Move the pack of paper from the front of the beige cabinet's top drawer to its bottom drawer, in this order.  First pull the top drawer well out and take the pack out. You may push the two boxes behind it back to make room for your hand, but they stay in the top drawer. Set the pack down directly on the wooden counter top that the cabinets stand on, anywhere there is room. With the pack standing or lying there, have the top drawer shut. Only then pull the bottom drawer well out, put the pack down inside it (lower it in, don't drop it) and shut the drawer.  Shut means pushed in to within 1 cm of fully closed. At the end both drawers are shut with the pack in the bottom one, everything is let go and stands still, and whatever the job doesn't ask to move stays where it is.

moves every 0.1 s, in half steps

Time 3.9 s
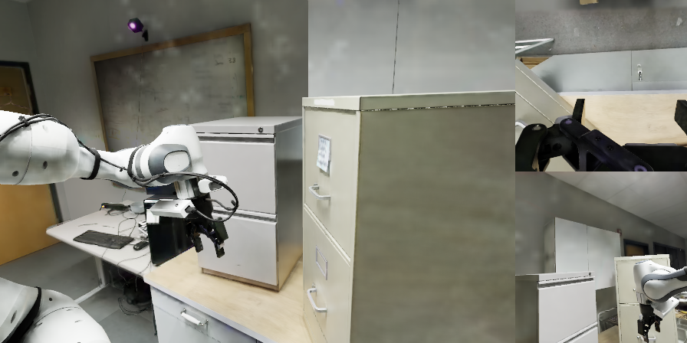C514 R465603431518598494426517565084e385527337

R523482506487500493495
R545464511477498486495
R581434522457498475487
R608412531444500470491
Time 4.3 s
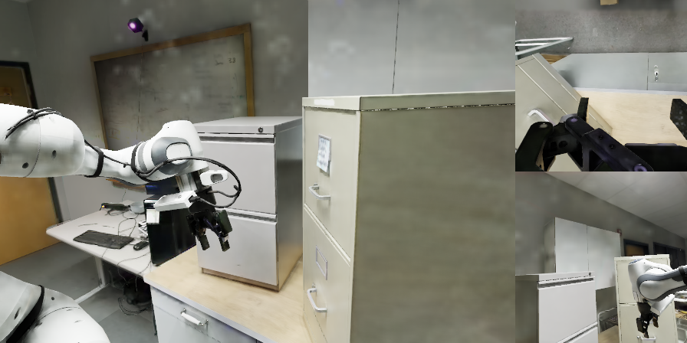C514 R471598431527595483427531560073e387525343

R628400542434502465483
R638396551431502464491
R641396556429502464483
R642396558429504464491
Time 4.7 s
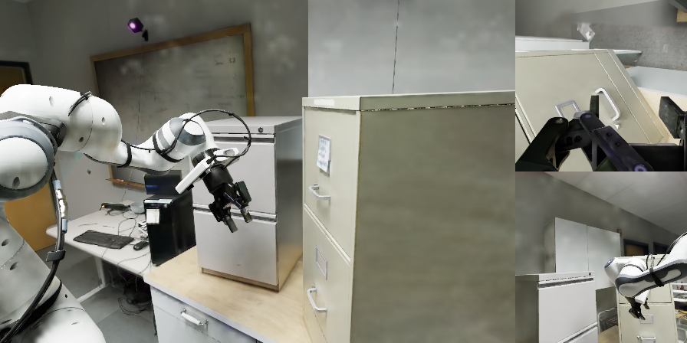C514 R489583435546575454436565541055e399521363

R640394558431504462483
R638394557433504463491
R629400553438504466485
R617406550444504470493
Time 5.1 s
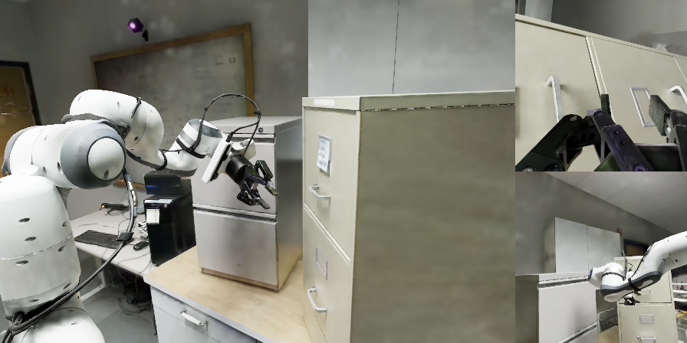C514 R510567441560543433453587514038e415523382

R595422542452504476490
R574434535461504482500
R541456525476504490500
R519470515488504497500
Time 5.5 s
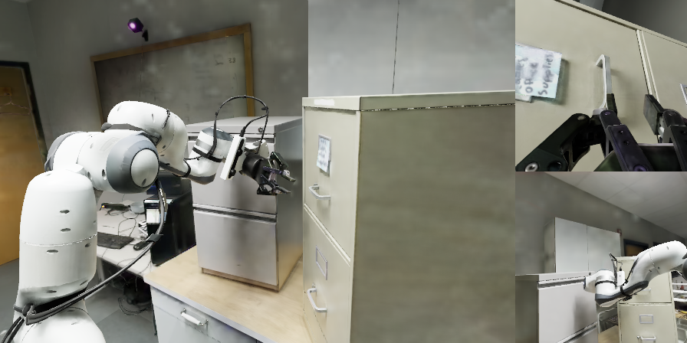C514 R521560445563523426463593497031e424528392

R504476507494502500500
R499478504
R500480502
R500482502
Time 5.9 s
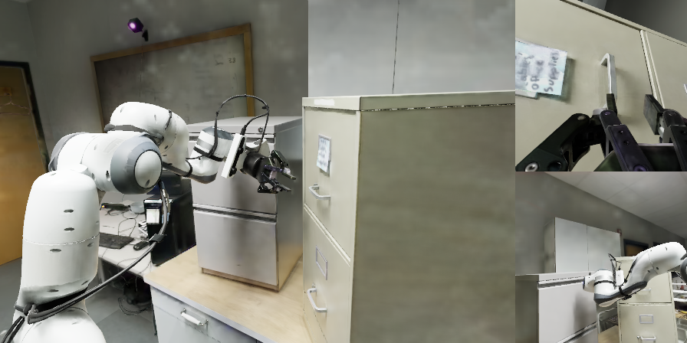C514 R521559446563522426463593496031e425528393

R500488502
R501494502
hold
hold
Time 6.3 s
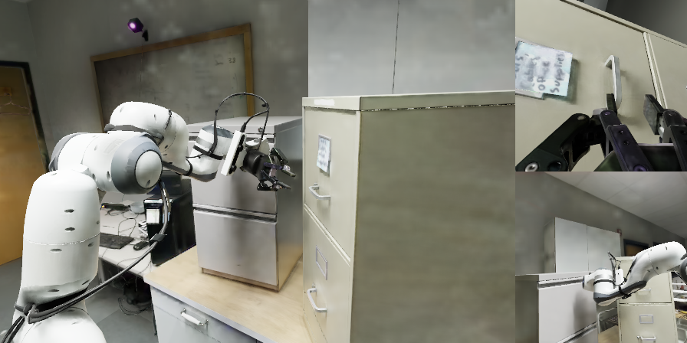C514 R521557446563522425462593495031e425528393

hold
hold
hold
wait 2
R515502479
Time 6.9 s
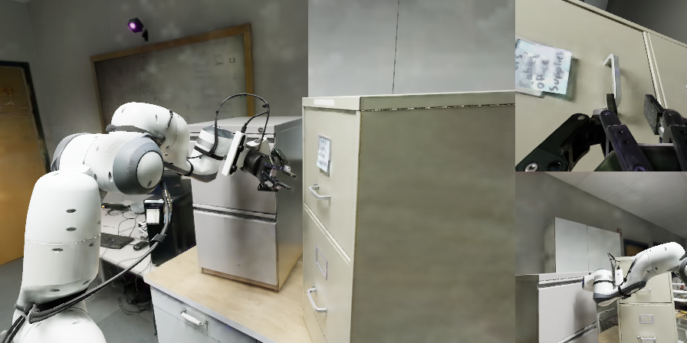C514 R521558446562522425462592495031e426529394

R535506459
R552510441500502500500
R563514429
R556512432
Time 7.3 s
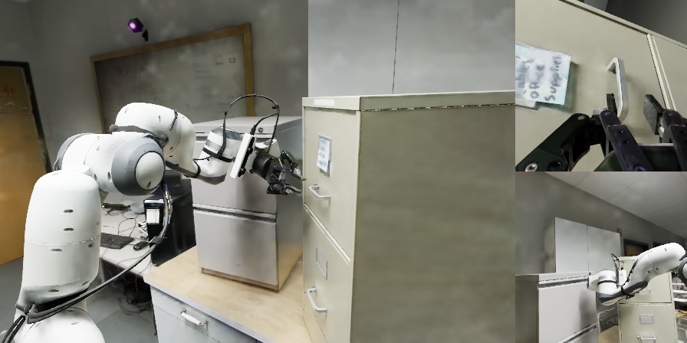C514 R527559440560522423462592496031e427529393

R544512439
R530510448502494500500
R522508454502492500500
R516508467502492499500
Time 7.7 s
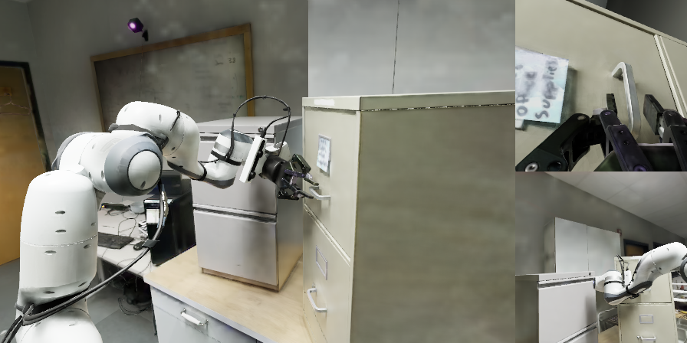C514 R534560433559522422462592497031e428528390

R514508477500492498500
R512510486500494500500
R513510491502494500500
R510510492502494500470
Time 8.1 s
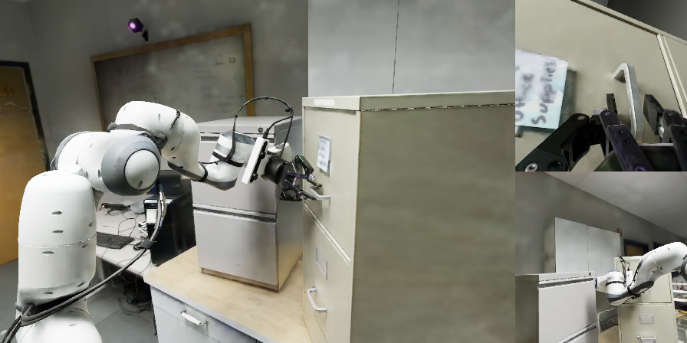C514 R536561431560521423462592496031e427527389

R510508492502494500470
R508508494502494500472
R508508494502494500481
R510502494502494499488
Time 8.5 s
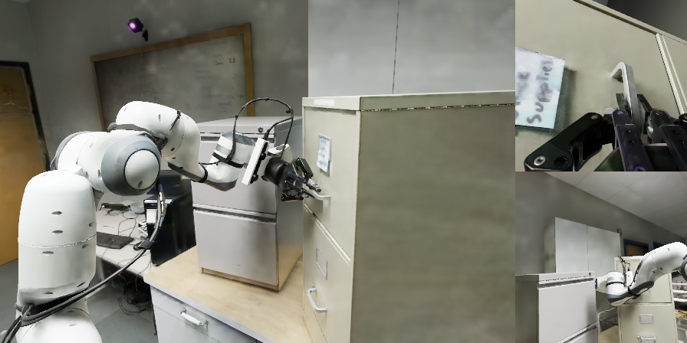C514 R536562431560522423462592496012e427527389

R510502494502494499488
R485502492502494499488
R464502489
R426502484
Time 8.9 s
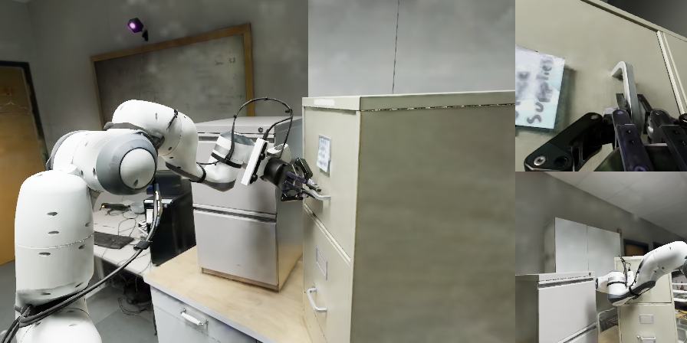C514 R536562431562522425462592495012e426526387

R389502481
R343502476
R305500470
R277500467500508500490
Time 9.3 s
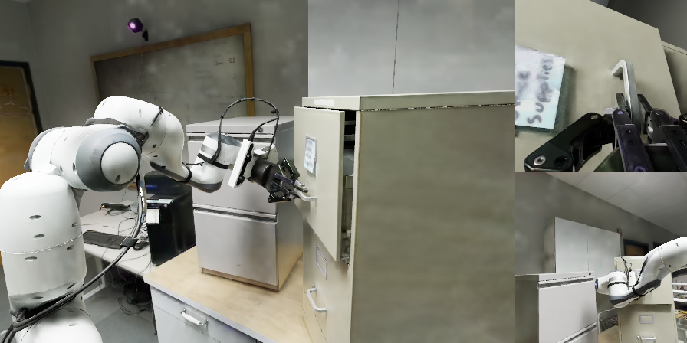C514 R527562430564522426463593495012e420524383

R263500466500508500490
R261500465500508500490
R267498467
R277498467
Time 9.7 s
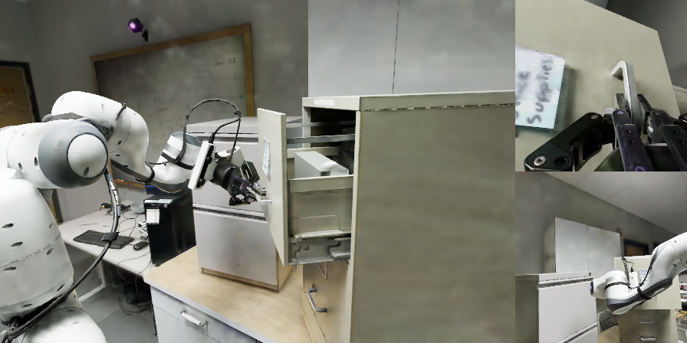C514 R497562427563522425462592495012e407521375

R285498469
R293498471
R297496470
R307496473
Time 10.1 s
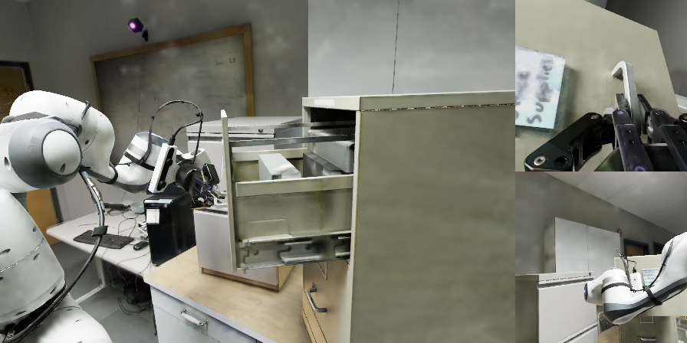C514 R472562424563522425462592495012e399520368

R319496474
R345496476
R367496479
R407496483
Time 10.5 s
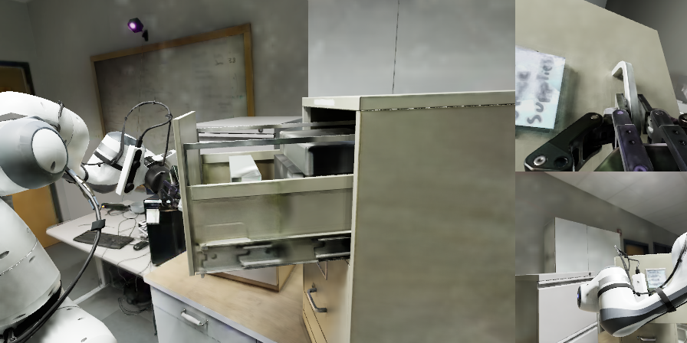C514 R453562422563522425462593495012e394521364

R439496487
R462496488
R471496491
R471496491
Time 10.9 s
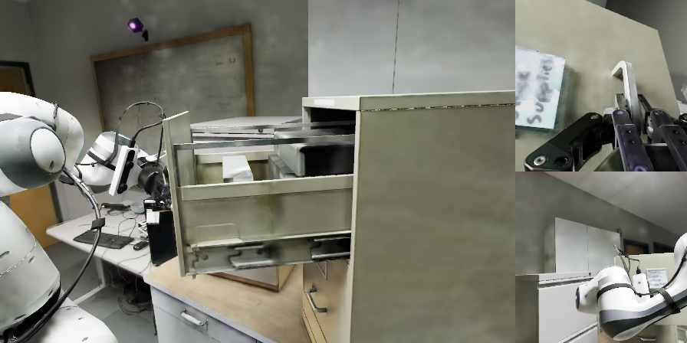C514 R450562422563521426463593495012e394521363

R471496491
R473496491
R473496491
R476496490
R480496491
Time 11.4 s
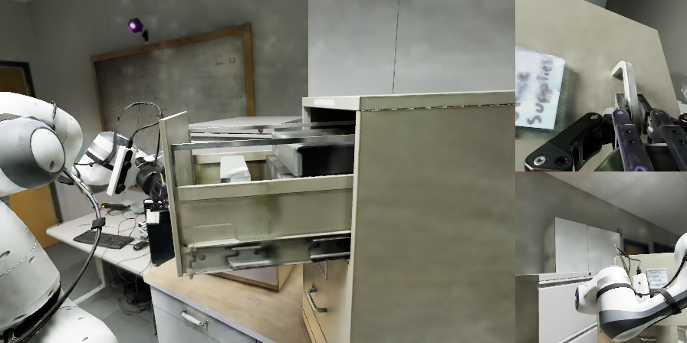C514 R448562422563522426463593495012e394521363

R483496492
R485496492
R490496491
R492496492
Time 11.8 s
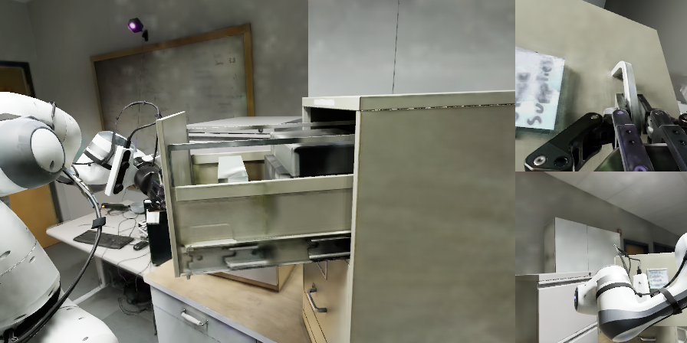C514 R447562422563522425463593496012e393521363

R494496492
R496496493
R496496493
R496496493
R496496493
R496496493
R496496493
R496496493
R496496493
R496496493
R497498497500504500515
R500500500500504500515
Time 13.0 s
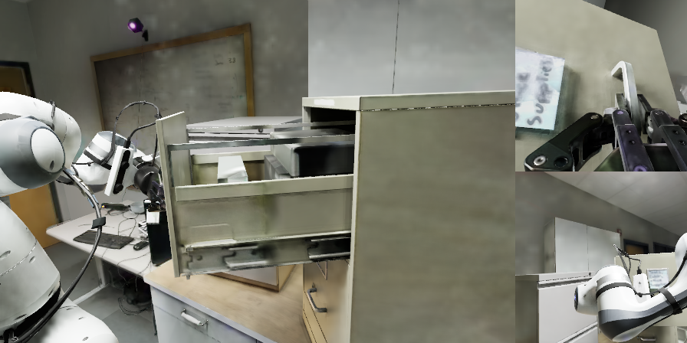C514 R447562421562522425463593496016e393521363

R498500501500504500515
R505502512500500502508
R491496529
R472490545
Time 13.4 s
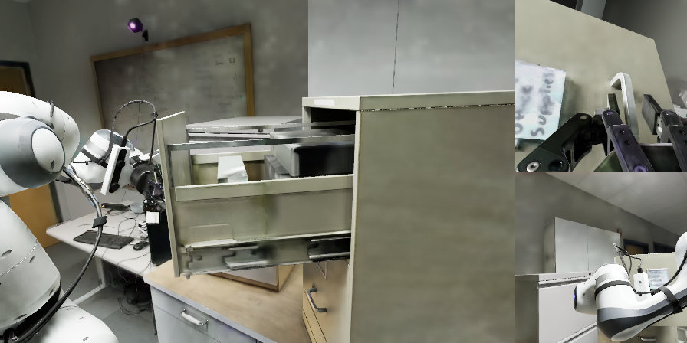C514 R443560420561521424463593497027e393521363

R463458542506490510505
R460430537510484517505
R476390506518474527506
R491360477524466537500
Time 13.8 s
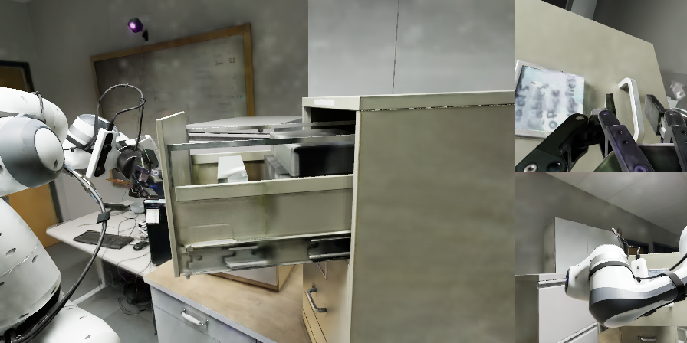C514 R436552424563527428459591498033e393521363

R506340452529460542505
R515332440533456543500
R530332446535452544508
R541336459535448544505
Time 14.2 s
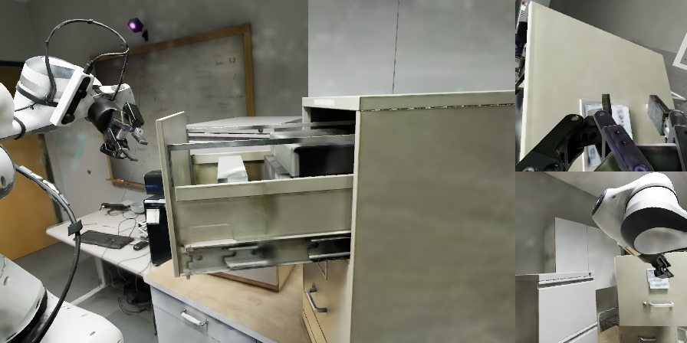C514 R433524412566554448438579503041e388524344

R572346491535444544517
R599352523535444542513
R633374552533448541525
R660392571529452540516
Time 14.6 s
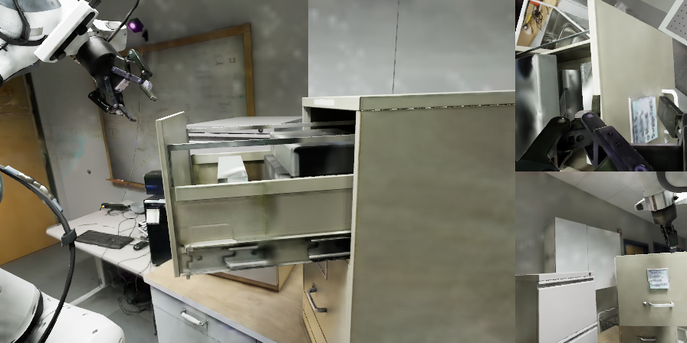C514 R443504409561576478422563498059e391525339

R681434578518464542522
R695468579510476542516
R692512574501486546513
R685540569496492550505
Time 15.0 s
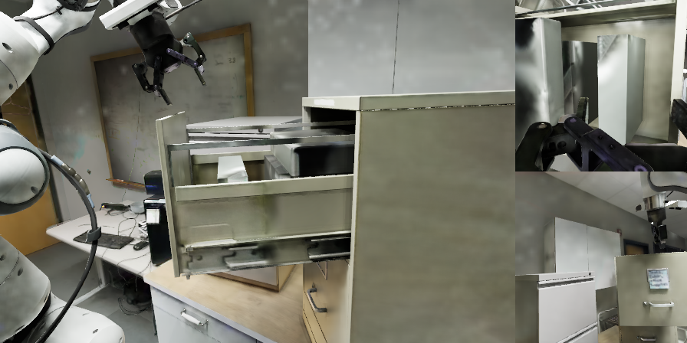C514 R466502415541591490409541492081e402521351

R647568555494496558505
R612588538490498564500
R578580526490498555500
R557566518493498544500
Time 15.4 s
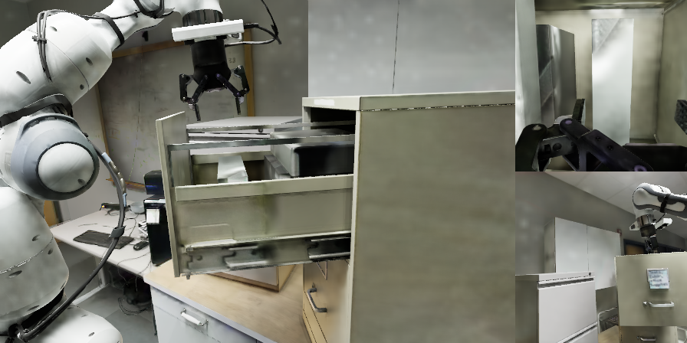C514 R478515420508599487401507491084e414520367

R544538513496498524500
R537514507498498508500
R533500502
R531496499
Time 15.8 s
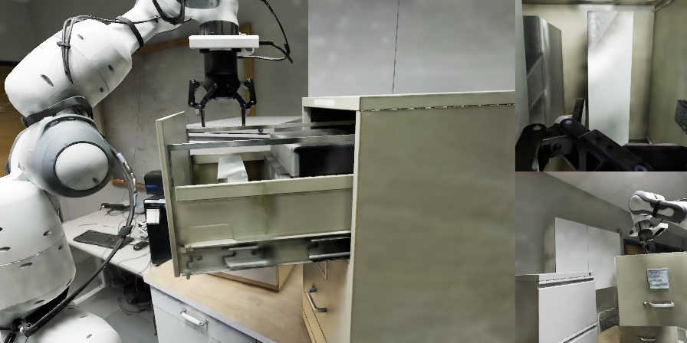C514 R479519421500599486401498490084e418521372

R533498498
R533502498
R533504500
R531504501
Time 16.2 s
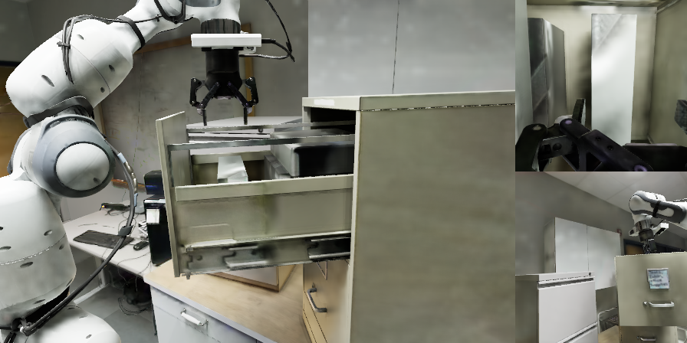C514 R481518421500599486401499490084e418521372

R522502503
R514500503
R506498500
R501496496
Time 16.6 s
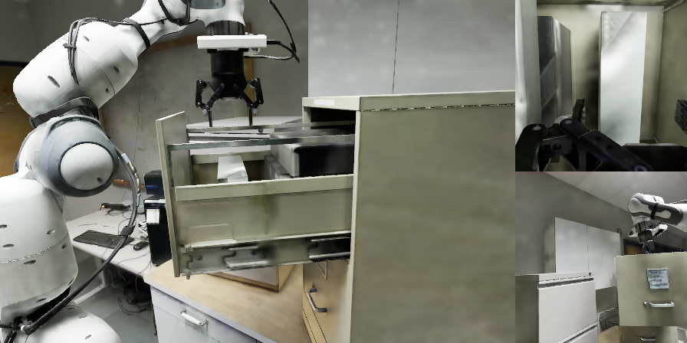C514 R484519422501599486401500490084e419522374

R499496496
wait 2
R496502499
R496502499
R496502499
R496502499
R496502499
R495526505
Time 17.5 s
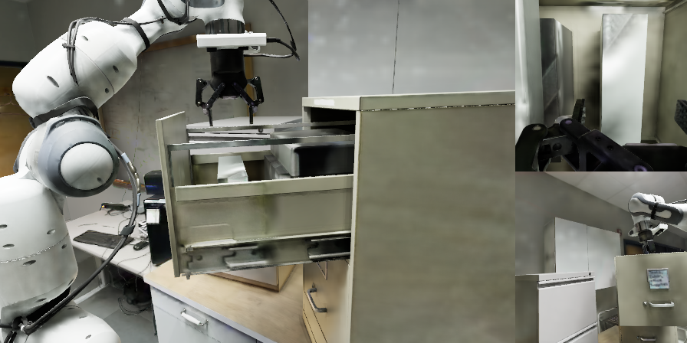C514 R484519421502599486401500490084e419522373

R491550512
R487574517
R481590518
R479590511
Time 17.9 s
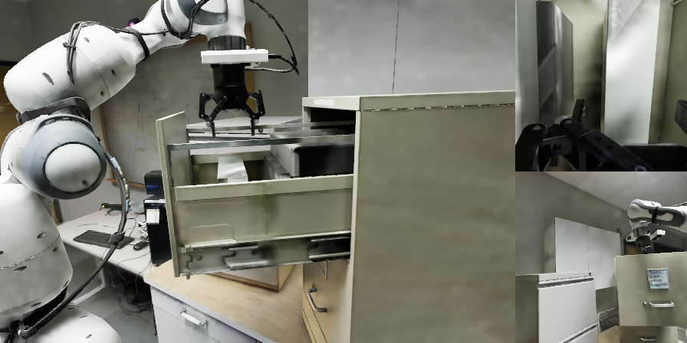C514 R484526424502599485401500488084e416521369

R479586503
R480576497
R483566494
R485558492
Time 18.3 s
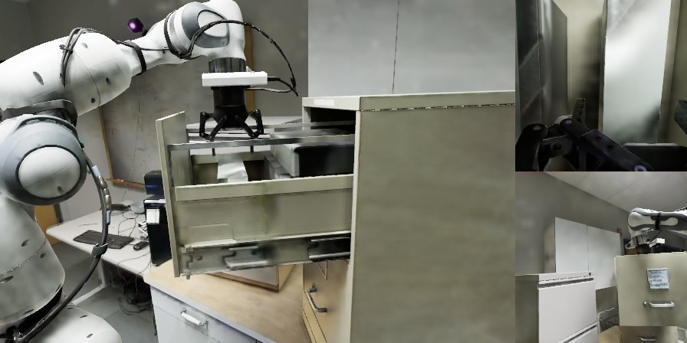C514 R483537426502599485401500487084e411520361

R487552493
R489550495
R491550496
R490550498
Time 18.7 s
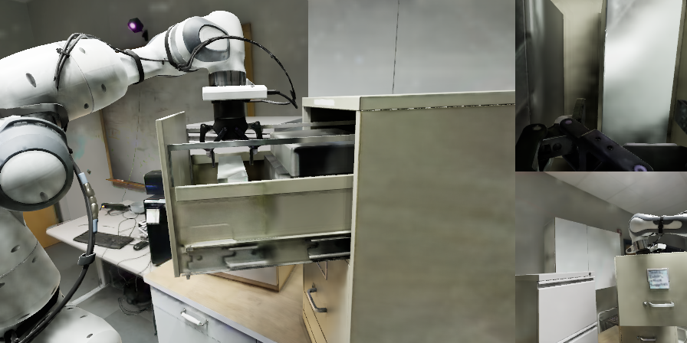C514 R483543425501599485401500487084e409520357

R490548498
R491534496
R493522496
R493512496502506499460
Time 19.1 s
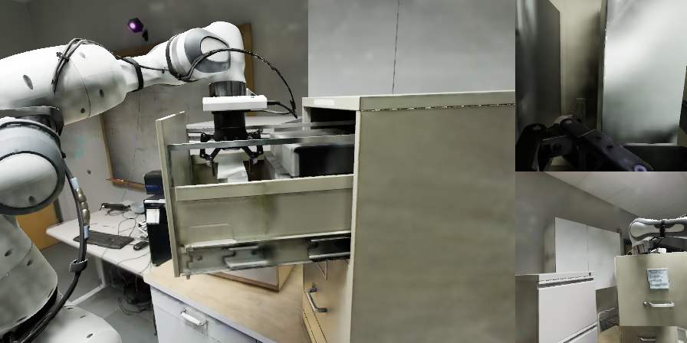C514 R483549425501599485401499487084e408520355

R494508499502506499460
R494506499502506499460
R494504500502506499460
R496504501502506499460
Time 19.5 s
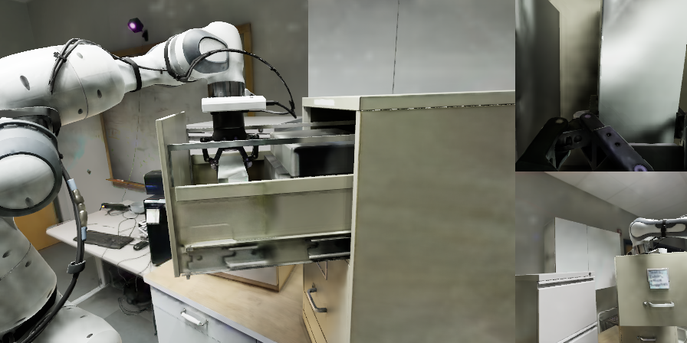C514 R482549425502599485401500487058e407520354

R496506499502506500460
R498508500502506500460
R498508500500506500460
R498486500500506502460
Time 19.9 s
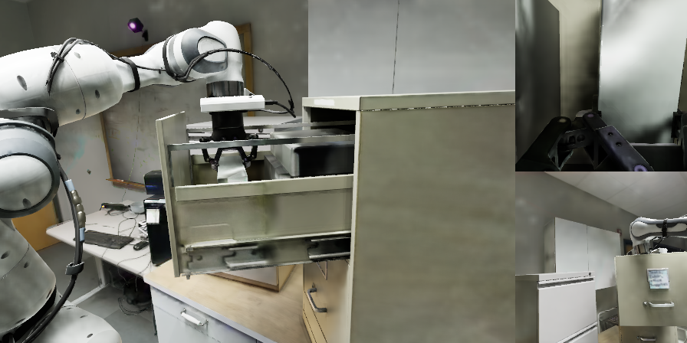C514 R482549425502599486401501487055e407520353

R498462500500506502460
R498422500500504498490
R498380501501502496490
R495334503504498484490
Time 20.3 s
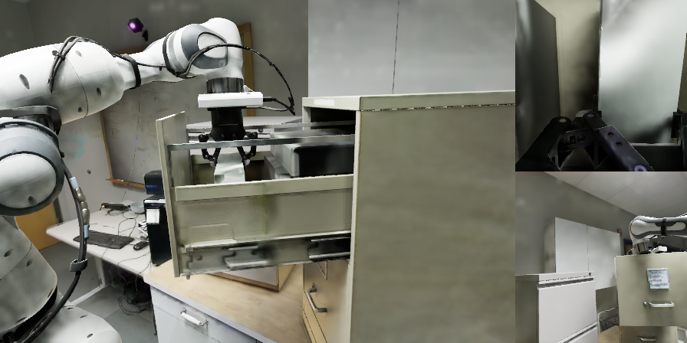C514 R481545424502599484400500491055e408520355

R494300507507496473490
R490280508507494454490
R482276506508494444490
R476276504511496433490
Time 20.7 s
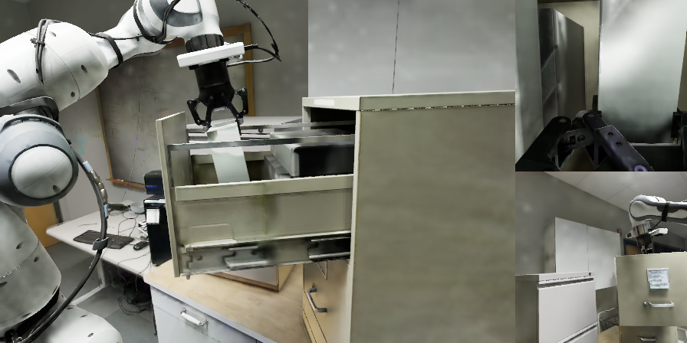C514 R480521425522596486403521491055e408520359

R472280505512496427490
R475294502512496427490
R478308499511494431490
R486338499513494441490
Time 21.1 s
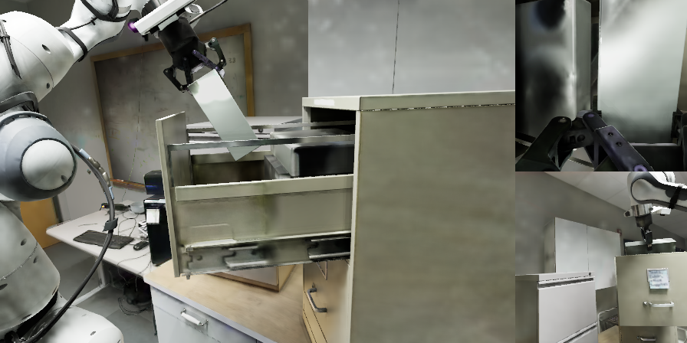C514 R475497425553584488415552492055e404520359

R496362499510494451490
R506398500508494467490
R513422499506494477490
R515438499506494485490
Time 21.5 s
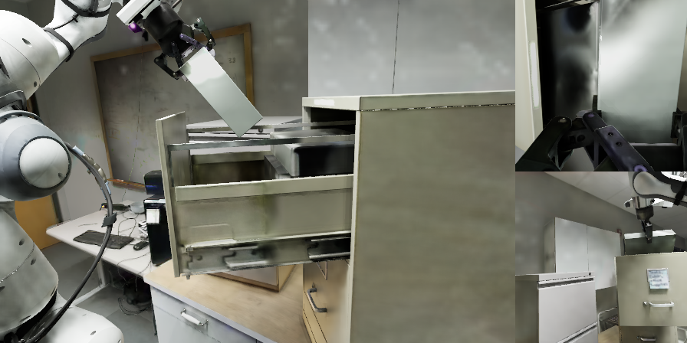C514 R473489425563577490422562493055e402520358

R517442498505494487490
R515444498505494487490
R515444498505494487490
R513448499505494489490
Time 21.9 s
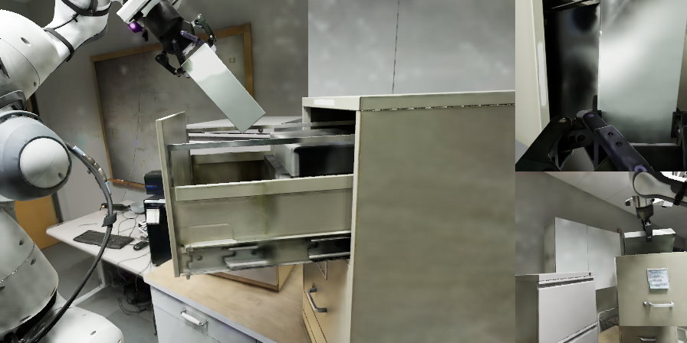C514 R474487425564576490424564494055e402520358

R509458498502494492490
R504470499501496496490
R502480500
R500490500
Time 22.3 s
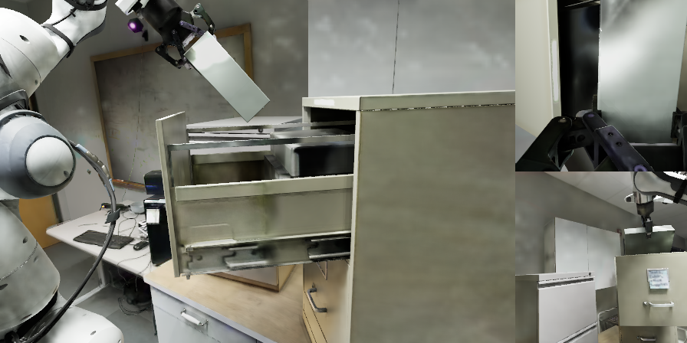C514 R475482425567573493426567492055e403520360

hold
R499502496
R497504495
R498506493
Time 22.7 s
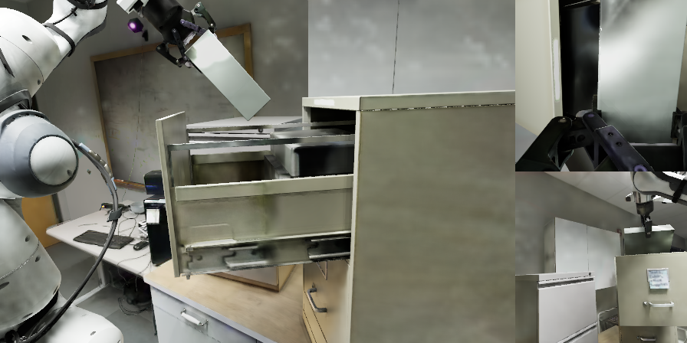C514 R476481426567574493426567492055e403520361

R497504495
R497502497
hold
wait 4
R490500524502482499490
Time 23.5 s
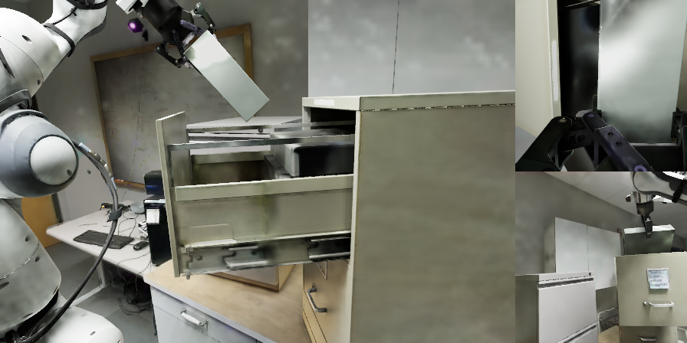C514 R475482425567574493426567492055e403520361

R477500552502466499490
R461500591504442499490
R446502618506426500490
R440506633506418500490
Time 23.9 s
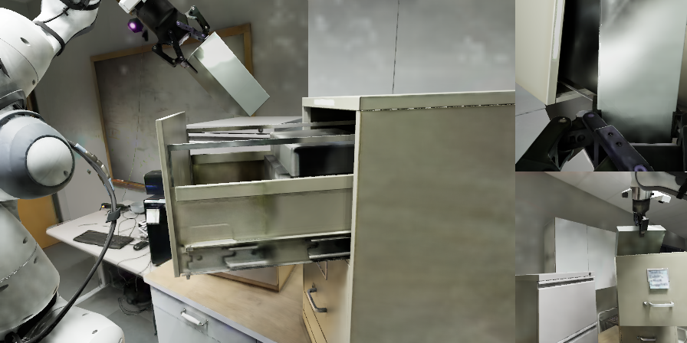C514 R470480438568573511431567473055e402520359

R440508633506414501490
R441508632506414501490
R443508630507414504490
R441506630507414504490
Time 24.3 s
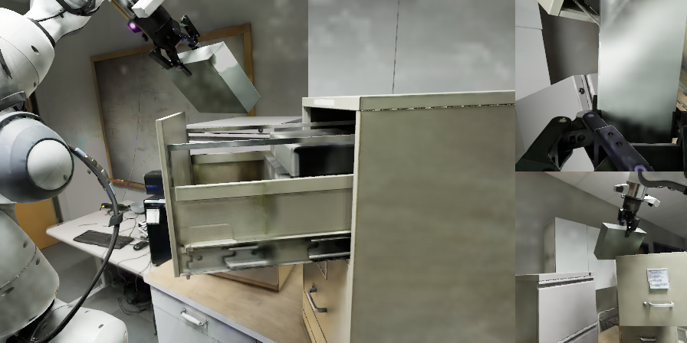C514 R461481458557573538450568446055e404520356

R439504631509414504490
R431512635507414506490
R426520642506414510490
R419556643497424514490
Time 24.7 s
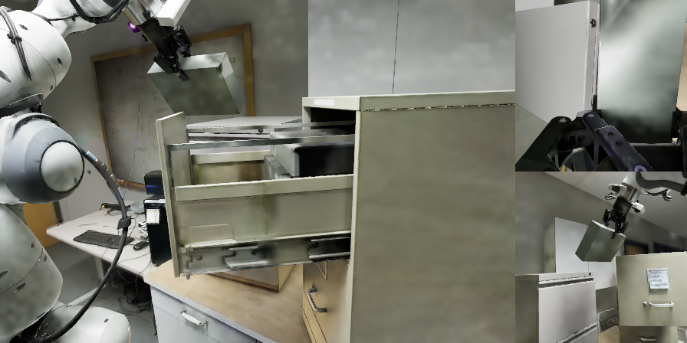C514 R452483476536573558477567429055e407520357

R416588640488436516490
R422630617479462517490
R425656595472480520490
R428670573468496519490
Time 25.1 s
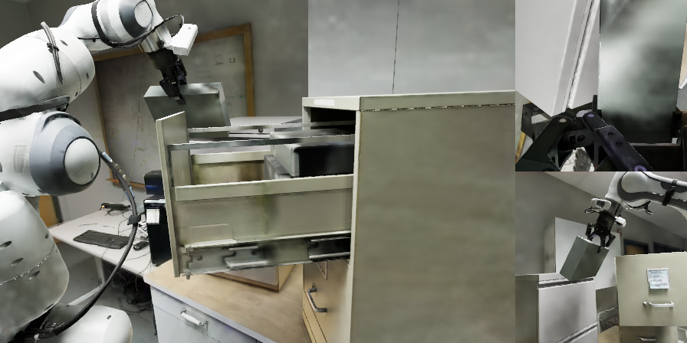C514 R443503492523583551490554417055e409520364

R428676556466502520490
R427676544464510520490
R427676536462514519490
R431676528461516517490
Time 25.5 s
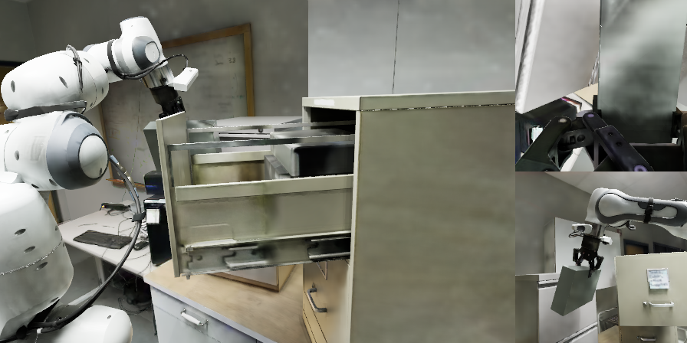C514 R435532501519593533487535407055e408521372

R436674525461518515490
R446672519463520516490
R453670515466524514490
R466668506470526513490
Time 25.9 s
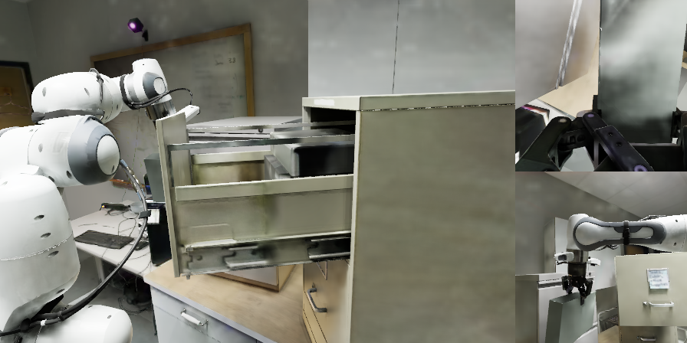C514 R430560508517598513481516403055e408522383

R471666501474528512490
R481662495479530511490
R488658491483532510490
R498654483487534509490
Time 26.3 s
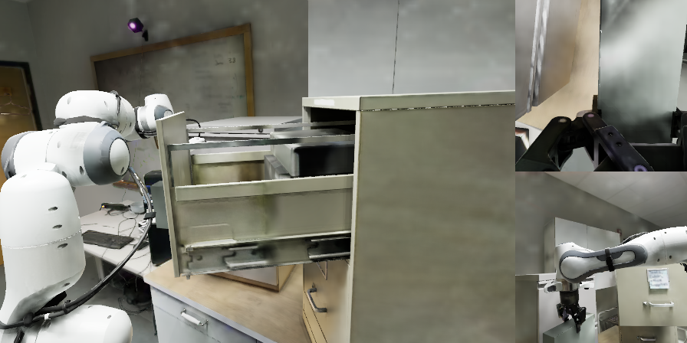C514 R430587511516599501471505404055e409525391

R506650477489536510490
R515646471492538508490
R519642466494540507490
R523640465496542507490
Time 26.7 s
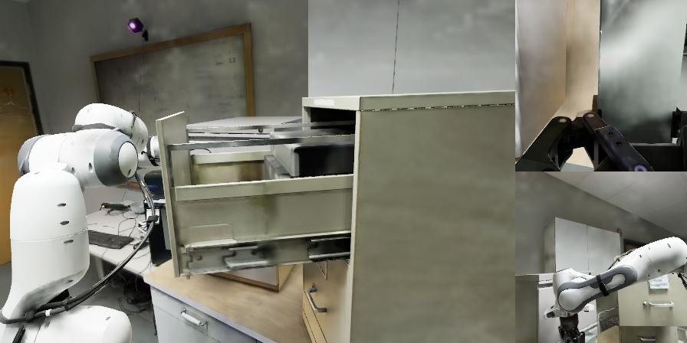C514 R435612513515599496459503409055e411528397

R524640461496542507490
R526640461497542505490
R526640461495542505490
R518634461495540505490
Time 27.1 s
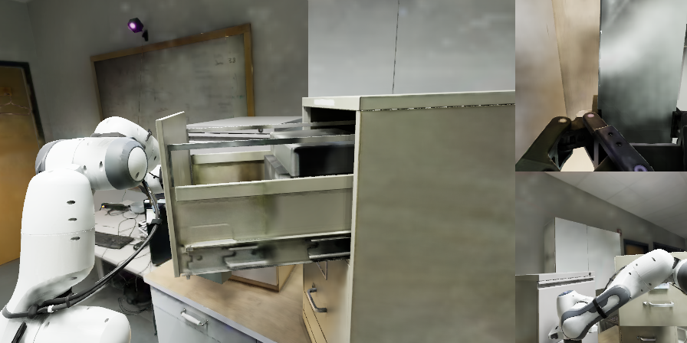C514 R441636512514599494447503415055e413532404

R514628462495536505490
R501610463495528505490
R493594463495524503490
R489564462495520503490
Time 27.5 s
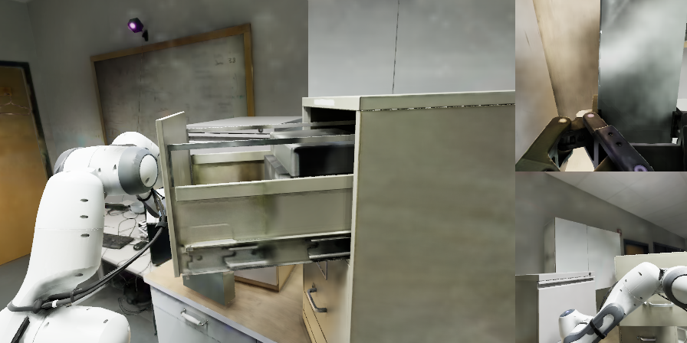C514 R444656512513599493442502419055e415537412

R487542462495518503490
R487526460495518503490
R490520458495518503490
R490520458495518503490
R490520458495518503490
R490520458495518503490
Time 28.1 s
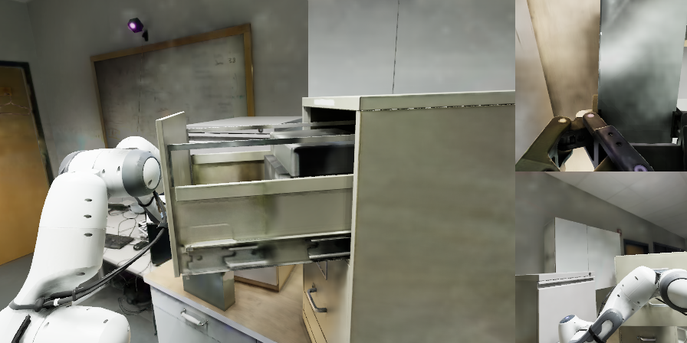C514 R444661513513599493441502419055e416539414

R490520458495518503490
R490516458495516503529
R490514458493514502529
R491512461493510502529
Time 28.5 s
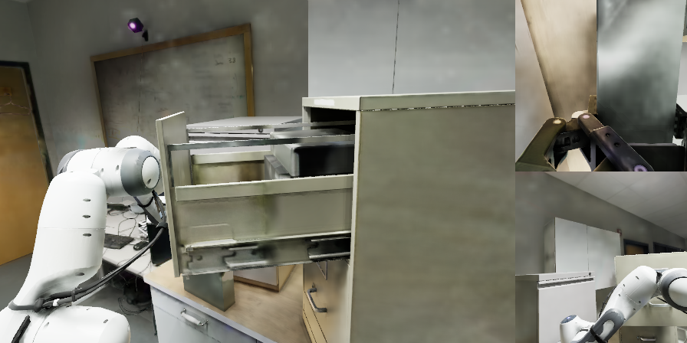C514 R444661512513599494437503422066e416538413

R490510467493506504522
R487504470493504504514
R485498476493502504506
R485482484495500503500
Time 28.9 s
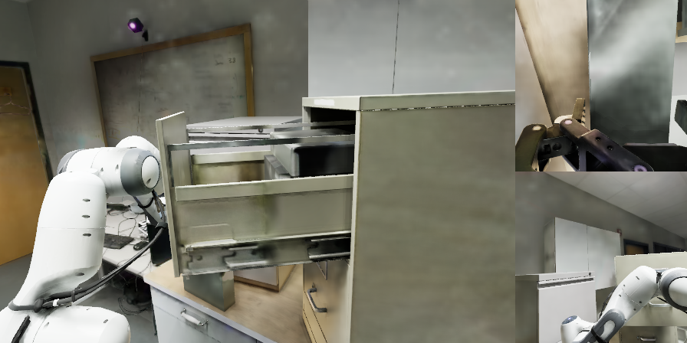C514 R444661510513599494436503423084e416537412

R486466488
R487450493496498501500
R487438493496496501500
R489424495496494501500
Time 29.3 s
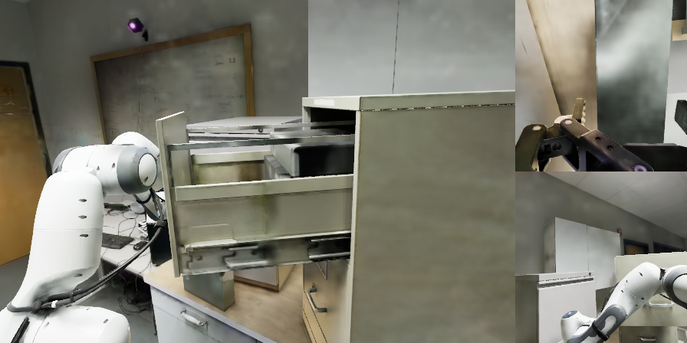C514 R444654512513599496436506423084e415536410

R491416496494494500500
R490440491492494500500
R491466487491494502500
R490492483489494501500
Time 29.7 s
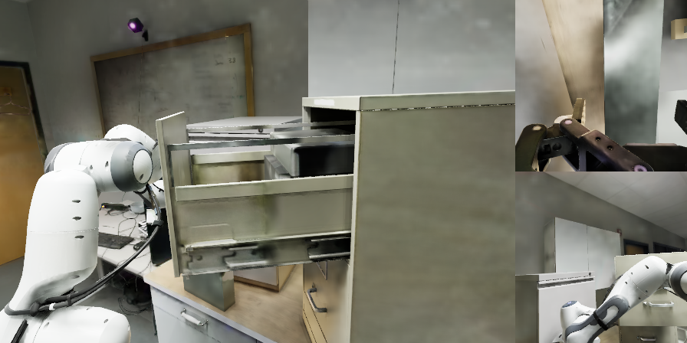C514 R444645513514599498436508423084e414533406

R490504483489494501500
R490508483489494501500
R490508483489494501500
R493506488491494502500
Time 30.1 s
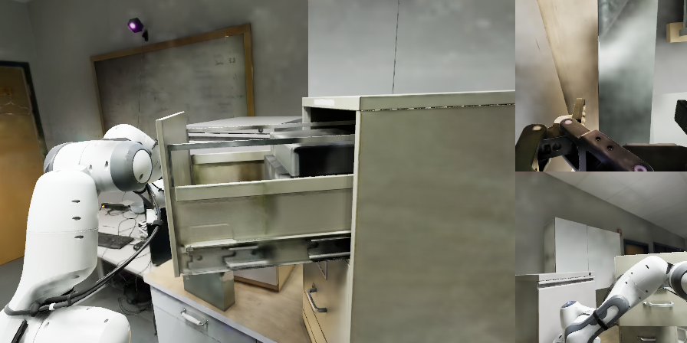C514 R444645512514599496438505422084e414533406

R495504495493496502500
hold
R499502504
R499502506
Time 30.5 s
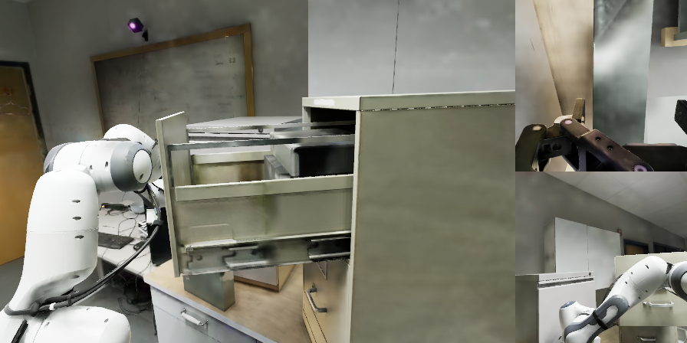C514 R443645511514599493439503421084e414533406

R499502506
R499502504
hold
hold
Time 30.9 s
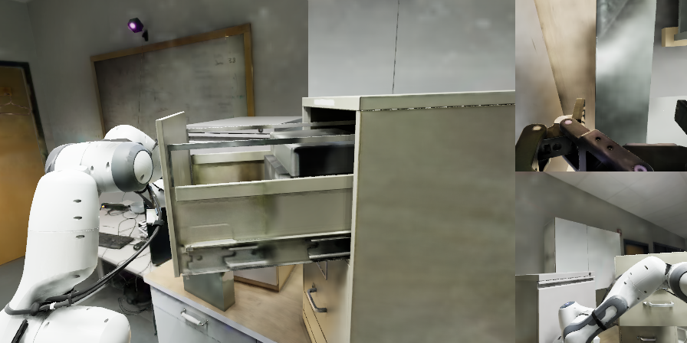C514 R443645511514599493439503421084e414534407

hold
hold
hold
hold
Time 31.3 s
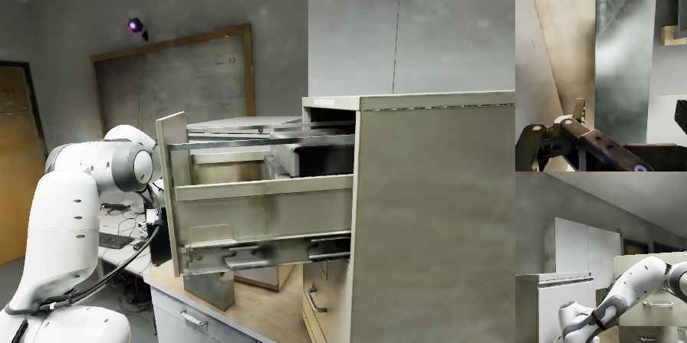C514 R443645511513599493439503421084e414534407

hold
R500474498502502499500
R499448496
R497400487505512489489
R494360476509520480489
R491322463515532467477
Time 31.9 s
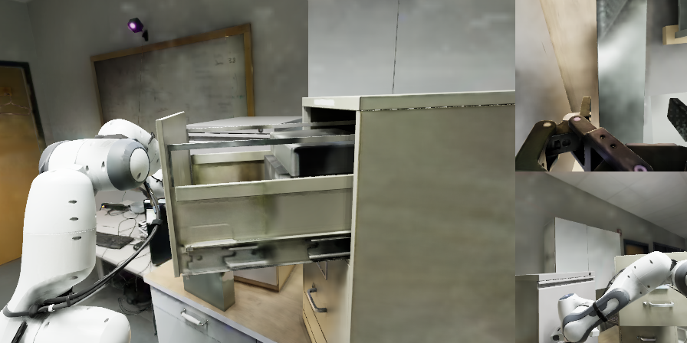C514 R443633512517598494435507425073e413531402

R487302452517540457486
R485296445520544453472
R487298443520548451480
R490306440520548451475
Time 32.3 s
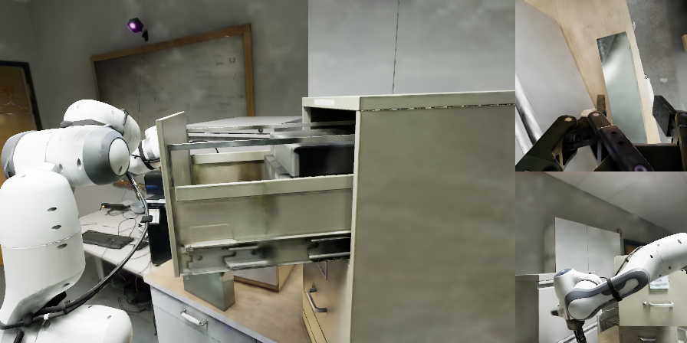C514 R440602505536593496424527440046e408524389

R494312443520548451484
R492320440522544454478
R490322440521544456483
R487328435521540458484
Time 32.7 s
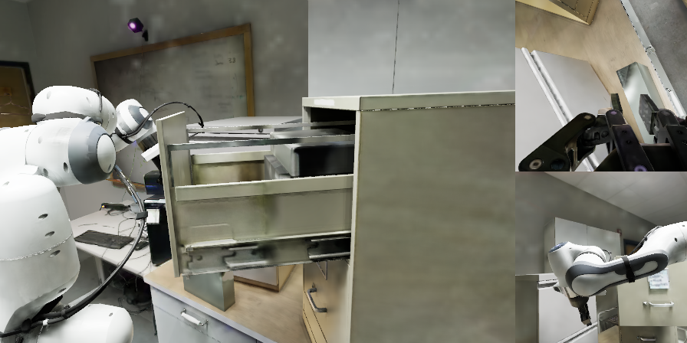C514 R438575495554584493422547460022e406522381

R484332430521540458492
R481338425520536462487
R479342420519534464494
R478348416519532464490
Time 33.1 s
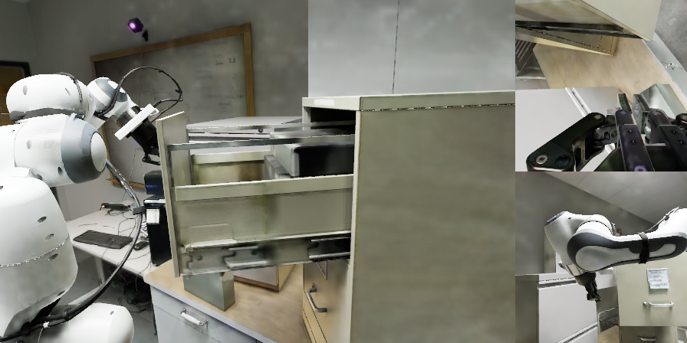C514 R434550482566574488426563476008e403521376

R479352412519532466495
R491382397518526469493
R502408383516522475500
R520450371513516481500
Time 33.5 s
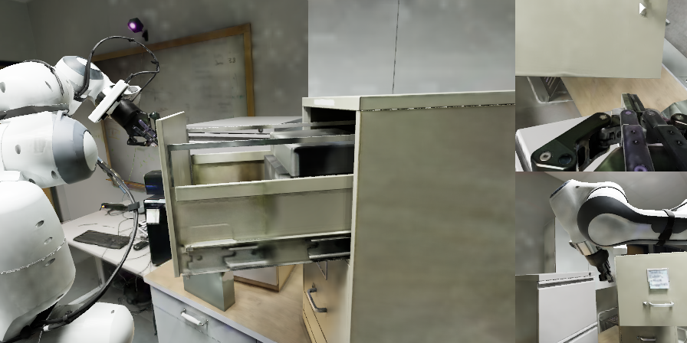C514 R430534468572567483431571487001e402520371

R534482364510510484500
R552504381509504488500
R570514402509502490500
R575518440508500492500
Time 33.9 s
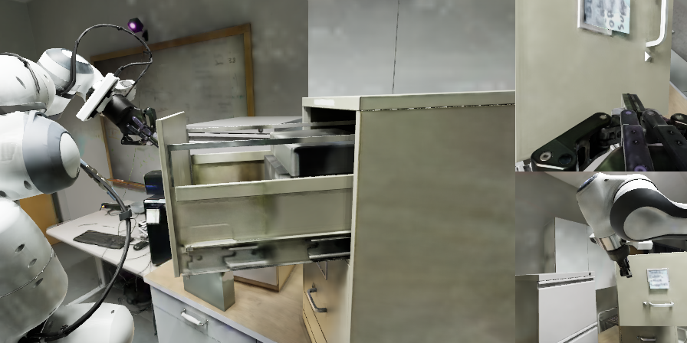C514 R434530450573565480433573491000e403520356

R572518475508498492500
R565514497506498493500
R558508508504496493500
R553504511504496493500
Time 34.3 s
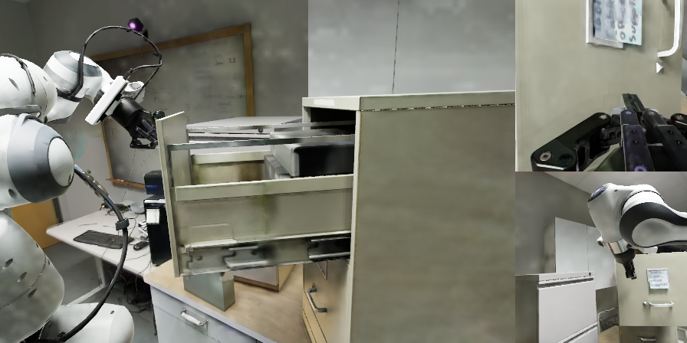C514 R442533446573566480432573493000e405521349

R550500513504496491500
R561498511504496491500
R571496512504496493500
R605496516504496493500
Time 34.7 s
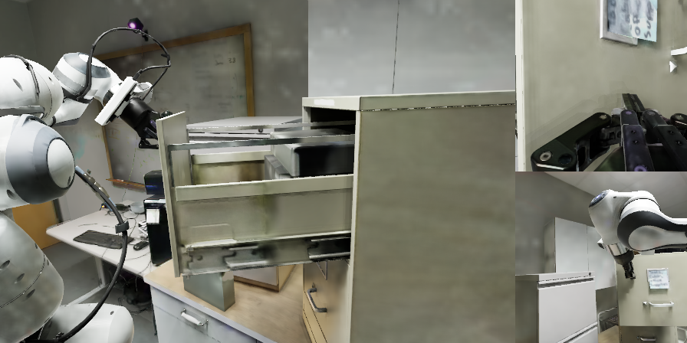C514 R447533447573565480433574493000e405521349

R500500500500500500500
R500500500
R494500500
hold
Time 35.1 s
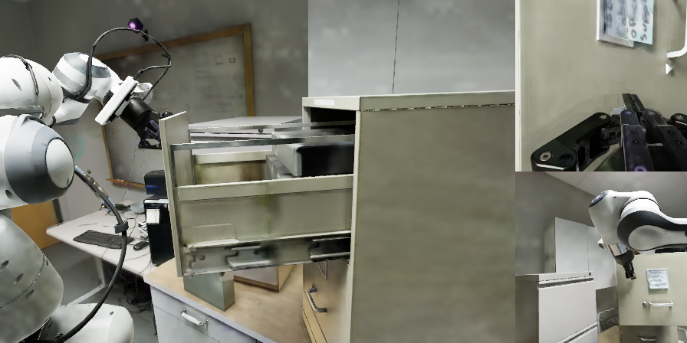C514 R446533446573565480432573492000e405521349

hold
R506500501
R506500501
R503500503
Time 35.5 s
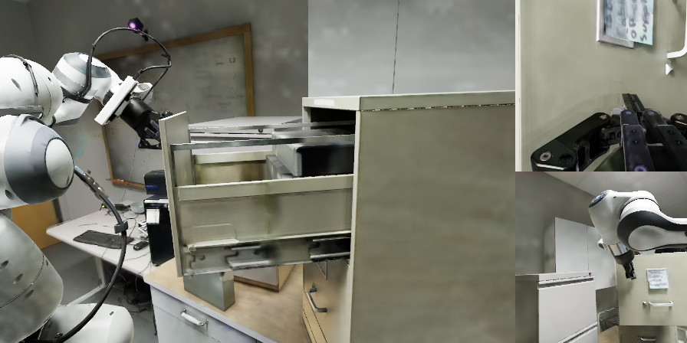C514 R447533446573565479432573492000e405521349

R503500503
R501500504
R501500504
R511498507505498497500
R518496509505498495500
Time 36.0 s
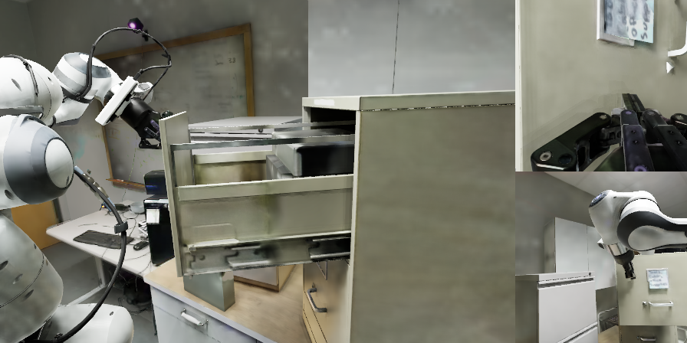C514 R447533447573565480432573493000e405521349

R535496509506496493500
R549494508506496491500
R584496509504498491500
R624496514504498493500
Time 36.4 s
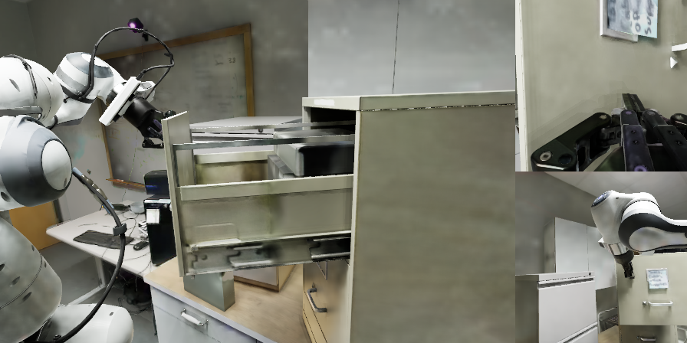C514 R450533448573566483433574495000e405521348

R668496519502498492500
R699496521498498491500
R713494522496498491500
R715494522494498490500
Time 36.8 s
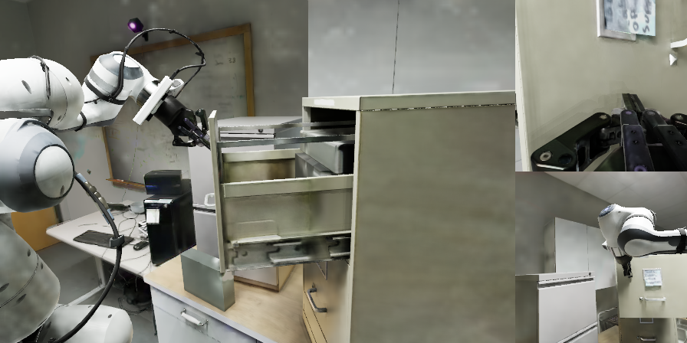C514 R472533450573567485432574498000e407521349

R691494519492498490500
R667494517492498492500
R641494514491500494500
R622492514491498496500
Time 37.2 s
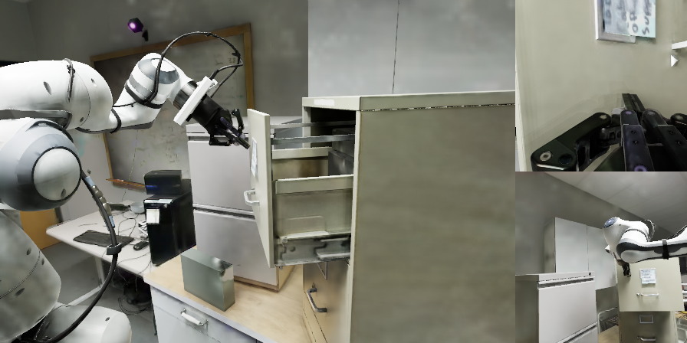C514 R494533452574565485434575498000e409521353

R615492516491498496500
R615492516491498496500
R620492515491500496500
R624492516491500496500
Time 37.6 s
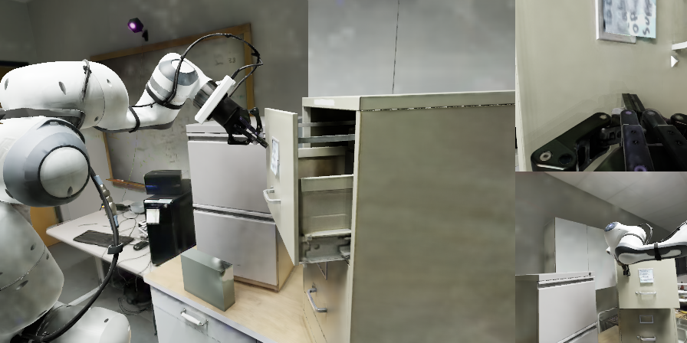C514 R507533454574565485434575497000e411520358

R626492517493500496500
R628492517493500496500
R624492516493498496500
R618492515493498496500
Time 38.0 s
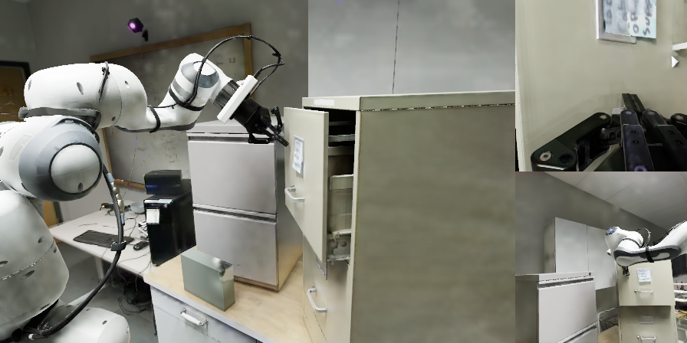C514 R521533455575564485434575497000e414520365

R608492514493498496500
R598492514492500498500
R590492512494500499500
R583492512494500499500
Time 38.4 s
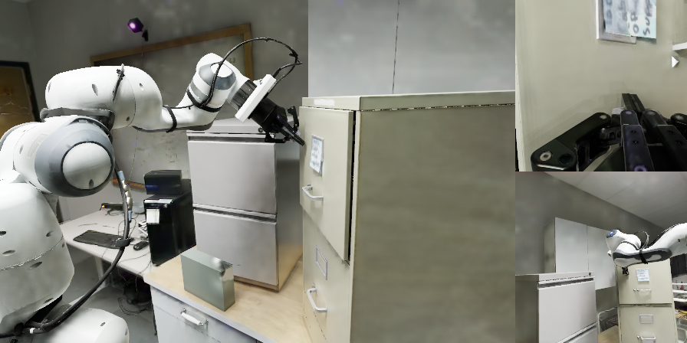C514 R532533456575565485434575497000e416521371

R566492510492498498500
R549492508493498496500
R535492507493498496500
R530492505495498497500
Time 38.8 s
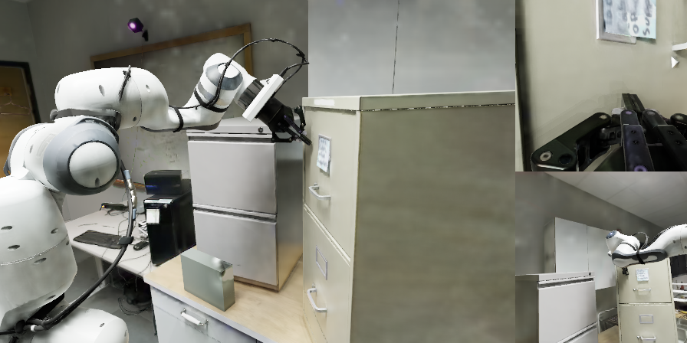C514 R535533457575565484434575497000e417521374

R530492505495498497500
R530492505495498497500
R530492505495498497500
R530492505495498497500
R530492505495498497500
R530492505495498497500
R530492505495498497500
R530492505495498497500
R530492505493498496500
R506500500493498496500
R485508494493500496500
R442528484491502494514
R400548473489504493506
R373582464489506493509
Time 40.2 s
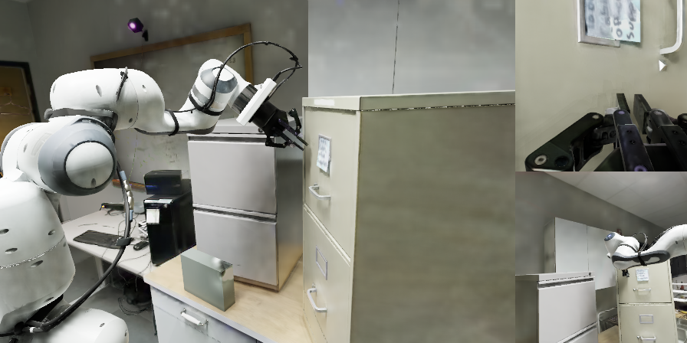C514 R529537456575563480435576496009e416521371

R367608457490508491500
R399640452488510489508
R433662453488510489500
R468678455486512488506
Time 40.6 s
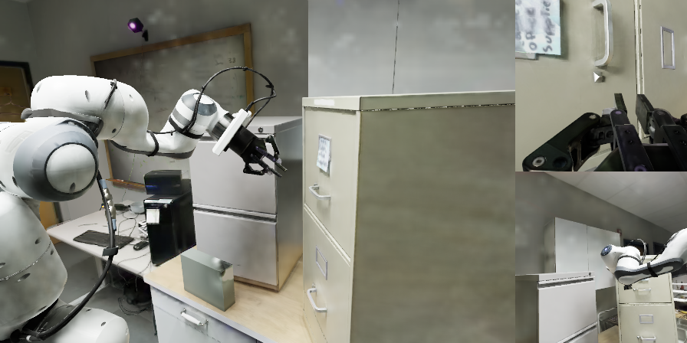C514 R515556451576559473438578497016e412520363

R491682463487512486500
R503682472489510487505
R510680478489510487500
R515678483489510487506
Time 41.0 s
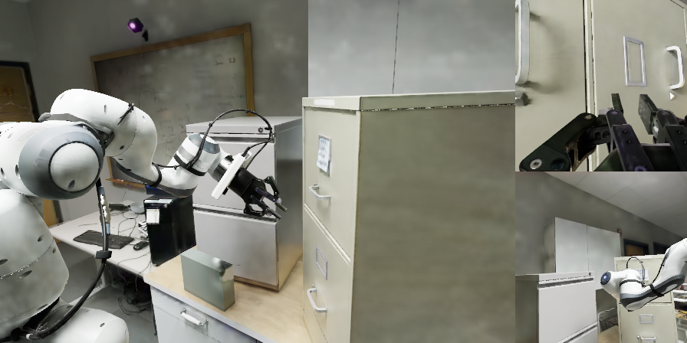C514 R515584446576555464441581498021e413520366

R516678485487510486500
R517676488487510486506
R517674490487510486500
R518656494489510487505
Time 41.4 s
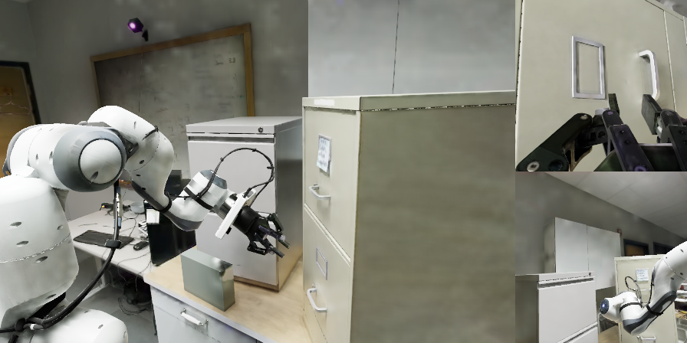C514 R517612442575549456444583498027e417522379

R517638496489508487500
R516608500490506489500
R516584504492504490500
R514546510496500493500
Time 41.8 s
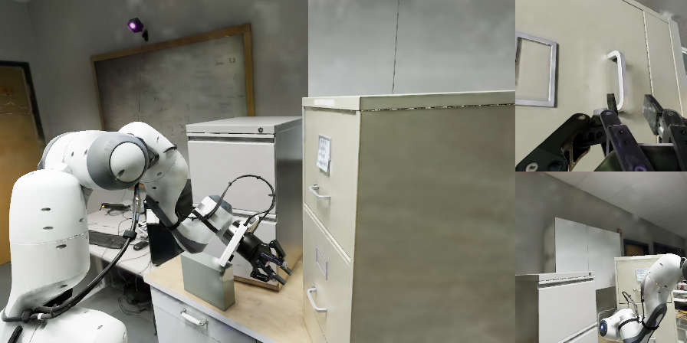C514 R518630440574545450447585497030e420526391

R513518514498498493500
R511498513499496496500
R509492513499496496500
R508490510499496496500
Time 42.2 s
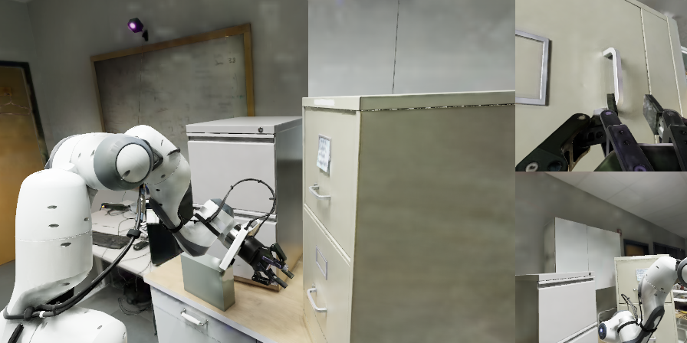C514 R519631441574544449448585497030e421528394

R506492508499496498500
R502496507
R501498504
hold
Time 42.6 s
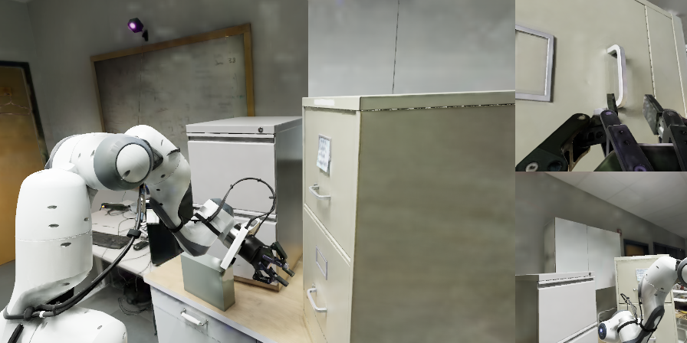C514 R519631442575543450449586496030e421528394

hold
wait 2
R513510489
R529520476498498500500
R544532464
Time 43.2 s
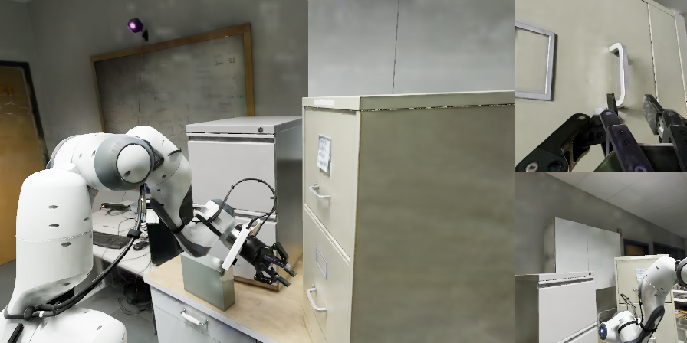C514 R521631441576542451449586495030e422528394

R555540452
R554540449498500500500
R548538454
R538530462
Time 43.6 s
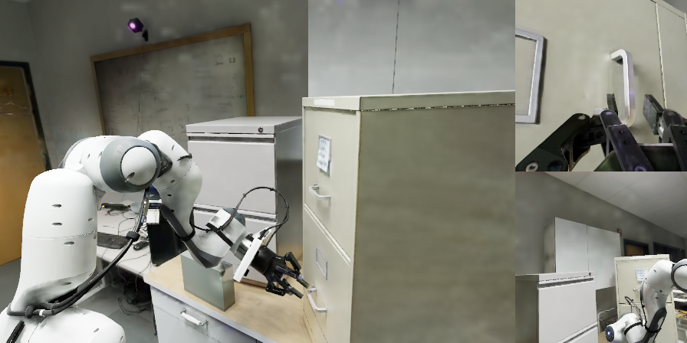C514 R529636435576542451449586494030e425529396

R532526471
R527520474
R526518478
R523514483
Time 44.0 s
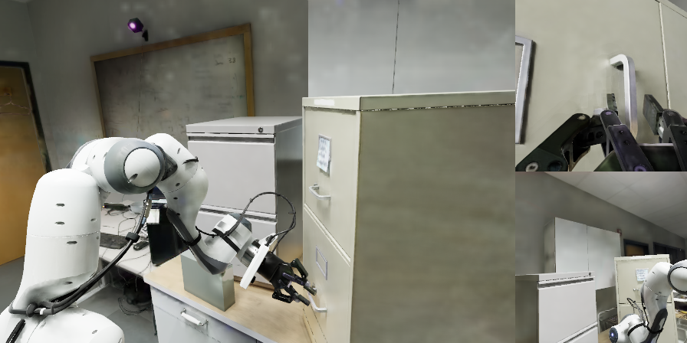C514 R534640431576541451449586493030e428531397

R521512491
R517510496
R517510498
R515508499502500500471
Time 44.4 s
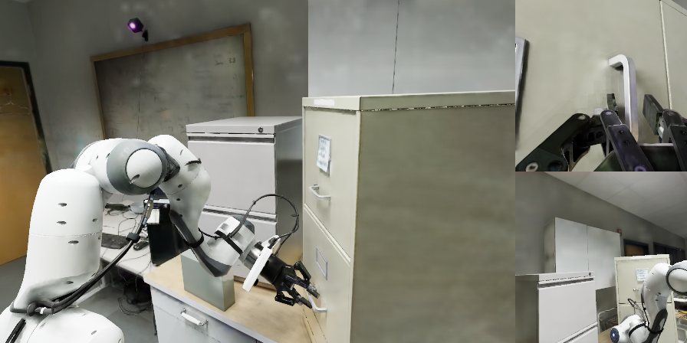C514 R535641431576542451449586493029e429531398

R515506499502500500471
R513502497502500499473
R511502497500500498482
R507506496500502500488
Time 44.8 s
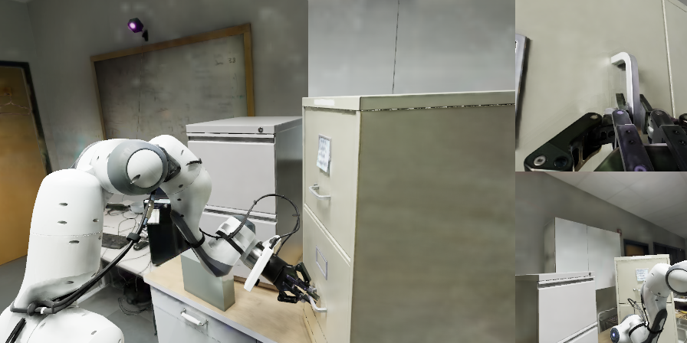C514 R536641431577542451449586493013e428531398

R507506496500502500488
R487506493500502500488
R467506492
R435504488
R401504484
R359504477
R325504473
R301504471
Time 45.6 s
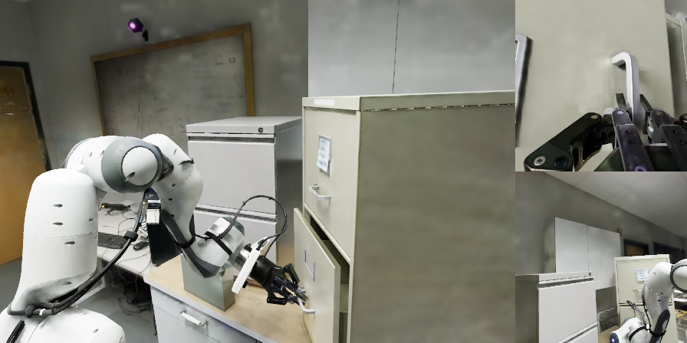C514 R525641430578539450451587492013e425529395

R291504469503502505490
R287504470505500505490
R289504468505500505490
R295502470505500505490
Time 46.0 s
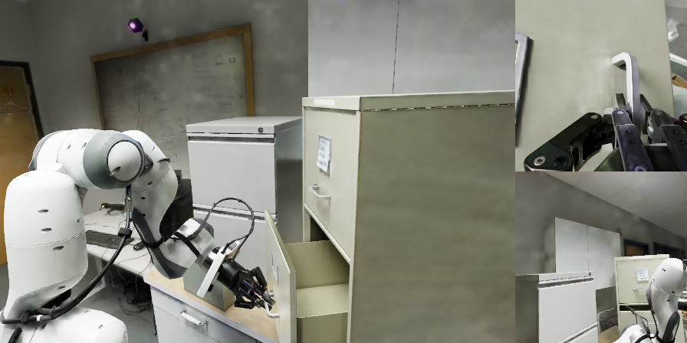C514 R505641427578539450451587492013e418525389

R299502471505500505490
R303502470505500505490
R307502471505500505490
R321502472505500505490
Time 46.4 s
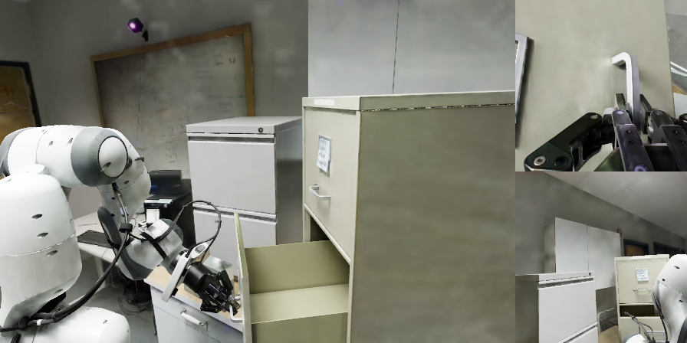C514 R478641424578539450451587492013e411523383

R336500474505500505490
R362500476505500505490
R384500479505502505490
R418500482503502505490
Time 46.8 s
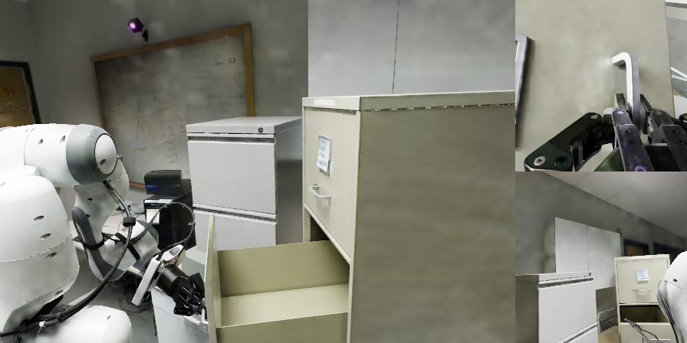C514 R461641423578539451451587492013e407522380

R444500486503502505490
R462500486503502505490
R470500488503502505490
R470500488503502505490
R470500488503502505490
R470500488503502505490
R470500488503502505490
R470500488503502505490
R470500488503502505490
R470500488503502505490
R470500488503502505490
R470500488503502505490
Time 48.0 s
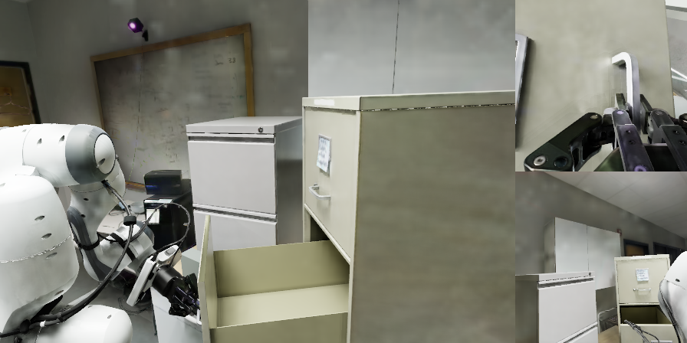C514 R459641422578539451451587492013e406522380

R485502492503502505515
R500502498503502505515
R498502500503502505515
R500496498501502504508
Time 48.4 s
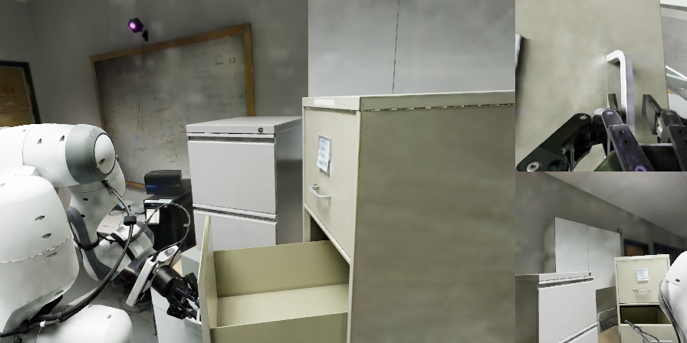C514 R458642423577541452450586493028e406522380

R482480506
R462468513
R441446531499498506500
R424426539497496512500
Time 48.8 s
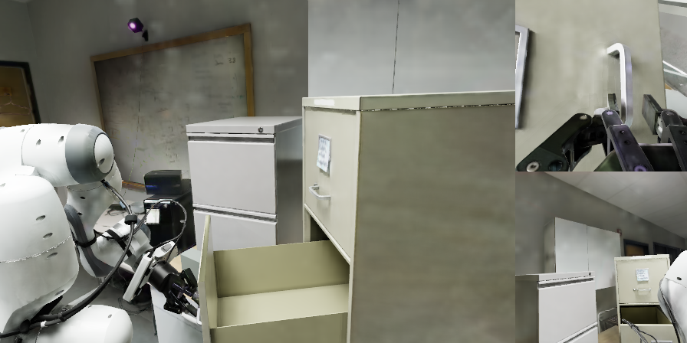C514 R454639427578542454450586493028e405522378

R432396559494484525509
R446374575493474537509
R460358585493466546512
R467352584492464549500
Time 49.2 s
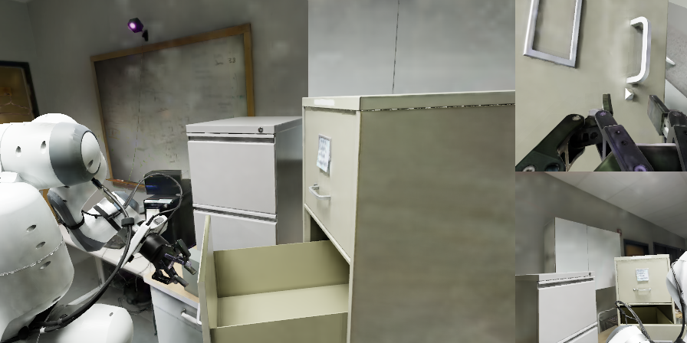C514 R447623442577553464439577483040e404520369

R474366595490458555512
R482382607489454559508
R499416628490450564518
R511442645490448566511
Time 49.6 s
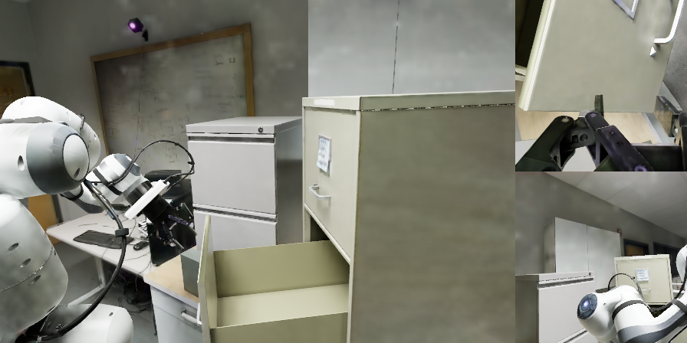C514 R445605460567572481427558464056e406520360

R524476659488448565522
R532498669486448565514
R526530676486448565522
R520550684487446563514
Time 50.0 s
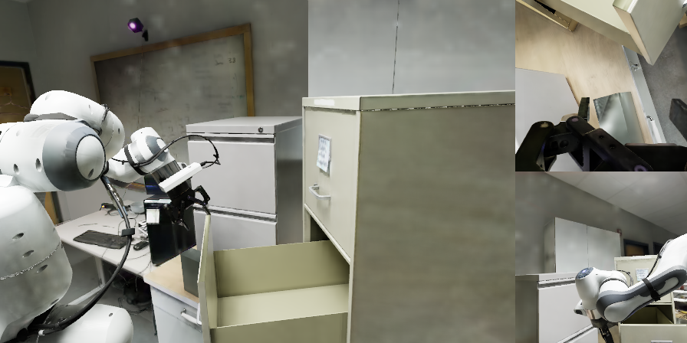C514 R450602483544590493426532441080e409521370

R498580675488450557508
R478602664489452553500
R470618629490462541500
R471622600492472531500
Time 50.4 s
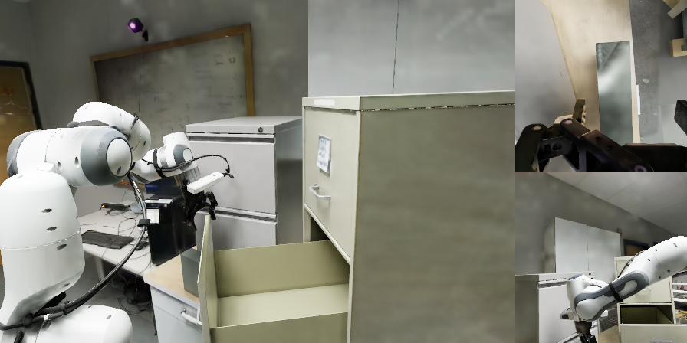C514 R448615502524597497434513426084e411524389

R481604561495482519500
R487582536499490512500
R489544518500494508500
R488516507500496508500
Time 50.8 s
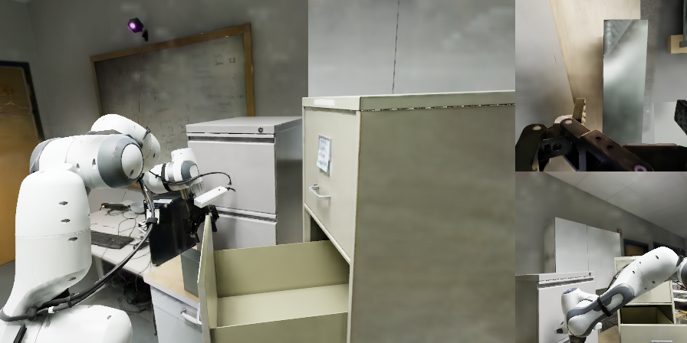C514 R448630510519598495439508421084e412529400

R487500503502498509500
R487494503502498507500
R489496503502498507500
R487496501500498506500
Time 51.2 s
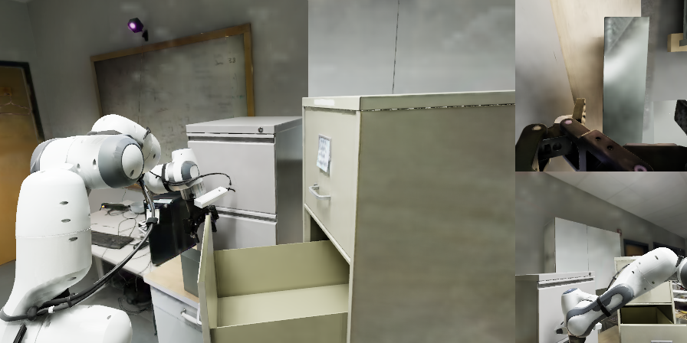C514 R447630510518598496439508421084e412529401

R490496500
R494496499
R497498497
R499498496
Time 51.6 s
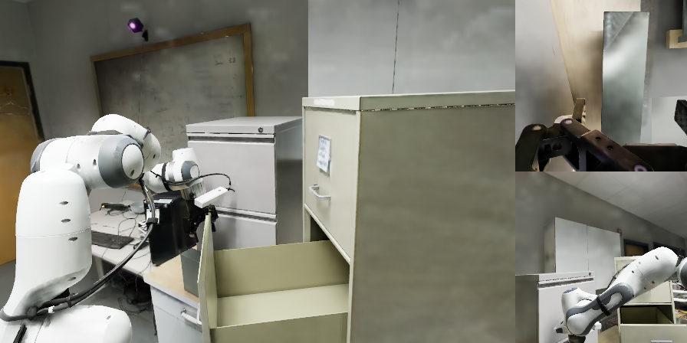C514 R446630511516599497439507421084e412529401

R499498496
R499498496
R499498496
R499500496
R499500496
R499500496
hold
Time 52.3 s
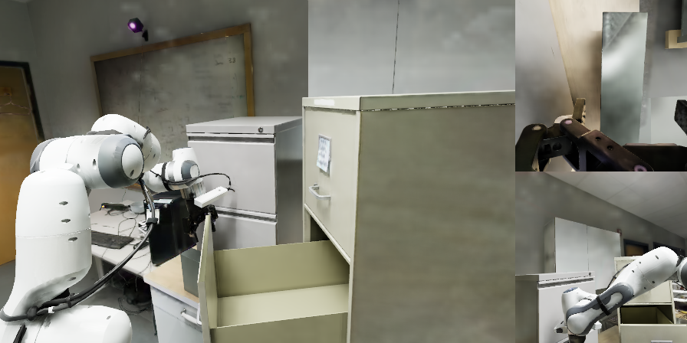C514 R446630510516599496439507421084e412529400

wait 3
R495526503
R493552504
R487580509500500502500
R487600517
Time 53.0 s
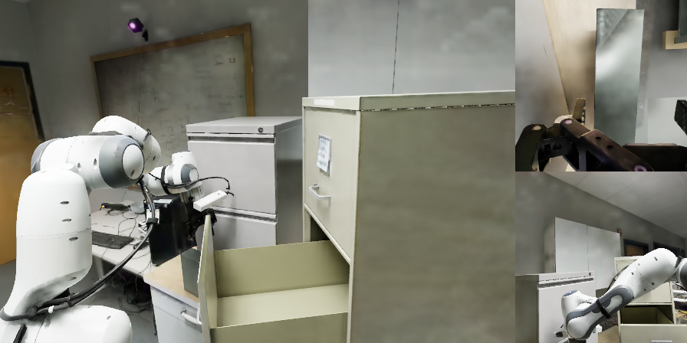C514 R444635509515599495440505420084e412530402

R491604520
R495600521
R498584518
R500572516
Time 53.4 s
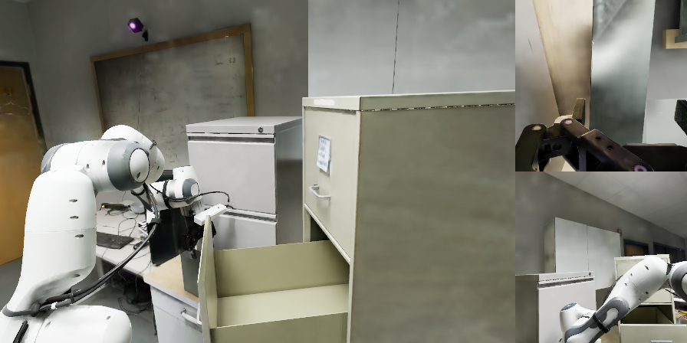C514 R443648510514599494441504420084e412533407

R501560515
R503556513
R503554513
R501556513
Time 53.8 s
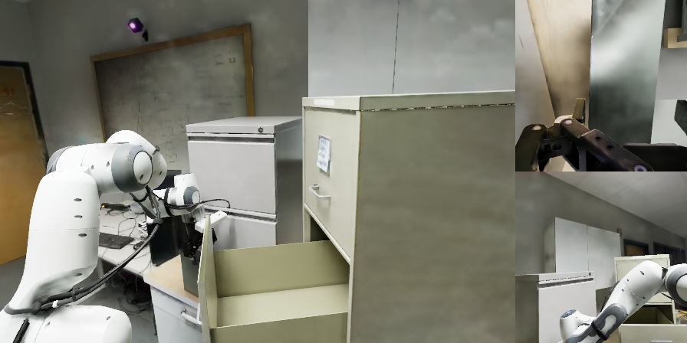C514 R443654510514599494441504420084e413535409

R501556513
R501556511
R501544511
R503530511
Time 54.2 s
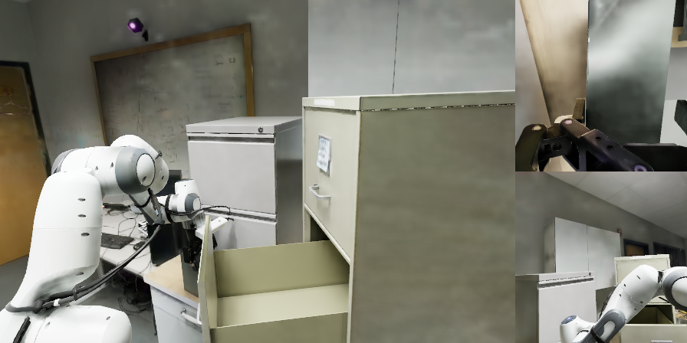C514 R443661510514599494440503420084e413537412

R503522511502504499460
R503516511502504499460
R501514511502504499460
R500518508502504499460
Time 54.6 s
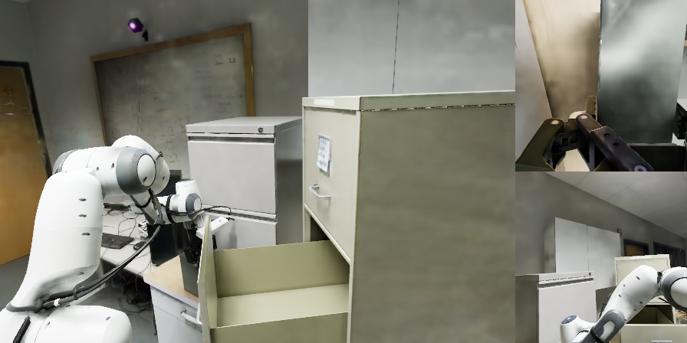C514 R444660511514599495440504420061e413537412

R497520505500504498460
R497522503500504498460
R497524503500504498460
R497524503500504498460
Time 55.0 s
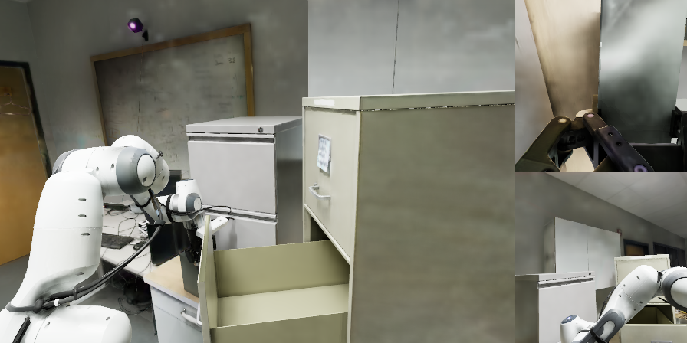C514 R444660511514599495440505420055e413537412

R496506501498504500460
R494490500
R492458498496504501490
R491428496495504503490
R489400493495502503490
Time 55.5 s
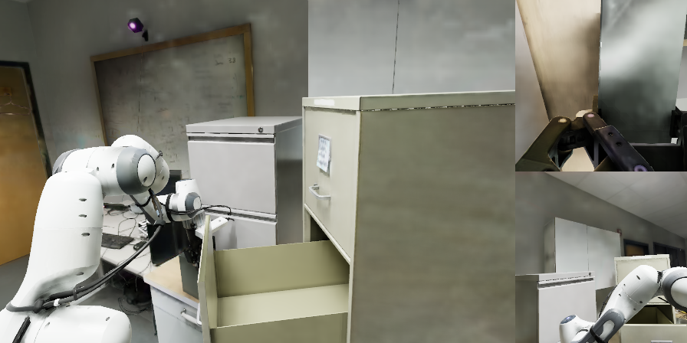C514 R443660510513599493439502421055e414537412

R492374500497500503490
R498362508
R502358509
R506380508
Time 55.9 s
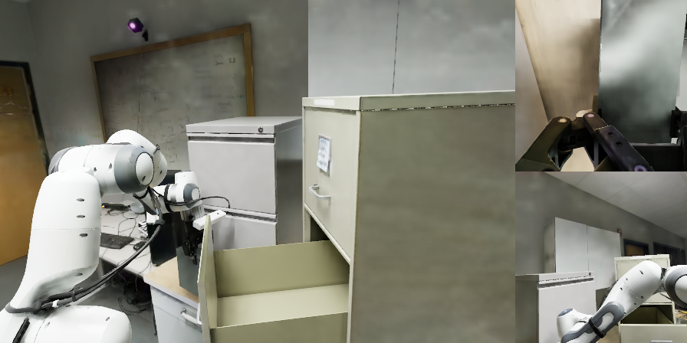C514 R441652509512599489438498421055e413536410

R507402506
R507422506
R507432506
R504434507
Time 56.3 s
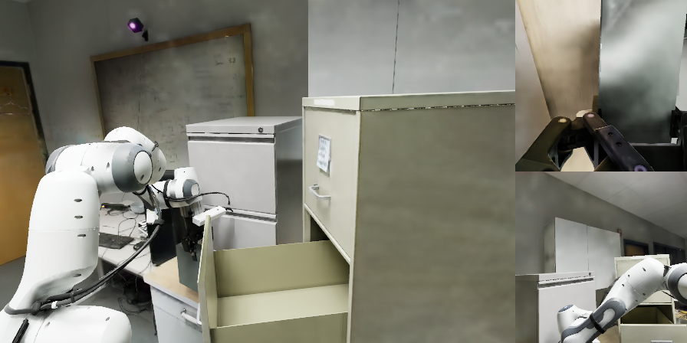C514 R441649509512599489438499422055e413534408

R506434508
R504438507
R503452505
R502472500
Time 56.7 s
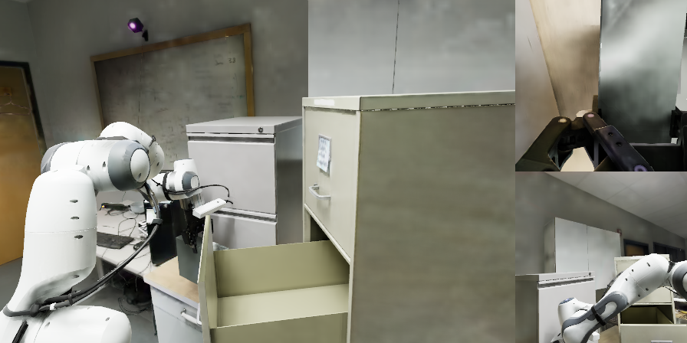C514 R442640510512599492439501421055e413532406

R500494498
R500510500
R500518500
R500516502
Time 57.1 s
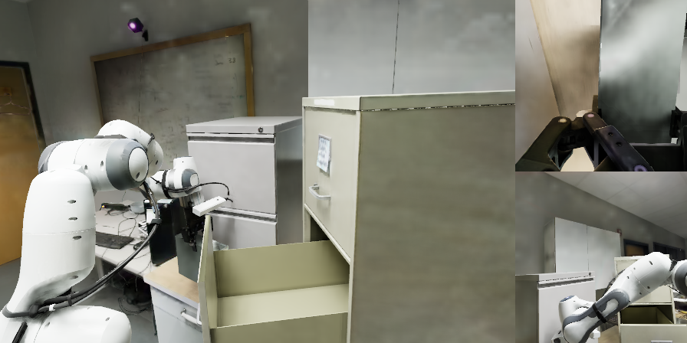C514 R442639509512599491439500421055e413532405

R501514504
R500508506
R502504509
R502500509
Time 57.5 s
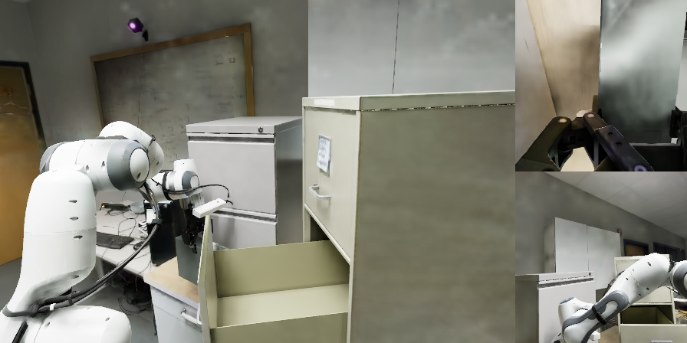C514 R442641509512599490439499421055e413532405

R502498509
R500498506
R501498504
hold
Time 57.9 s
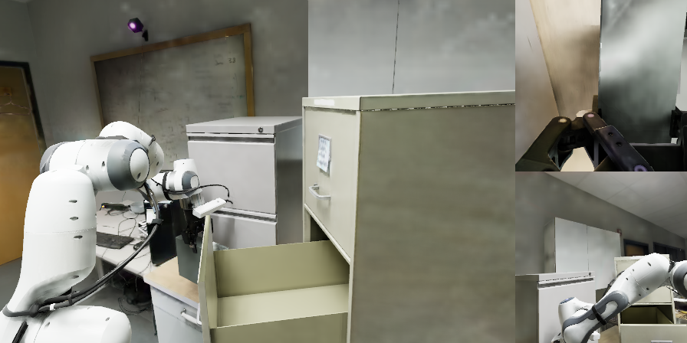C514 R442641510512599491439500420055e413532405

hold
R505468497498502500490
R506440491
R513388481
R516342469498504501490
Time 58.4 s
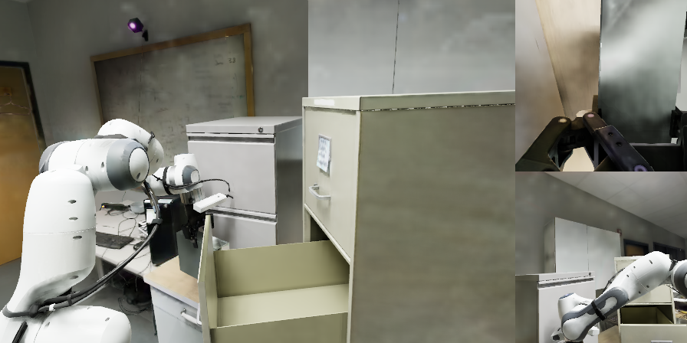C514 R443636511512599492439501421055e413532405

R518306459
R518288453
R518288451500502500490
R516294450
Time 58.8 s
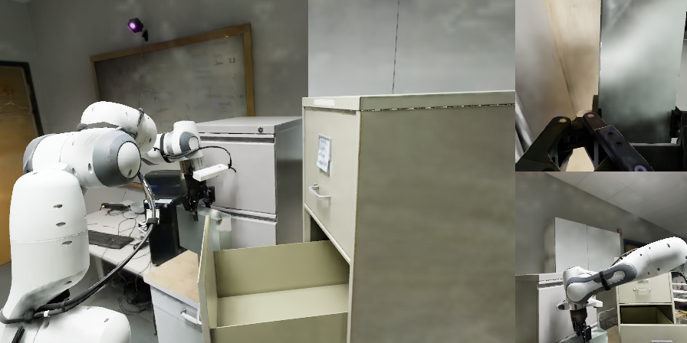C514 R447603505512599492437501422055e413527395

R529308450498508500490
R543318451498514501490
R582352442498530501490
R617380436498546500490
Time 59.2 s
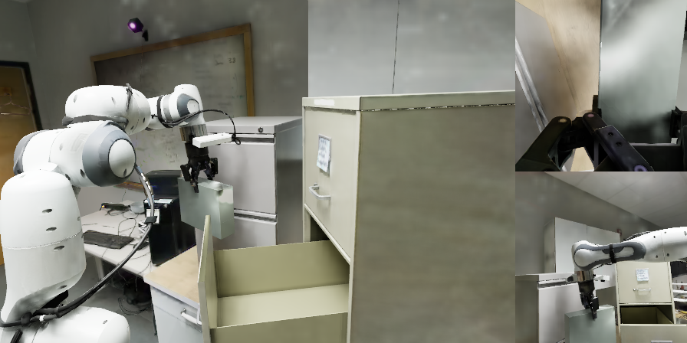C514 R453575496511599491430501428055e414525389

R647434423498562500490
R663474415498572500490
R647504396498570500490
R625516379498566500490
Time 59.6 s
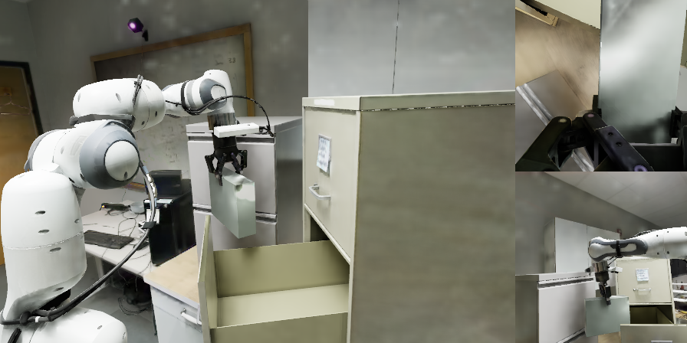C514 R478569481507599488411501455055e418524386

R586518361498554500490
R554514342500544500490
R530510330500534498490
R518506321503526497490
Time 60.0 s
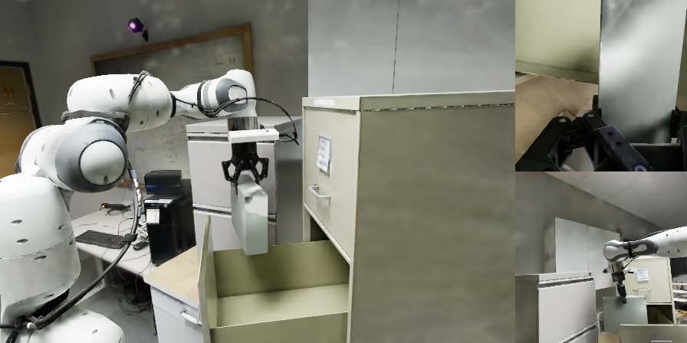C514 R489571462502599485403498474055e418522378

R516512319501522494490
R516518319502522492490
R515556349502518492490
R511592381502514492490
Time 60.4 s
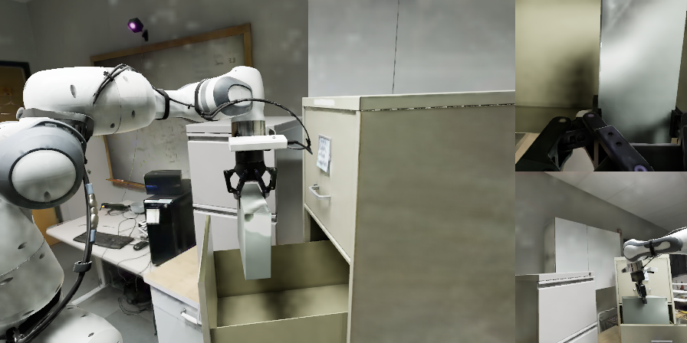C514 R493573433500599486401498486055e412520359

R505628431501508494490
R499648469500504494490
R496656491500502494490
R498654500498502493490
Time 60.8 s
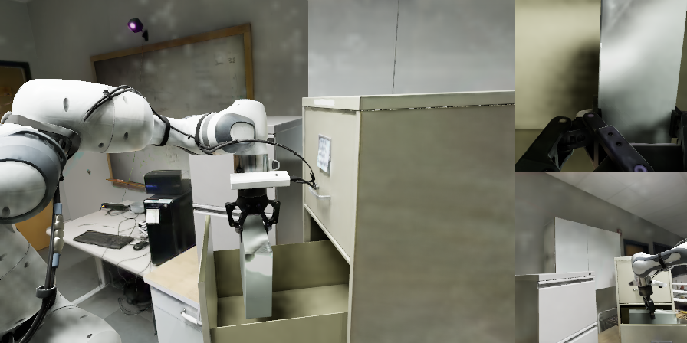C514 R493594427500599486401498488055e409521352

R499646496498502493490
R504638493498502493490
R506620491498502493490
R508602492498502493490
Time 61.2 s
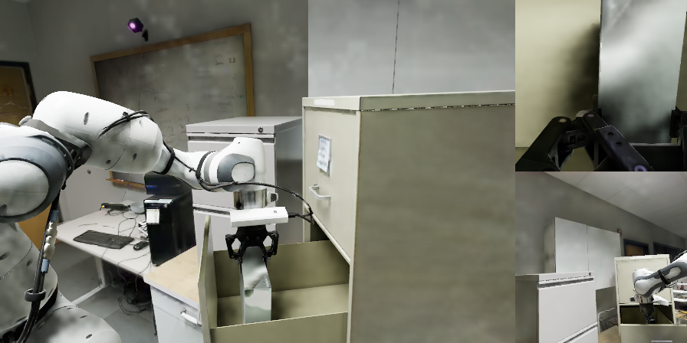C514 R492616426500599486401498488055e410521353

R510578492498502493490
R510558494498502493490
R510544494500502494490
R510540494500502494490
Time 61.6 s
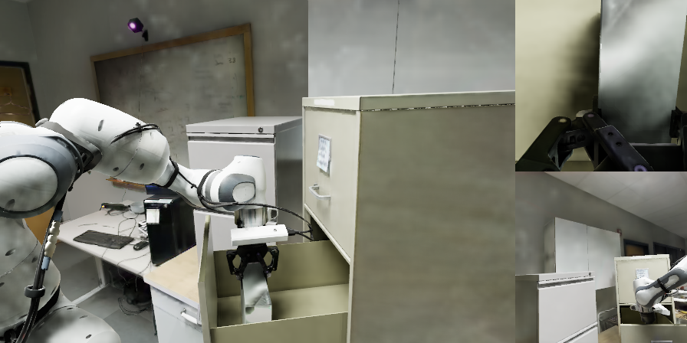C514 R492625427500599487401499488055e411520356

R510526494498502493490
R508524492
R508524492
R508524492
R508522492497502495529
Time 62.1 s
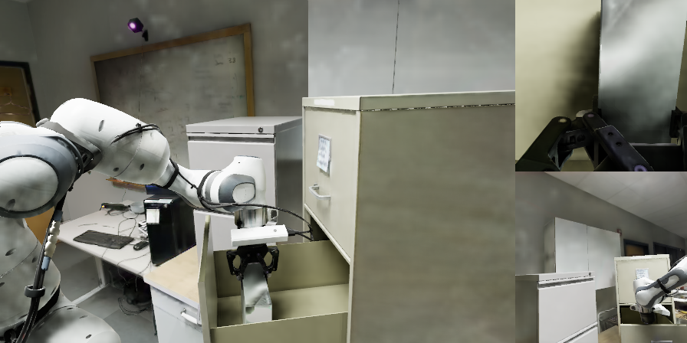C514 R492625427500599487401499488055e411520356

R508520492497502495529
R508518492497502495529
R502514492496500499522
R496512491498500501514
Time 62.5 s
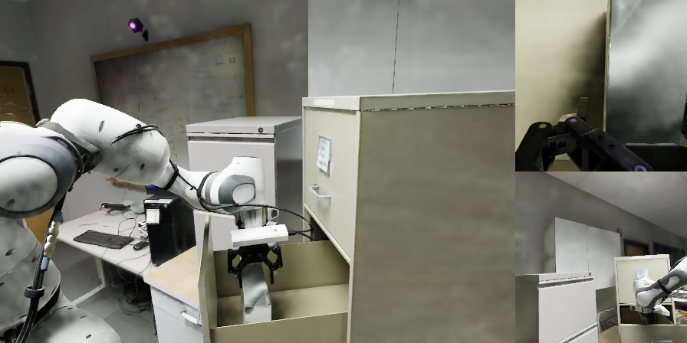C514 R494626427503599487401502488081e411520356

R494510490498500501506
R494494490
R493478488
R491460487
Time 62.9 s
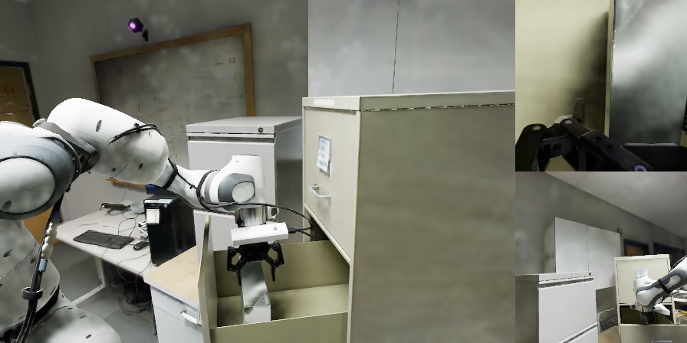C514 R495623427504599488401503489084e411520355

R489446485495500505500
R487432484493500504500
R485424486492500506500
R484448488492498506500
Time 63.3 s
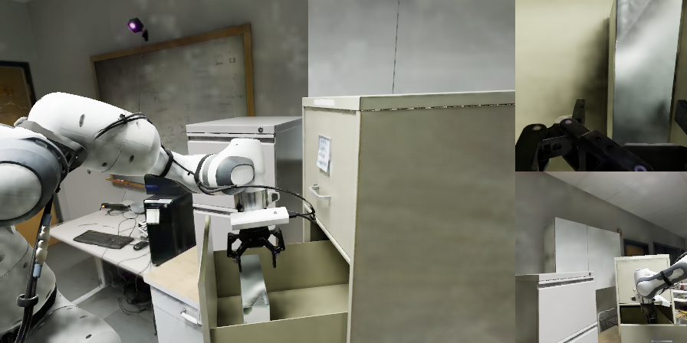C514 R495612426505599489401504490084e409521351

R482478489492498506500
R480504491492498508500
R480516491490498508500
R479518493490498508500
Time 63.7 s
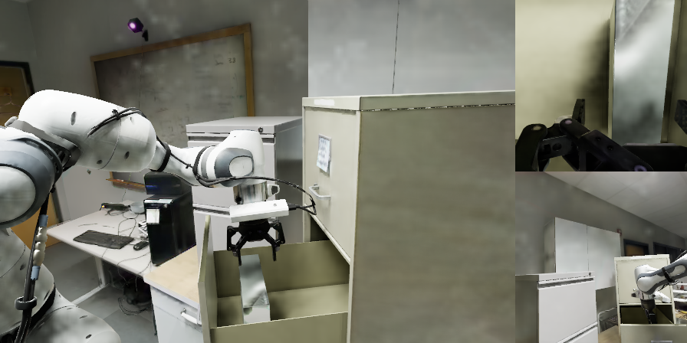C514 R495609426505599490401504490084e408521350

R479518493490498508500
R484516496492498506500
R490514498495498505500
R496510501
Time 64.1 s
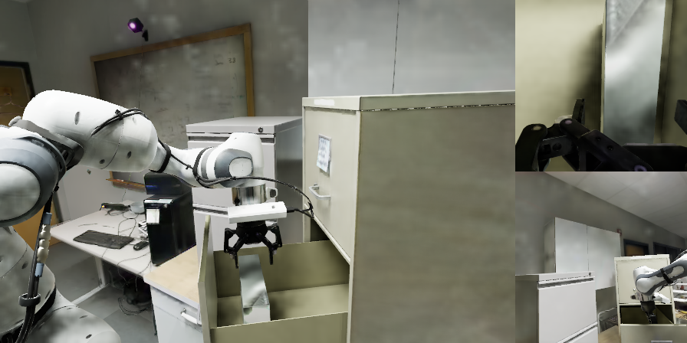C514 R493610425503599486401501489084e408521351

R498504501
hold
R500496502
R500496500
R500496500
R500496500
R500496500
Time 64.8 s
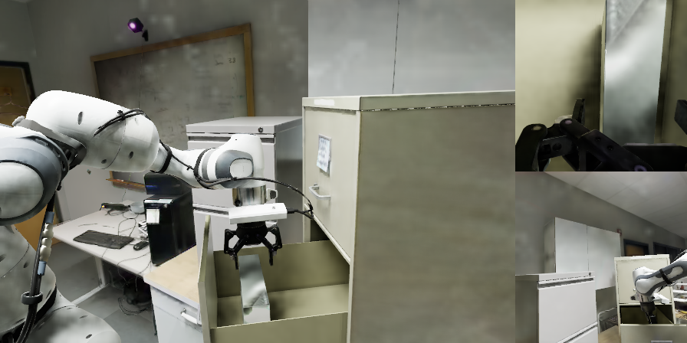C514 R493611425502599485401501489084e409521352

hold
hold
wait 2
R498474500501500496495
R498450501500500492495
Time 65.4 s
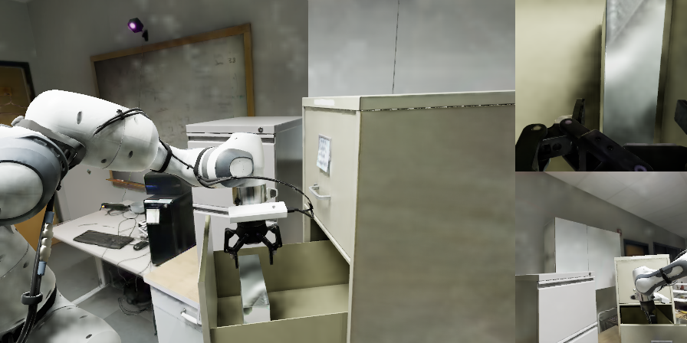C514 R493610425502599486401501489082e408521351

R495404503500502484486
R495368503499502477490
R487342501498504467478
R478330499498506458486
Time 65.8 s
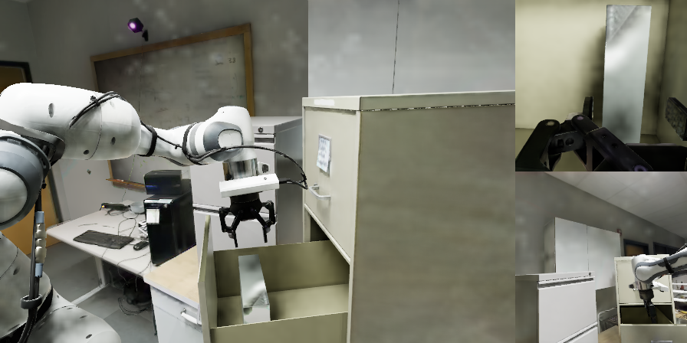C514 R491591427511598487401510488065e403522346

R435362494497508444468
R397400493496508431477
R363452489496508423468
R343492484497508419477
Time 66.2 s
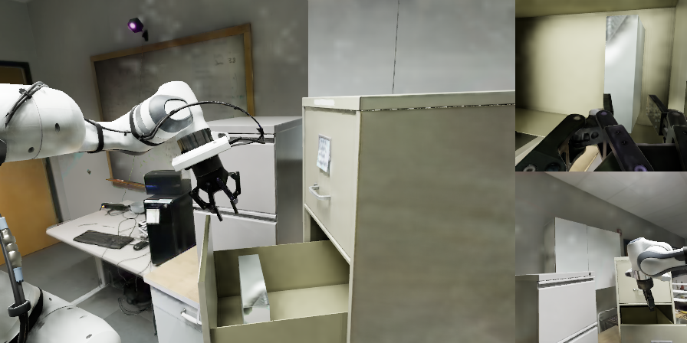C514 R475574428540590484408538489032e392526335

R341520477500508418470
R348534475502508418478
R389566474504508433481
R429594478505506448490
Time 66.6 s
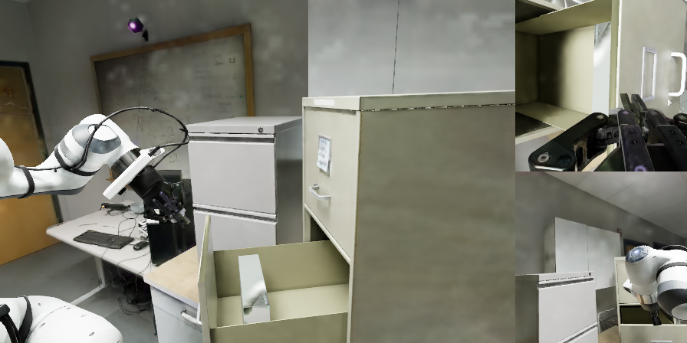C514 R450580427567572482426567490003e380535323

R482612483504504466500
R514622493505502479500
R545594503505500487500
R564564510504500491500
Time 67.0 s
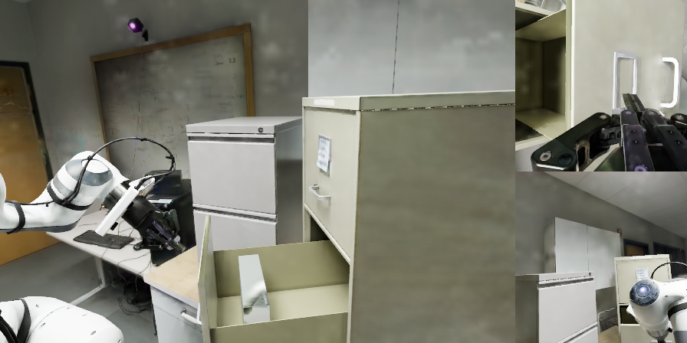C514 R449596424573565481432573491000e378538320

R563532513504500493500
R558514516503500495500
R551506519505500495500
R545504517503498495500
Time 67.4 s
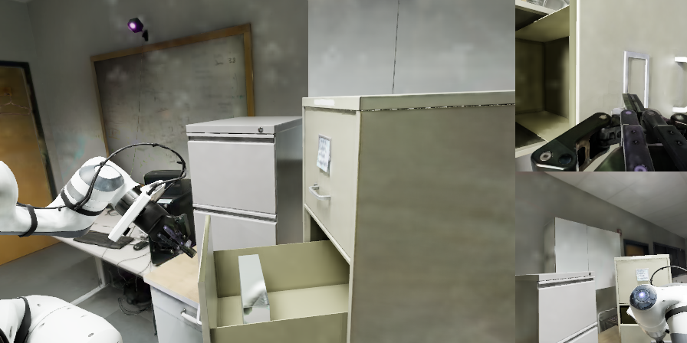C514 R456598424574565481433574492000e378537322

R545504517503498495500
R545504517503498495500
R566506518
R585506521
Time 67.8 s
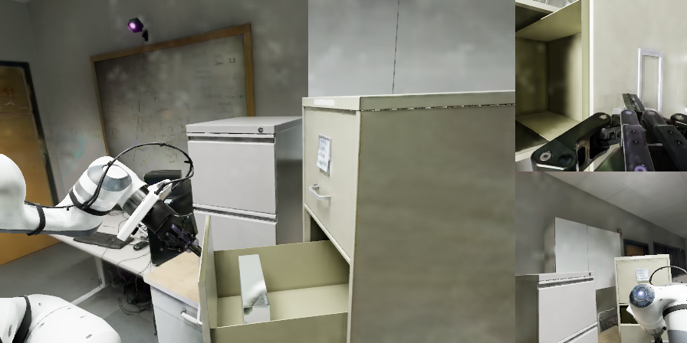C514 R460598425574565481433574493000e378536324

R622506524
R660506529
R684506531
R692504533
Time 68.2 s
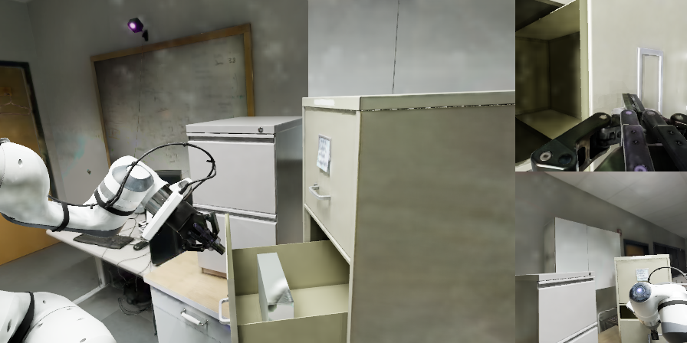C514 R477598427575564483434575495000e379531331

R678504532
R658506529
R642506527
R630506526
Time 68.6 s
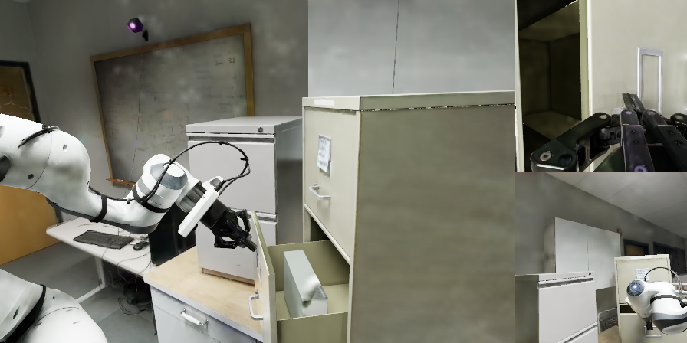C514 R496598429574564482434575495000e386525344

R626506525
R625506527
R628506526497494497500
R630506526499494498500
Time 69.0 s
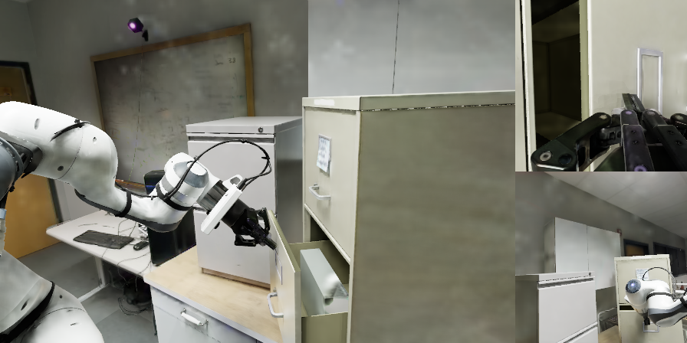C514 R508598430574564481434575495000e392522350

R631506526499494498500
R631506526
R627506527499494498500
R623506526499494498500
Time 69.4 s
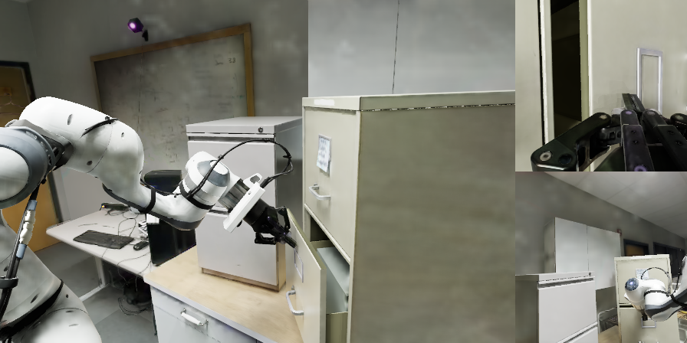C514 R521597432574564481434575495000e399520358

R615506527497494497500
R607506525497494497500
R601506525499494498500
R595506524499494498500
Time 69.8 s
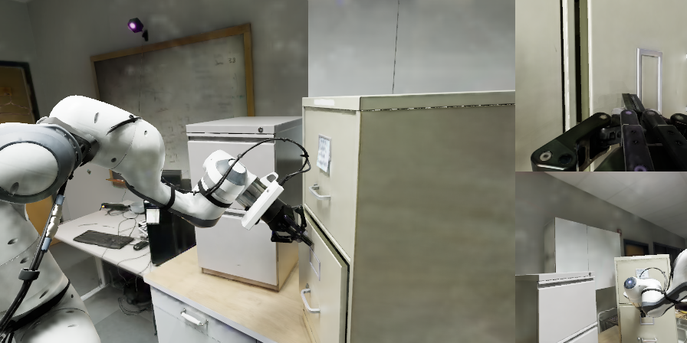C514 R533597433574565480433574495000e407520364

R577506521499494496500
R559506519499492496500
R545506517499492496500
R541506518499492496500
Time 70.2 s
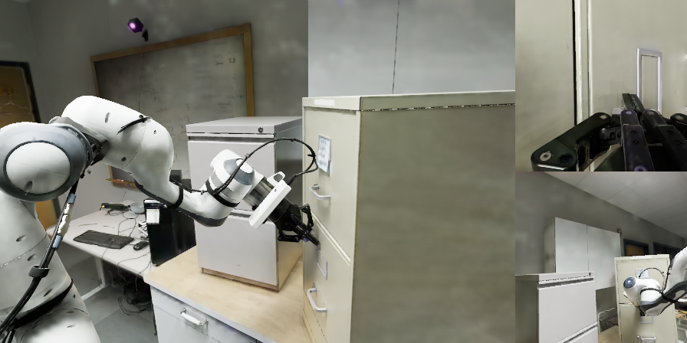C514 R537597434574565480433574495000e410520366

R541506518501492496500
R541506518501492496500
R541506518501492496500
R541506518501492496500
R541506518501492496500
R541506518501492496500
R541506518501492496500
R541506518501492496500
R541506518501492496500
R500500500500500500500
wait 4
R478494499500500500514
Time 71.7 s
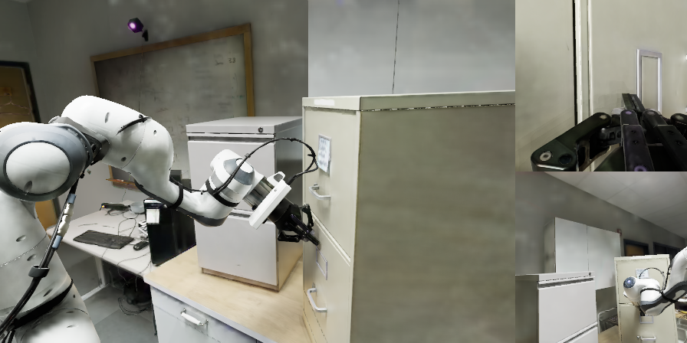C514 R537597434573565479433574495000e410520366

R455488497500500500512
R416470491500498500540
R382456487500498500532
R366450483500498500540
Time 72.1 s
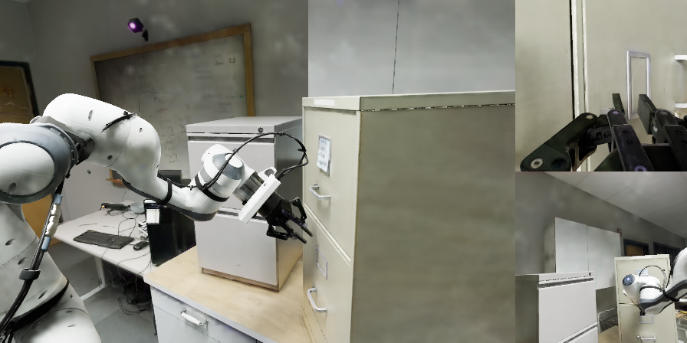C514 R528593433573565479433574496024e404520361

R363446480500496500540
R385458480500496500540
R408470479500496500540
R442490484498498501540
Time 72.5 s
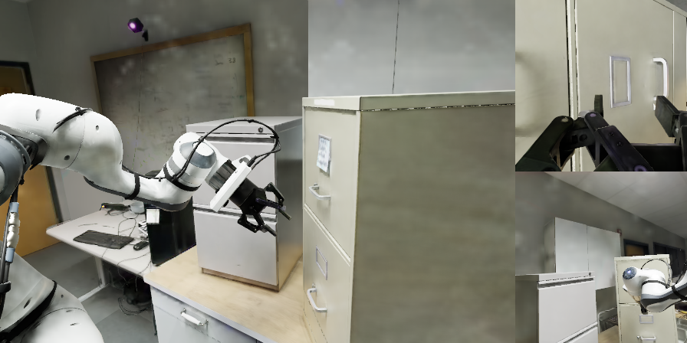C514 R513584432574564480434575496056e393522352

R466504487498498501532
R483512496498498501523
R488516499498498501515
R489514501500498502507
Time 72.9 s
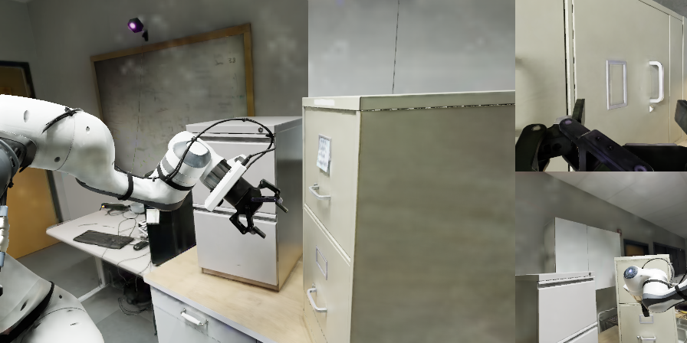C514 R511583430574564479434575496084e391522350

R491512502
R491508502
R493504502
R495502503
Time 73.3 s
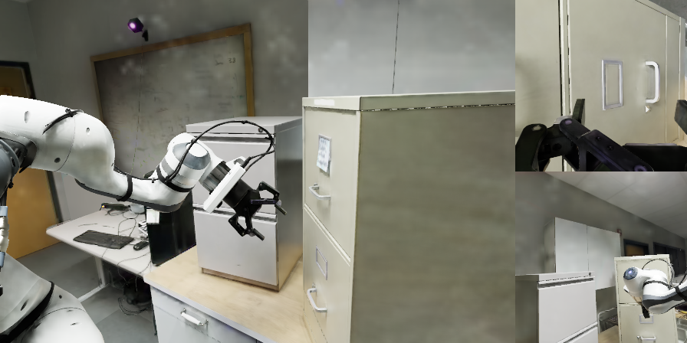C514 R510585431573565479433574495084e391522350

hold
hold
hold
hold
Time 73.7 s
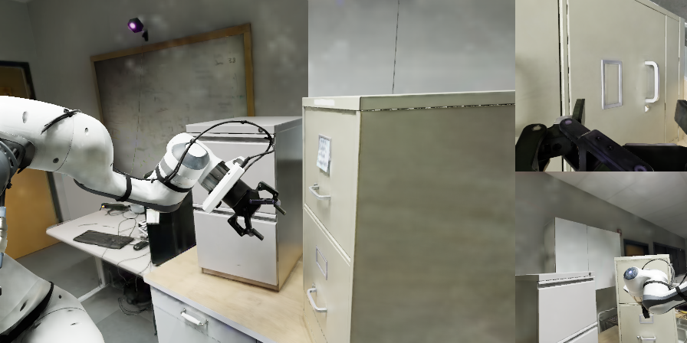C514 R510585430573565479433574495084e391522349

hold
hold
hold
hold
hold
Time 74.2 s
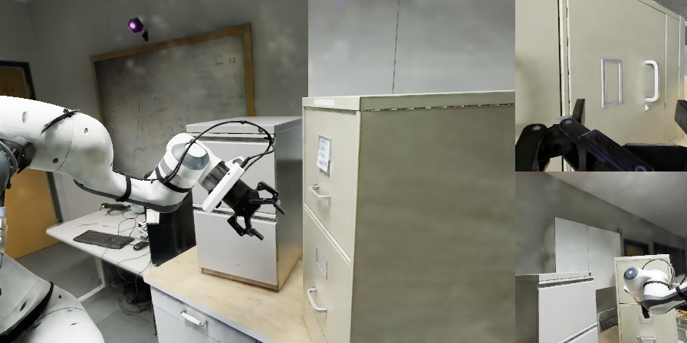C514 R510585431574565480433574495084e391522349

hold
hold
hold
hold
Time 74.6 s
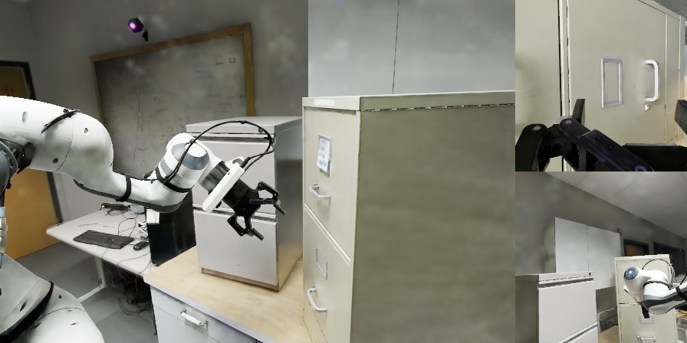C514 R510585431574565480433574495084e391522349

hold
hold
hold
hold
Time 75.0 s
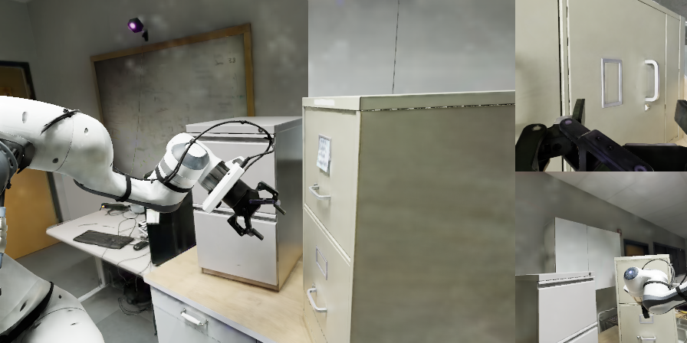C514 R510585431574565480433574495084e391522349

hold
hold
hold
hold
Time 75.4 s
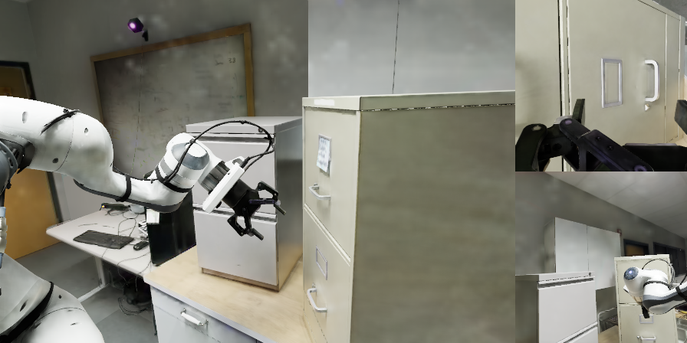C514 R510585431574565480433574495084e391522349

done
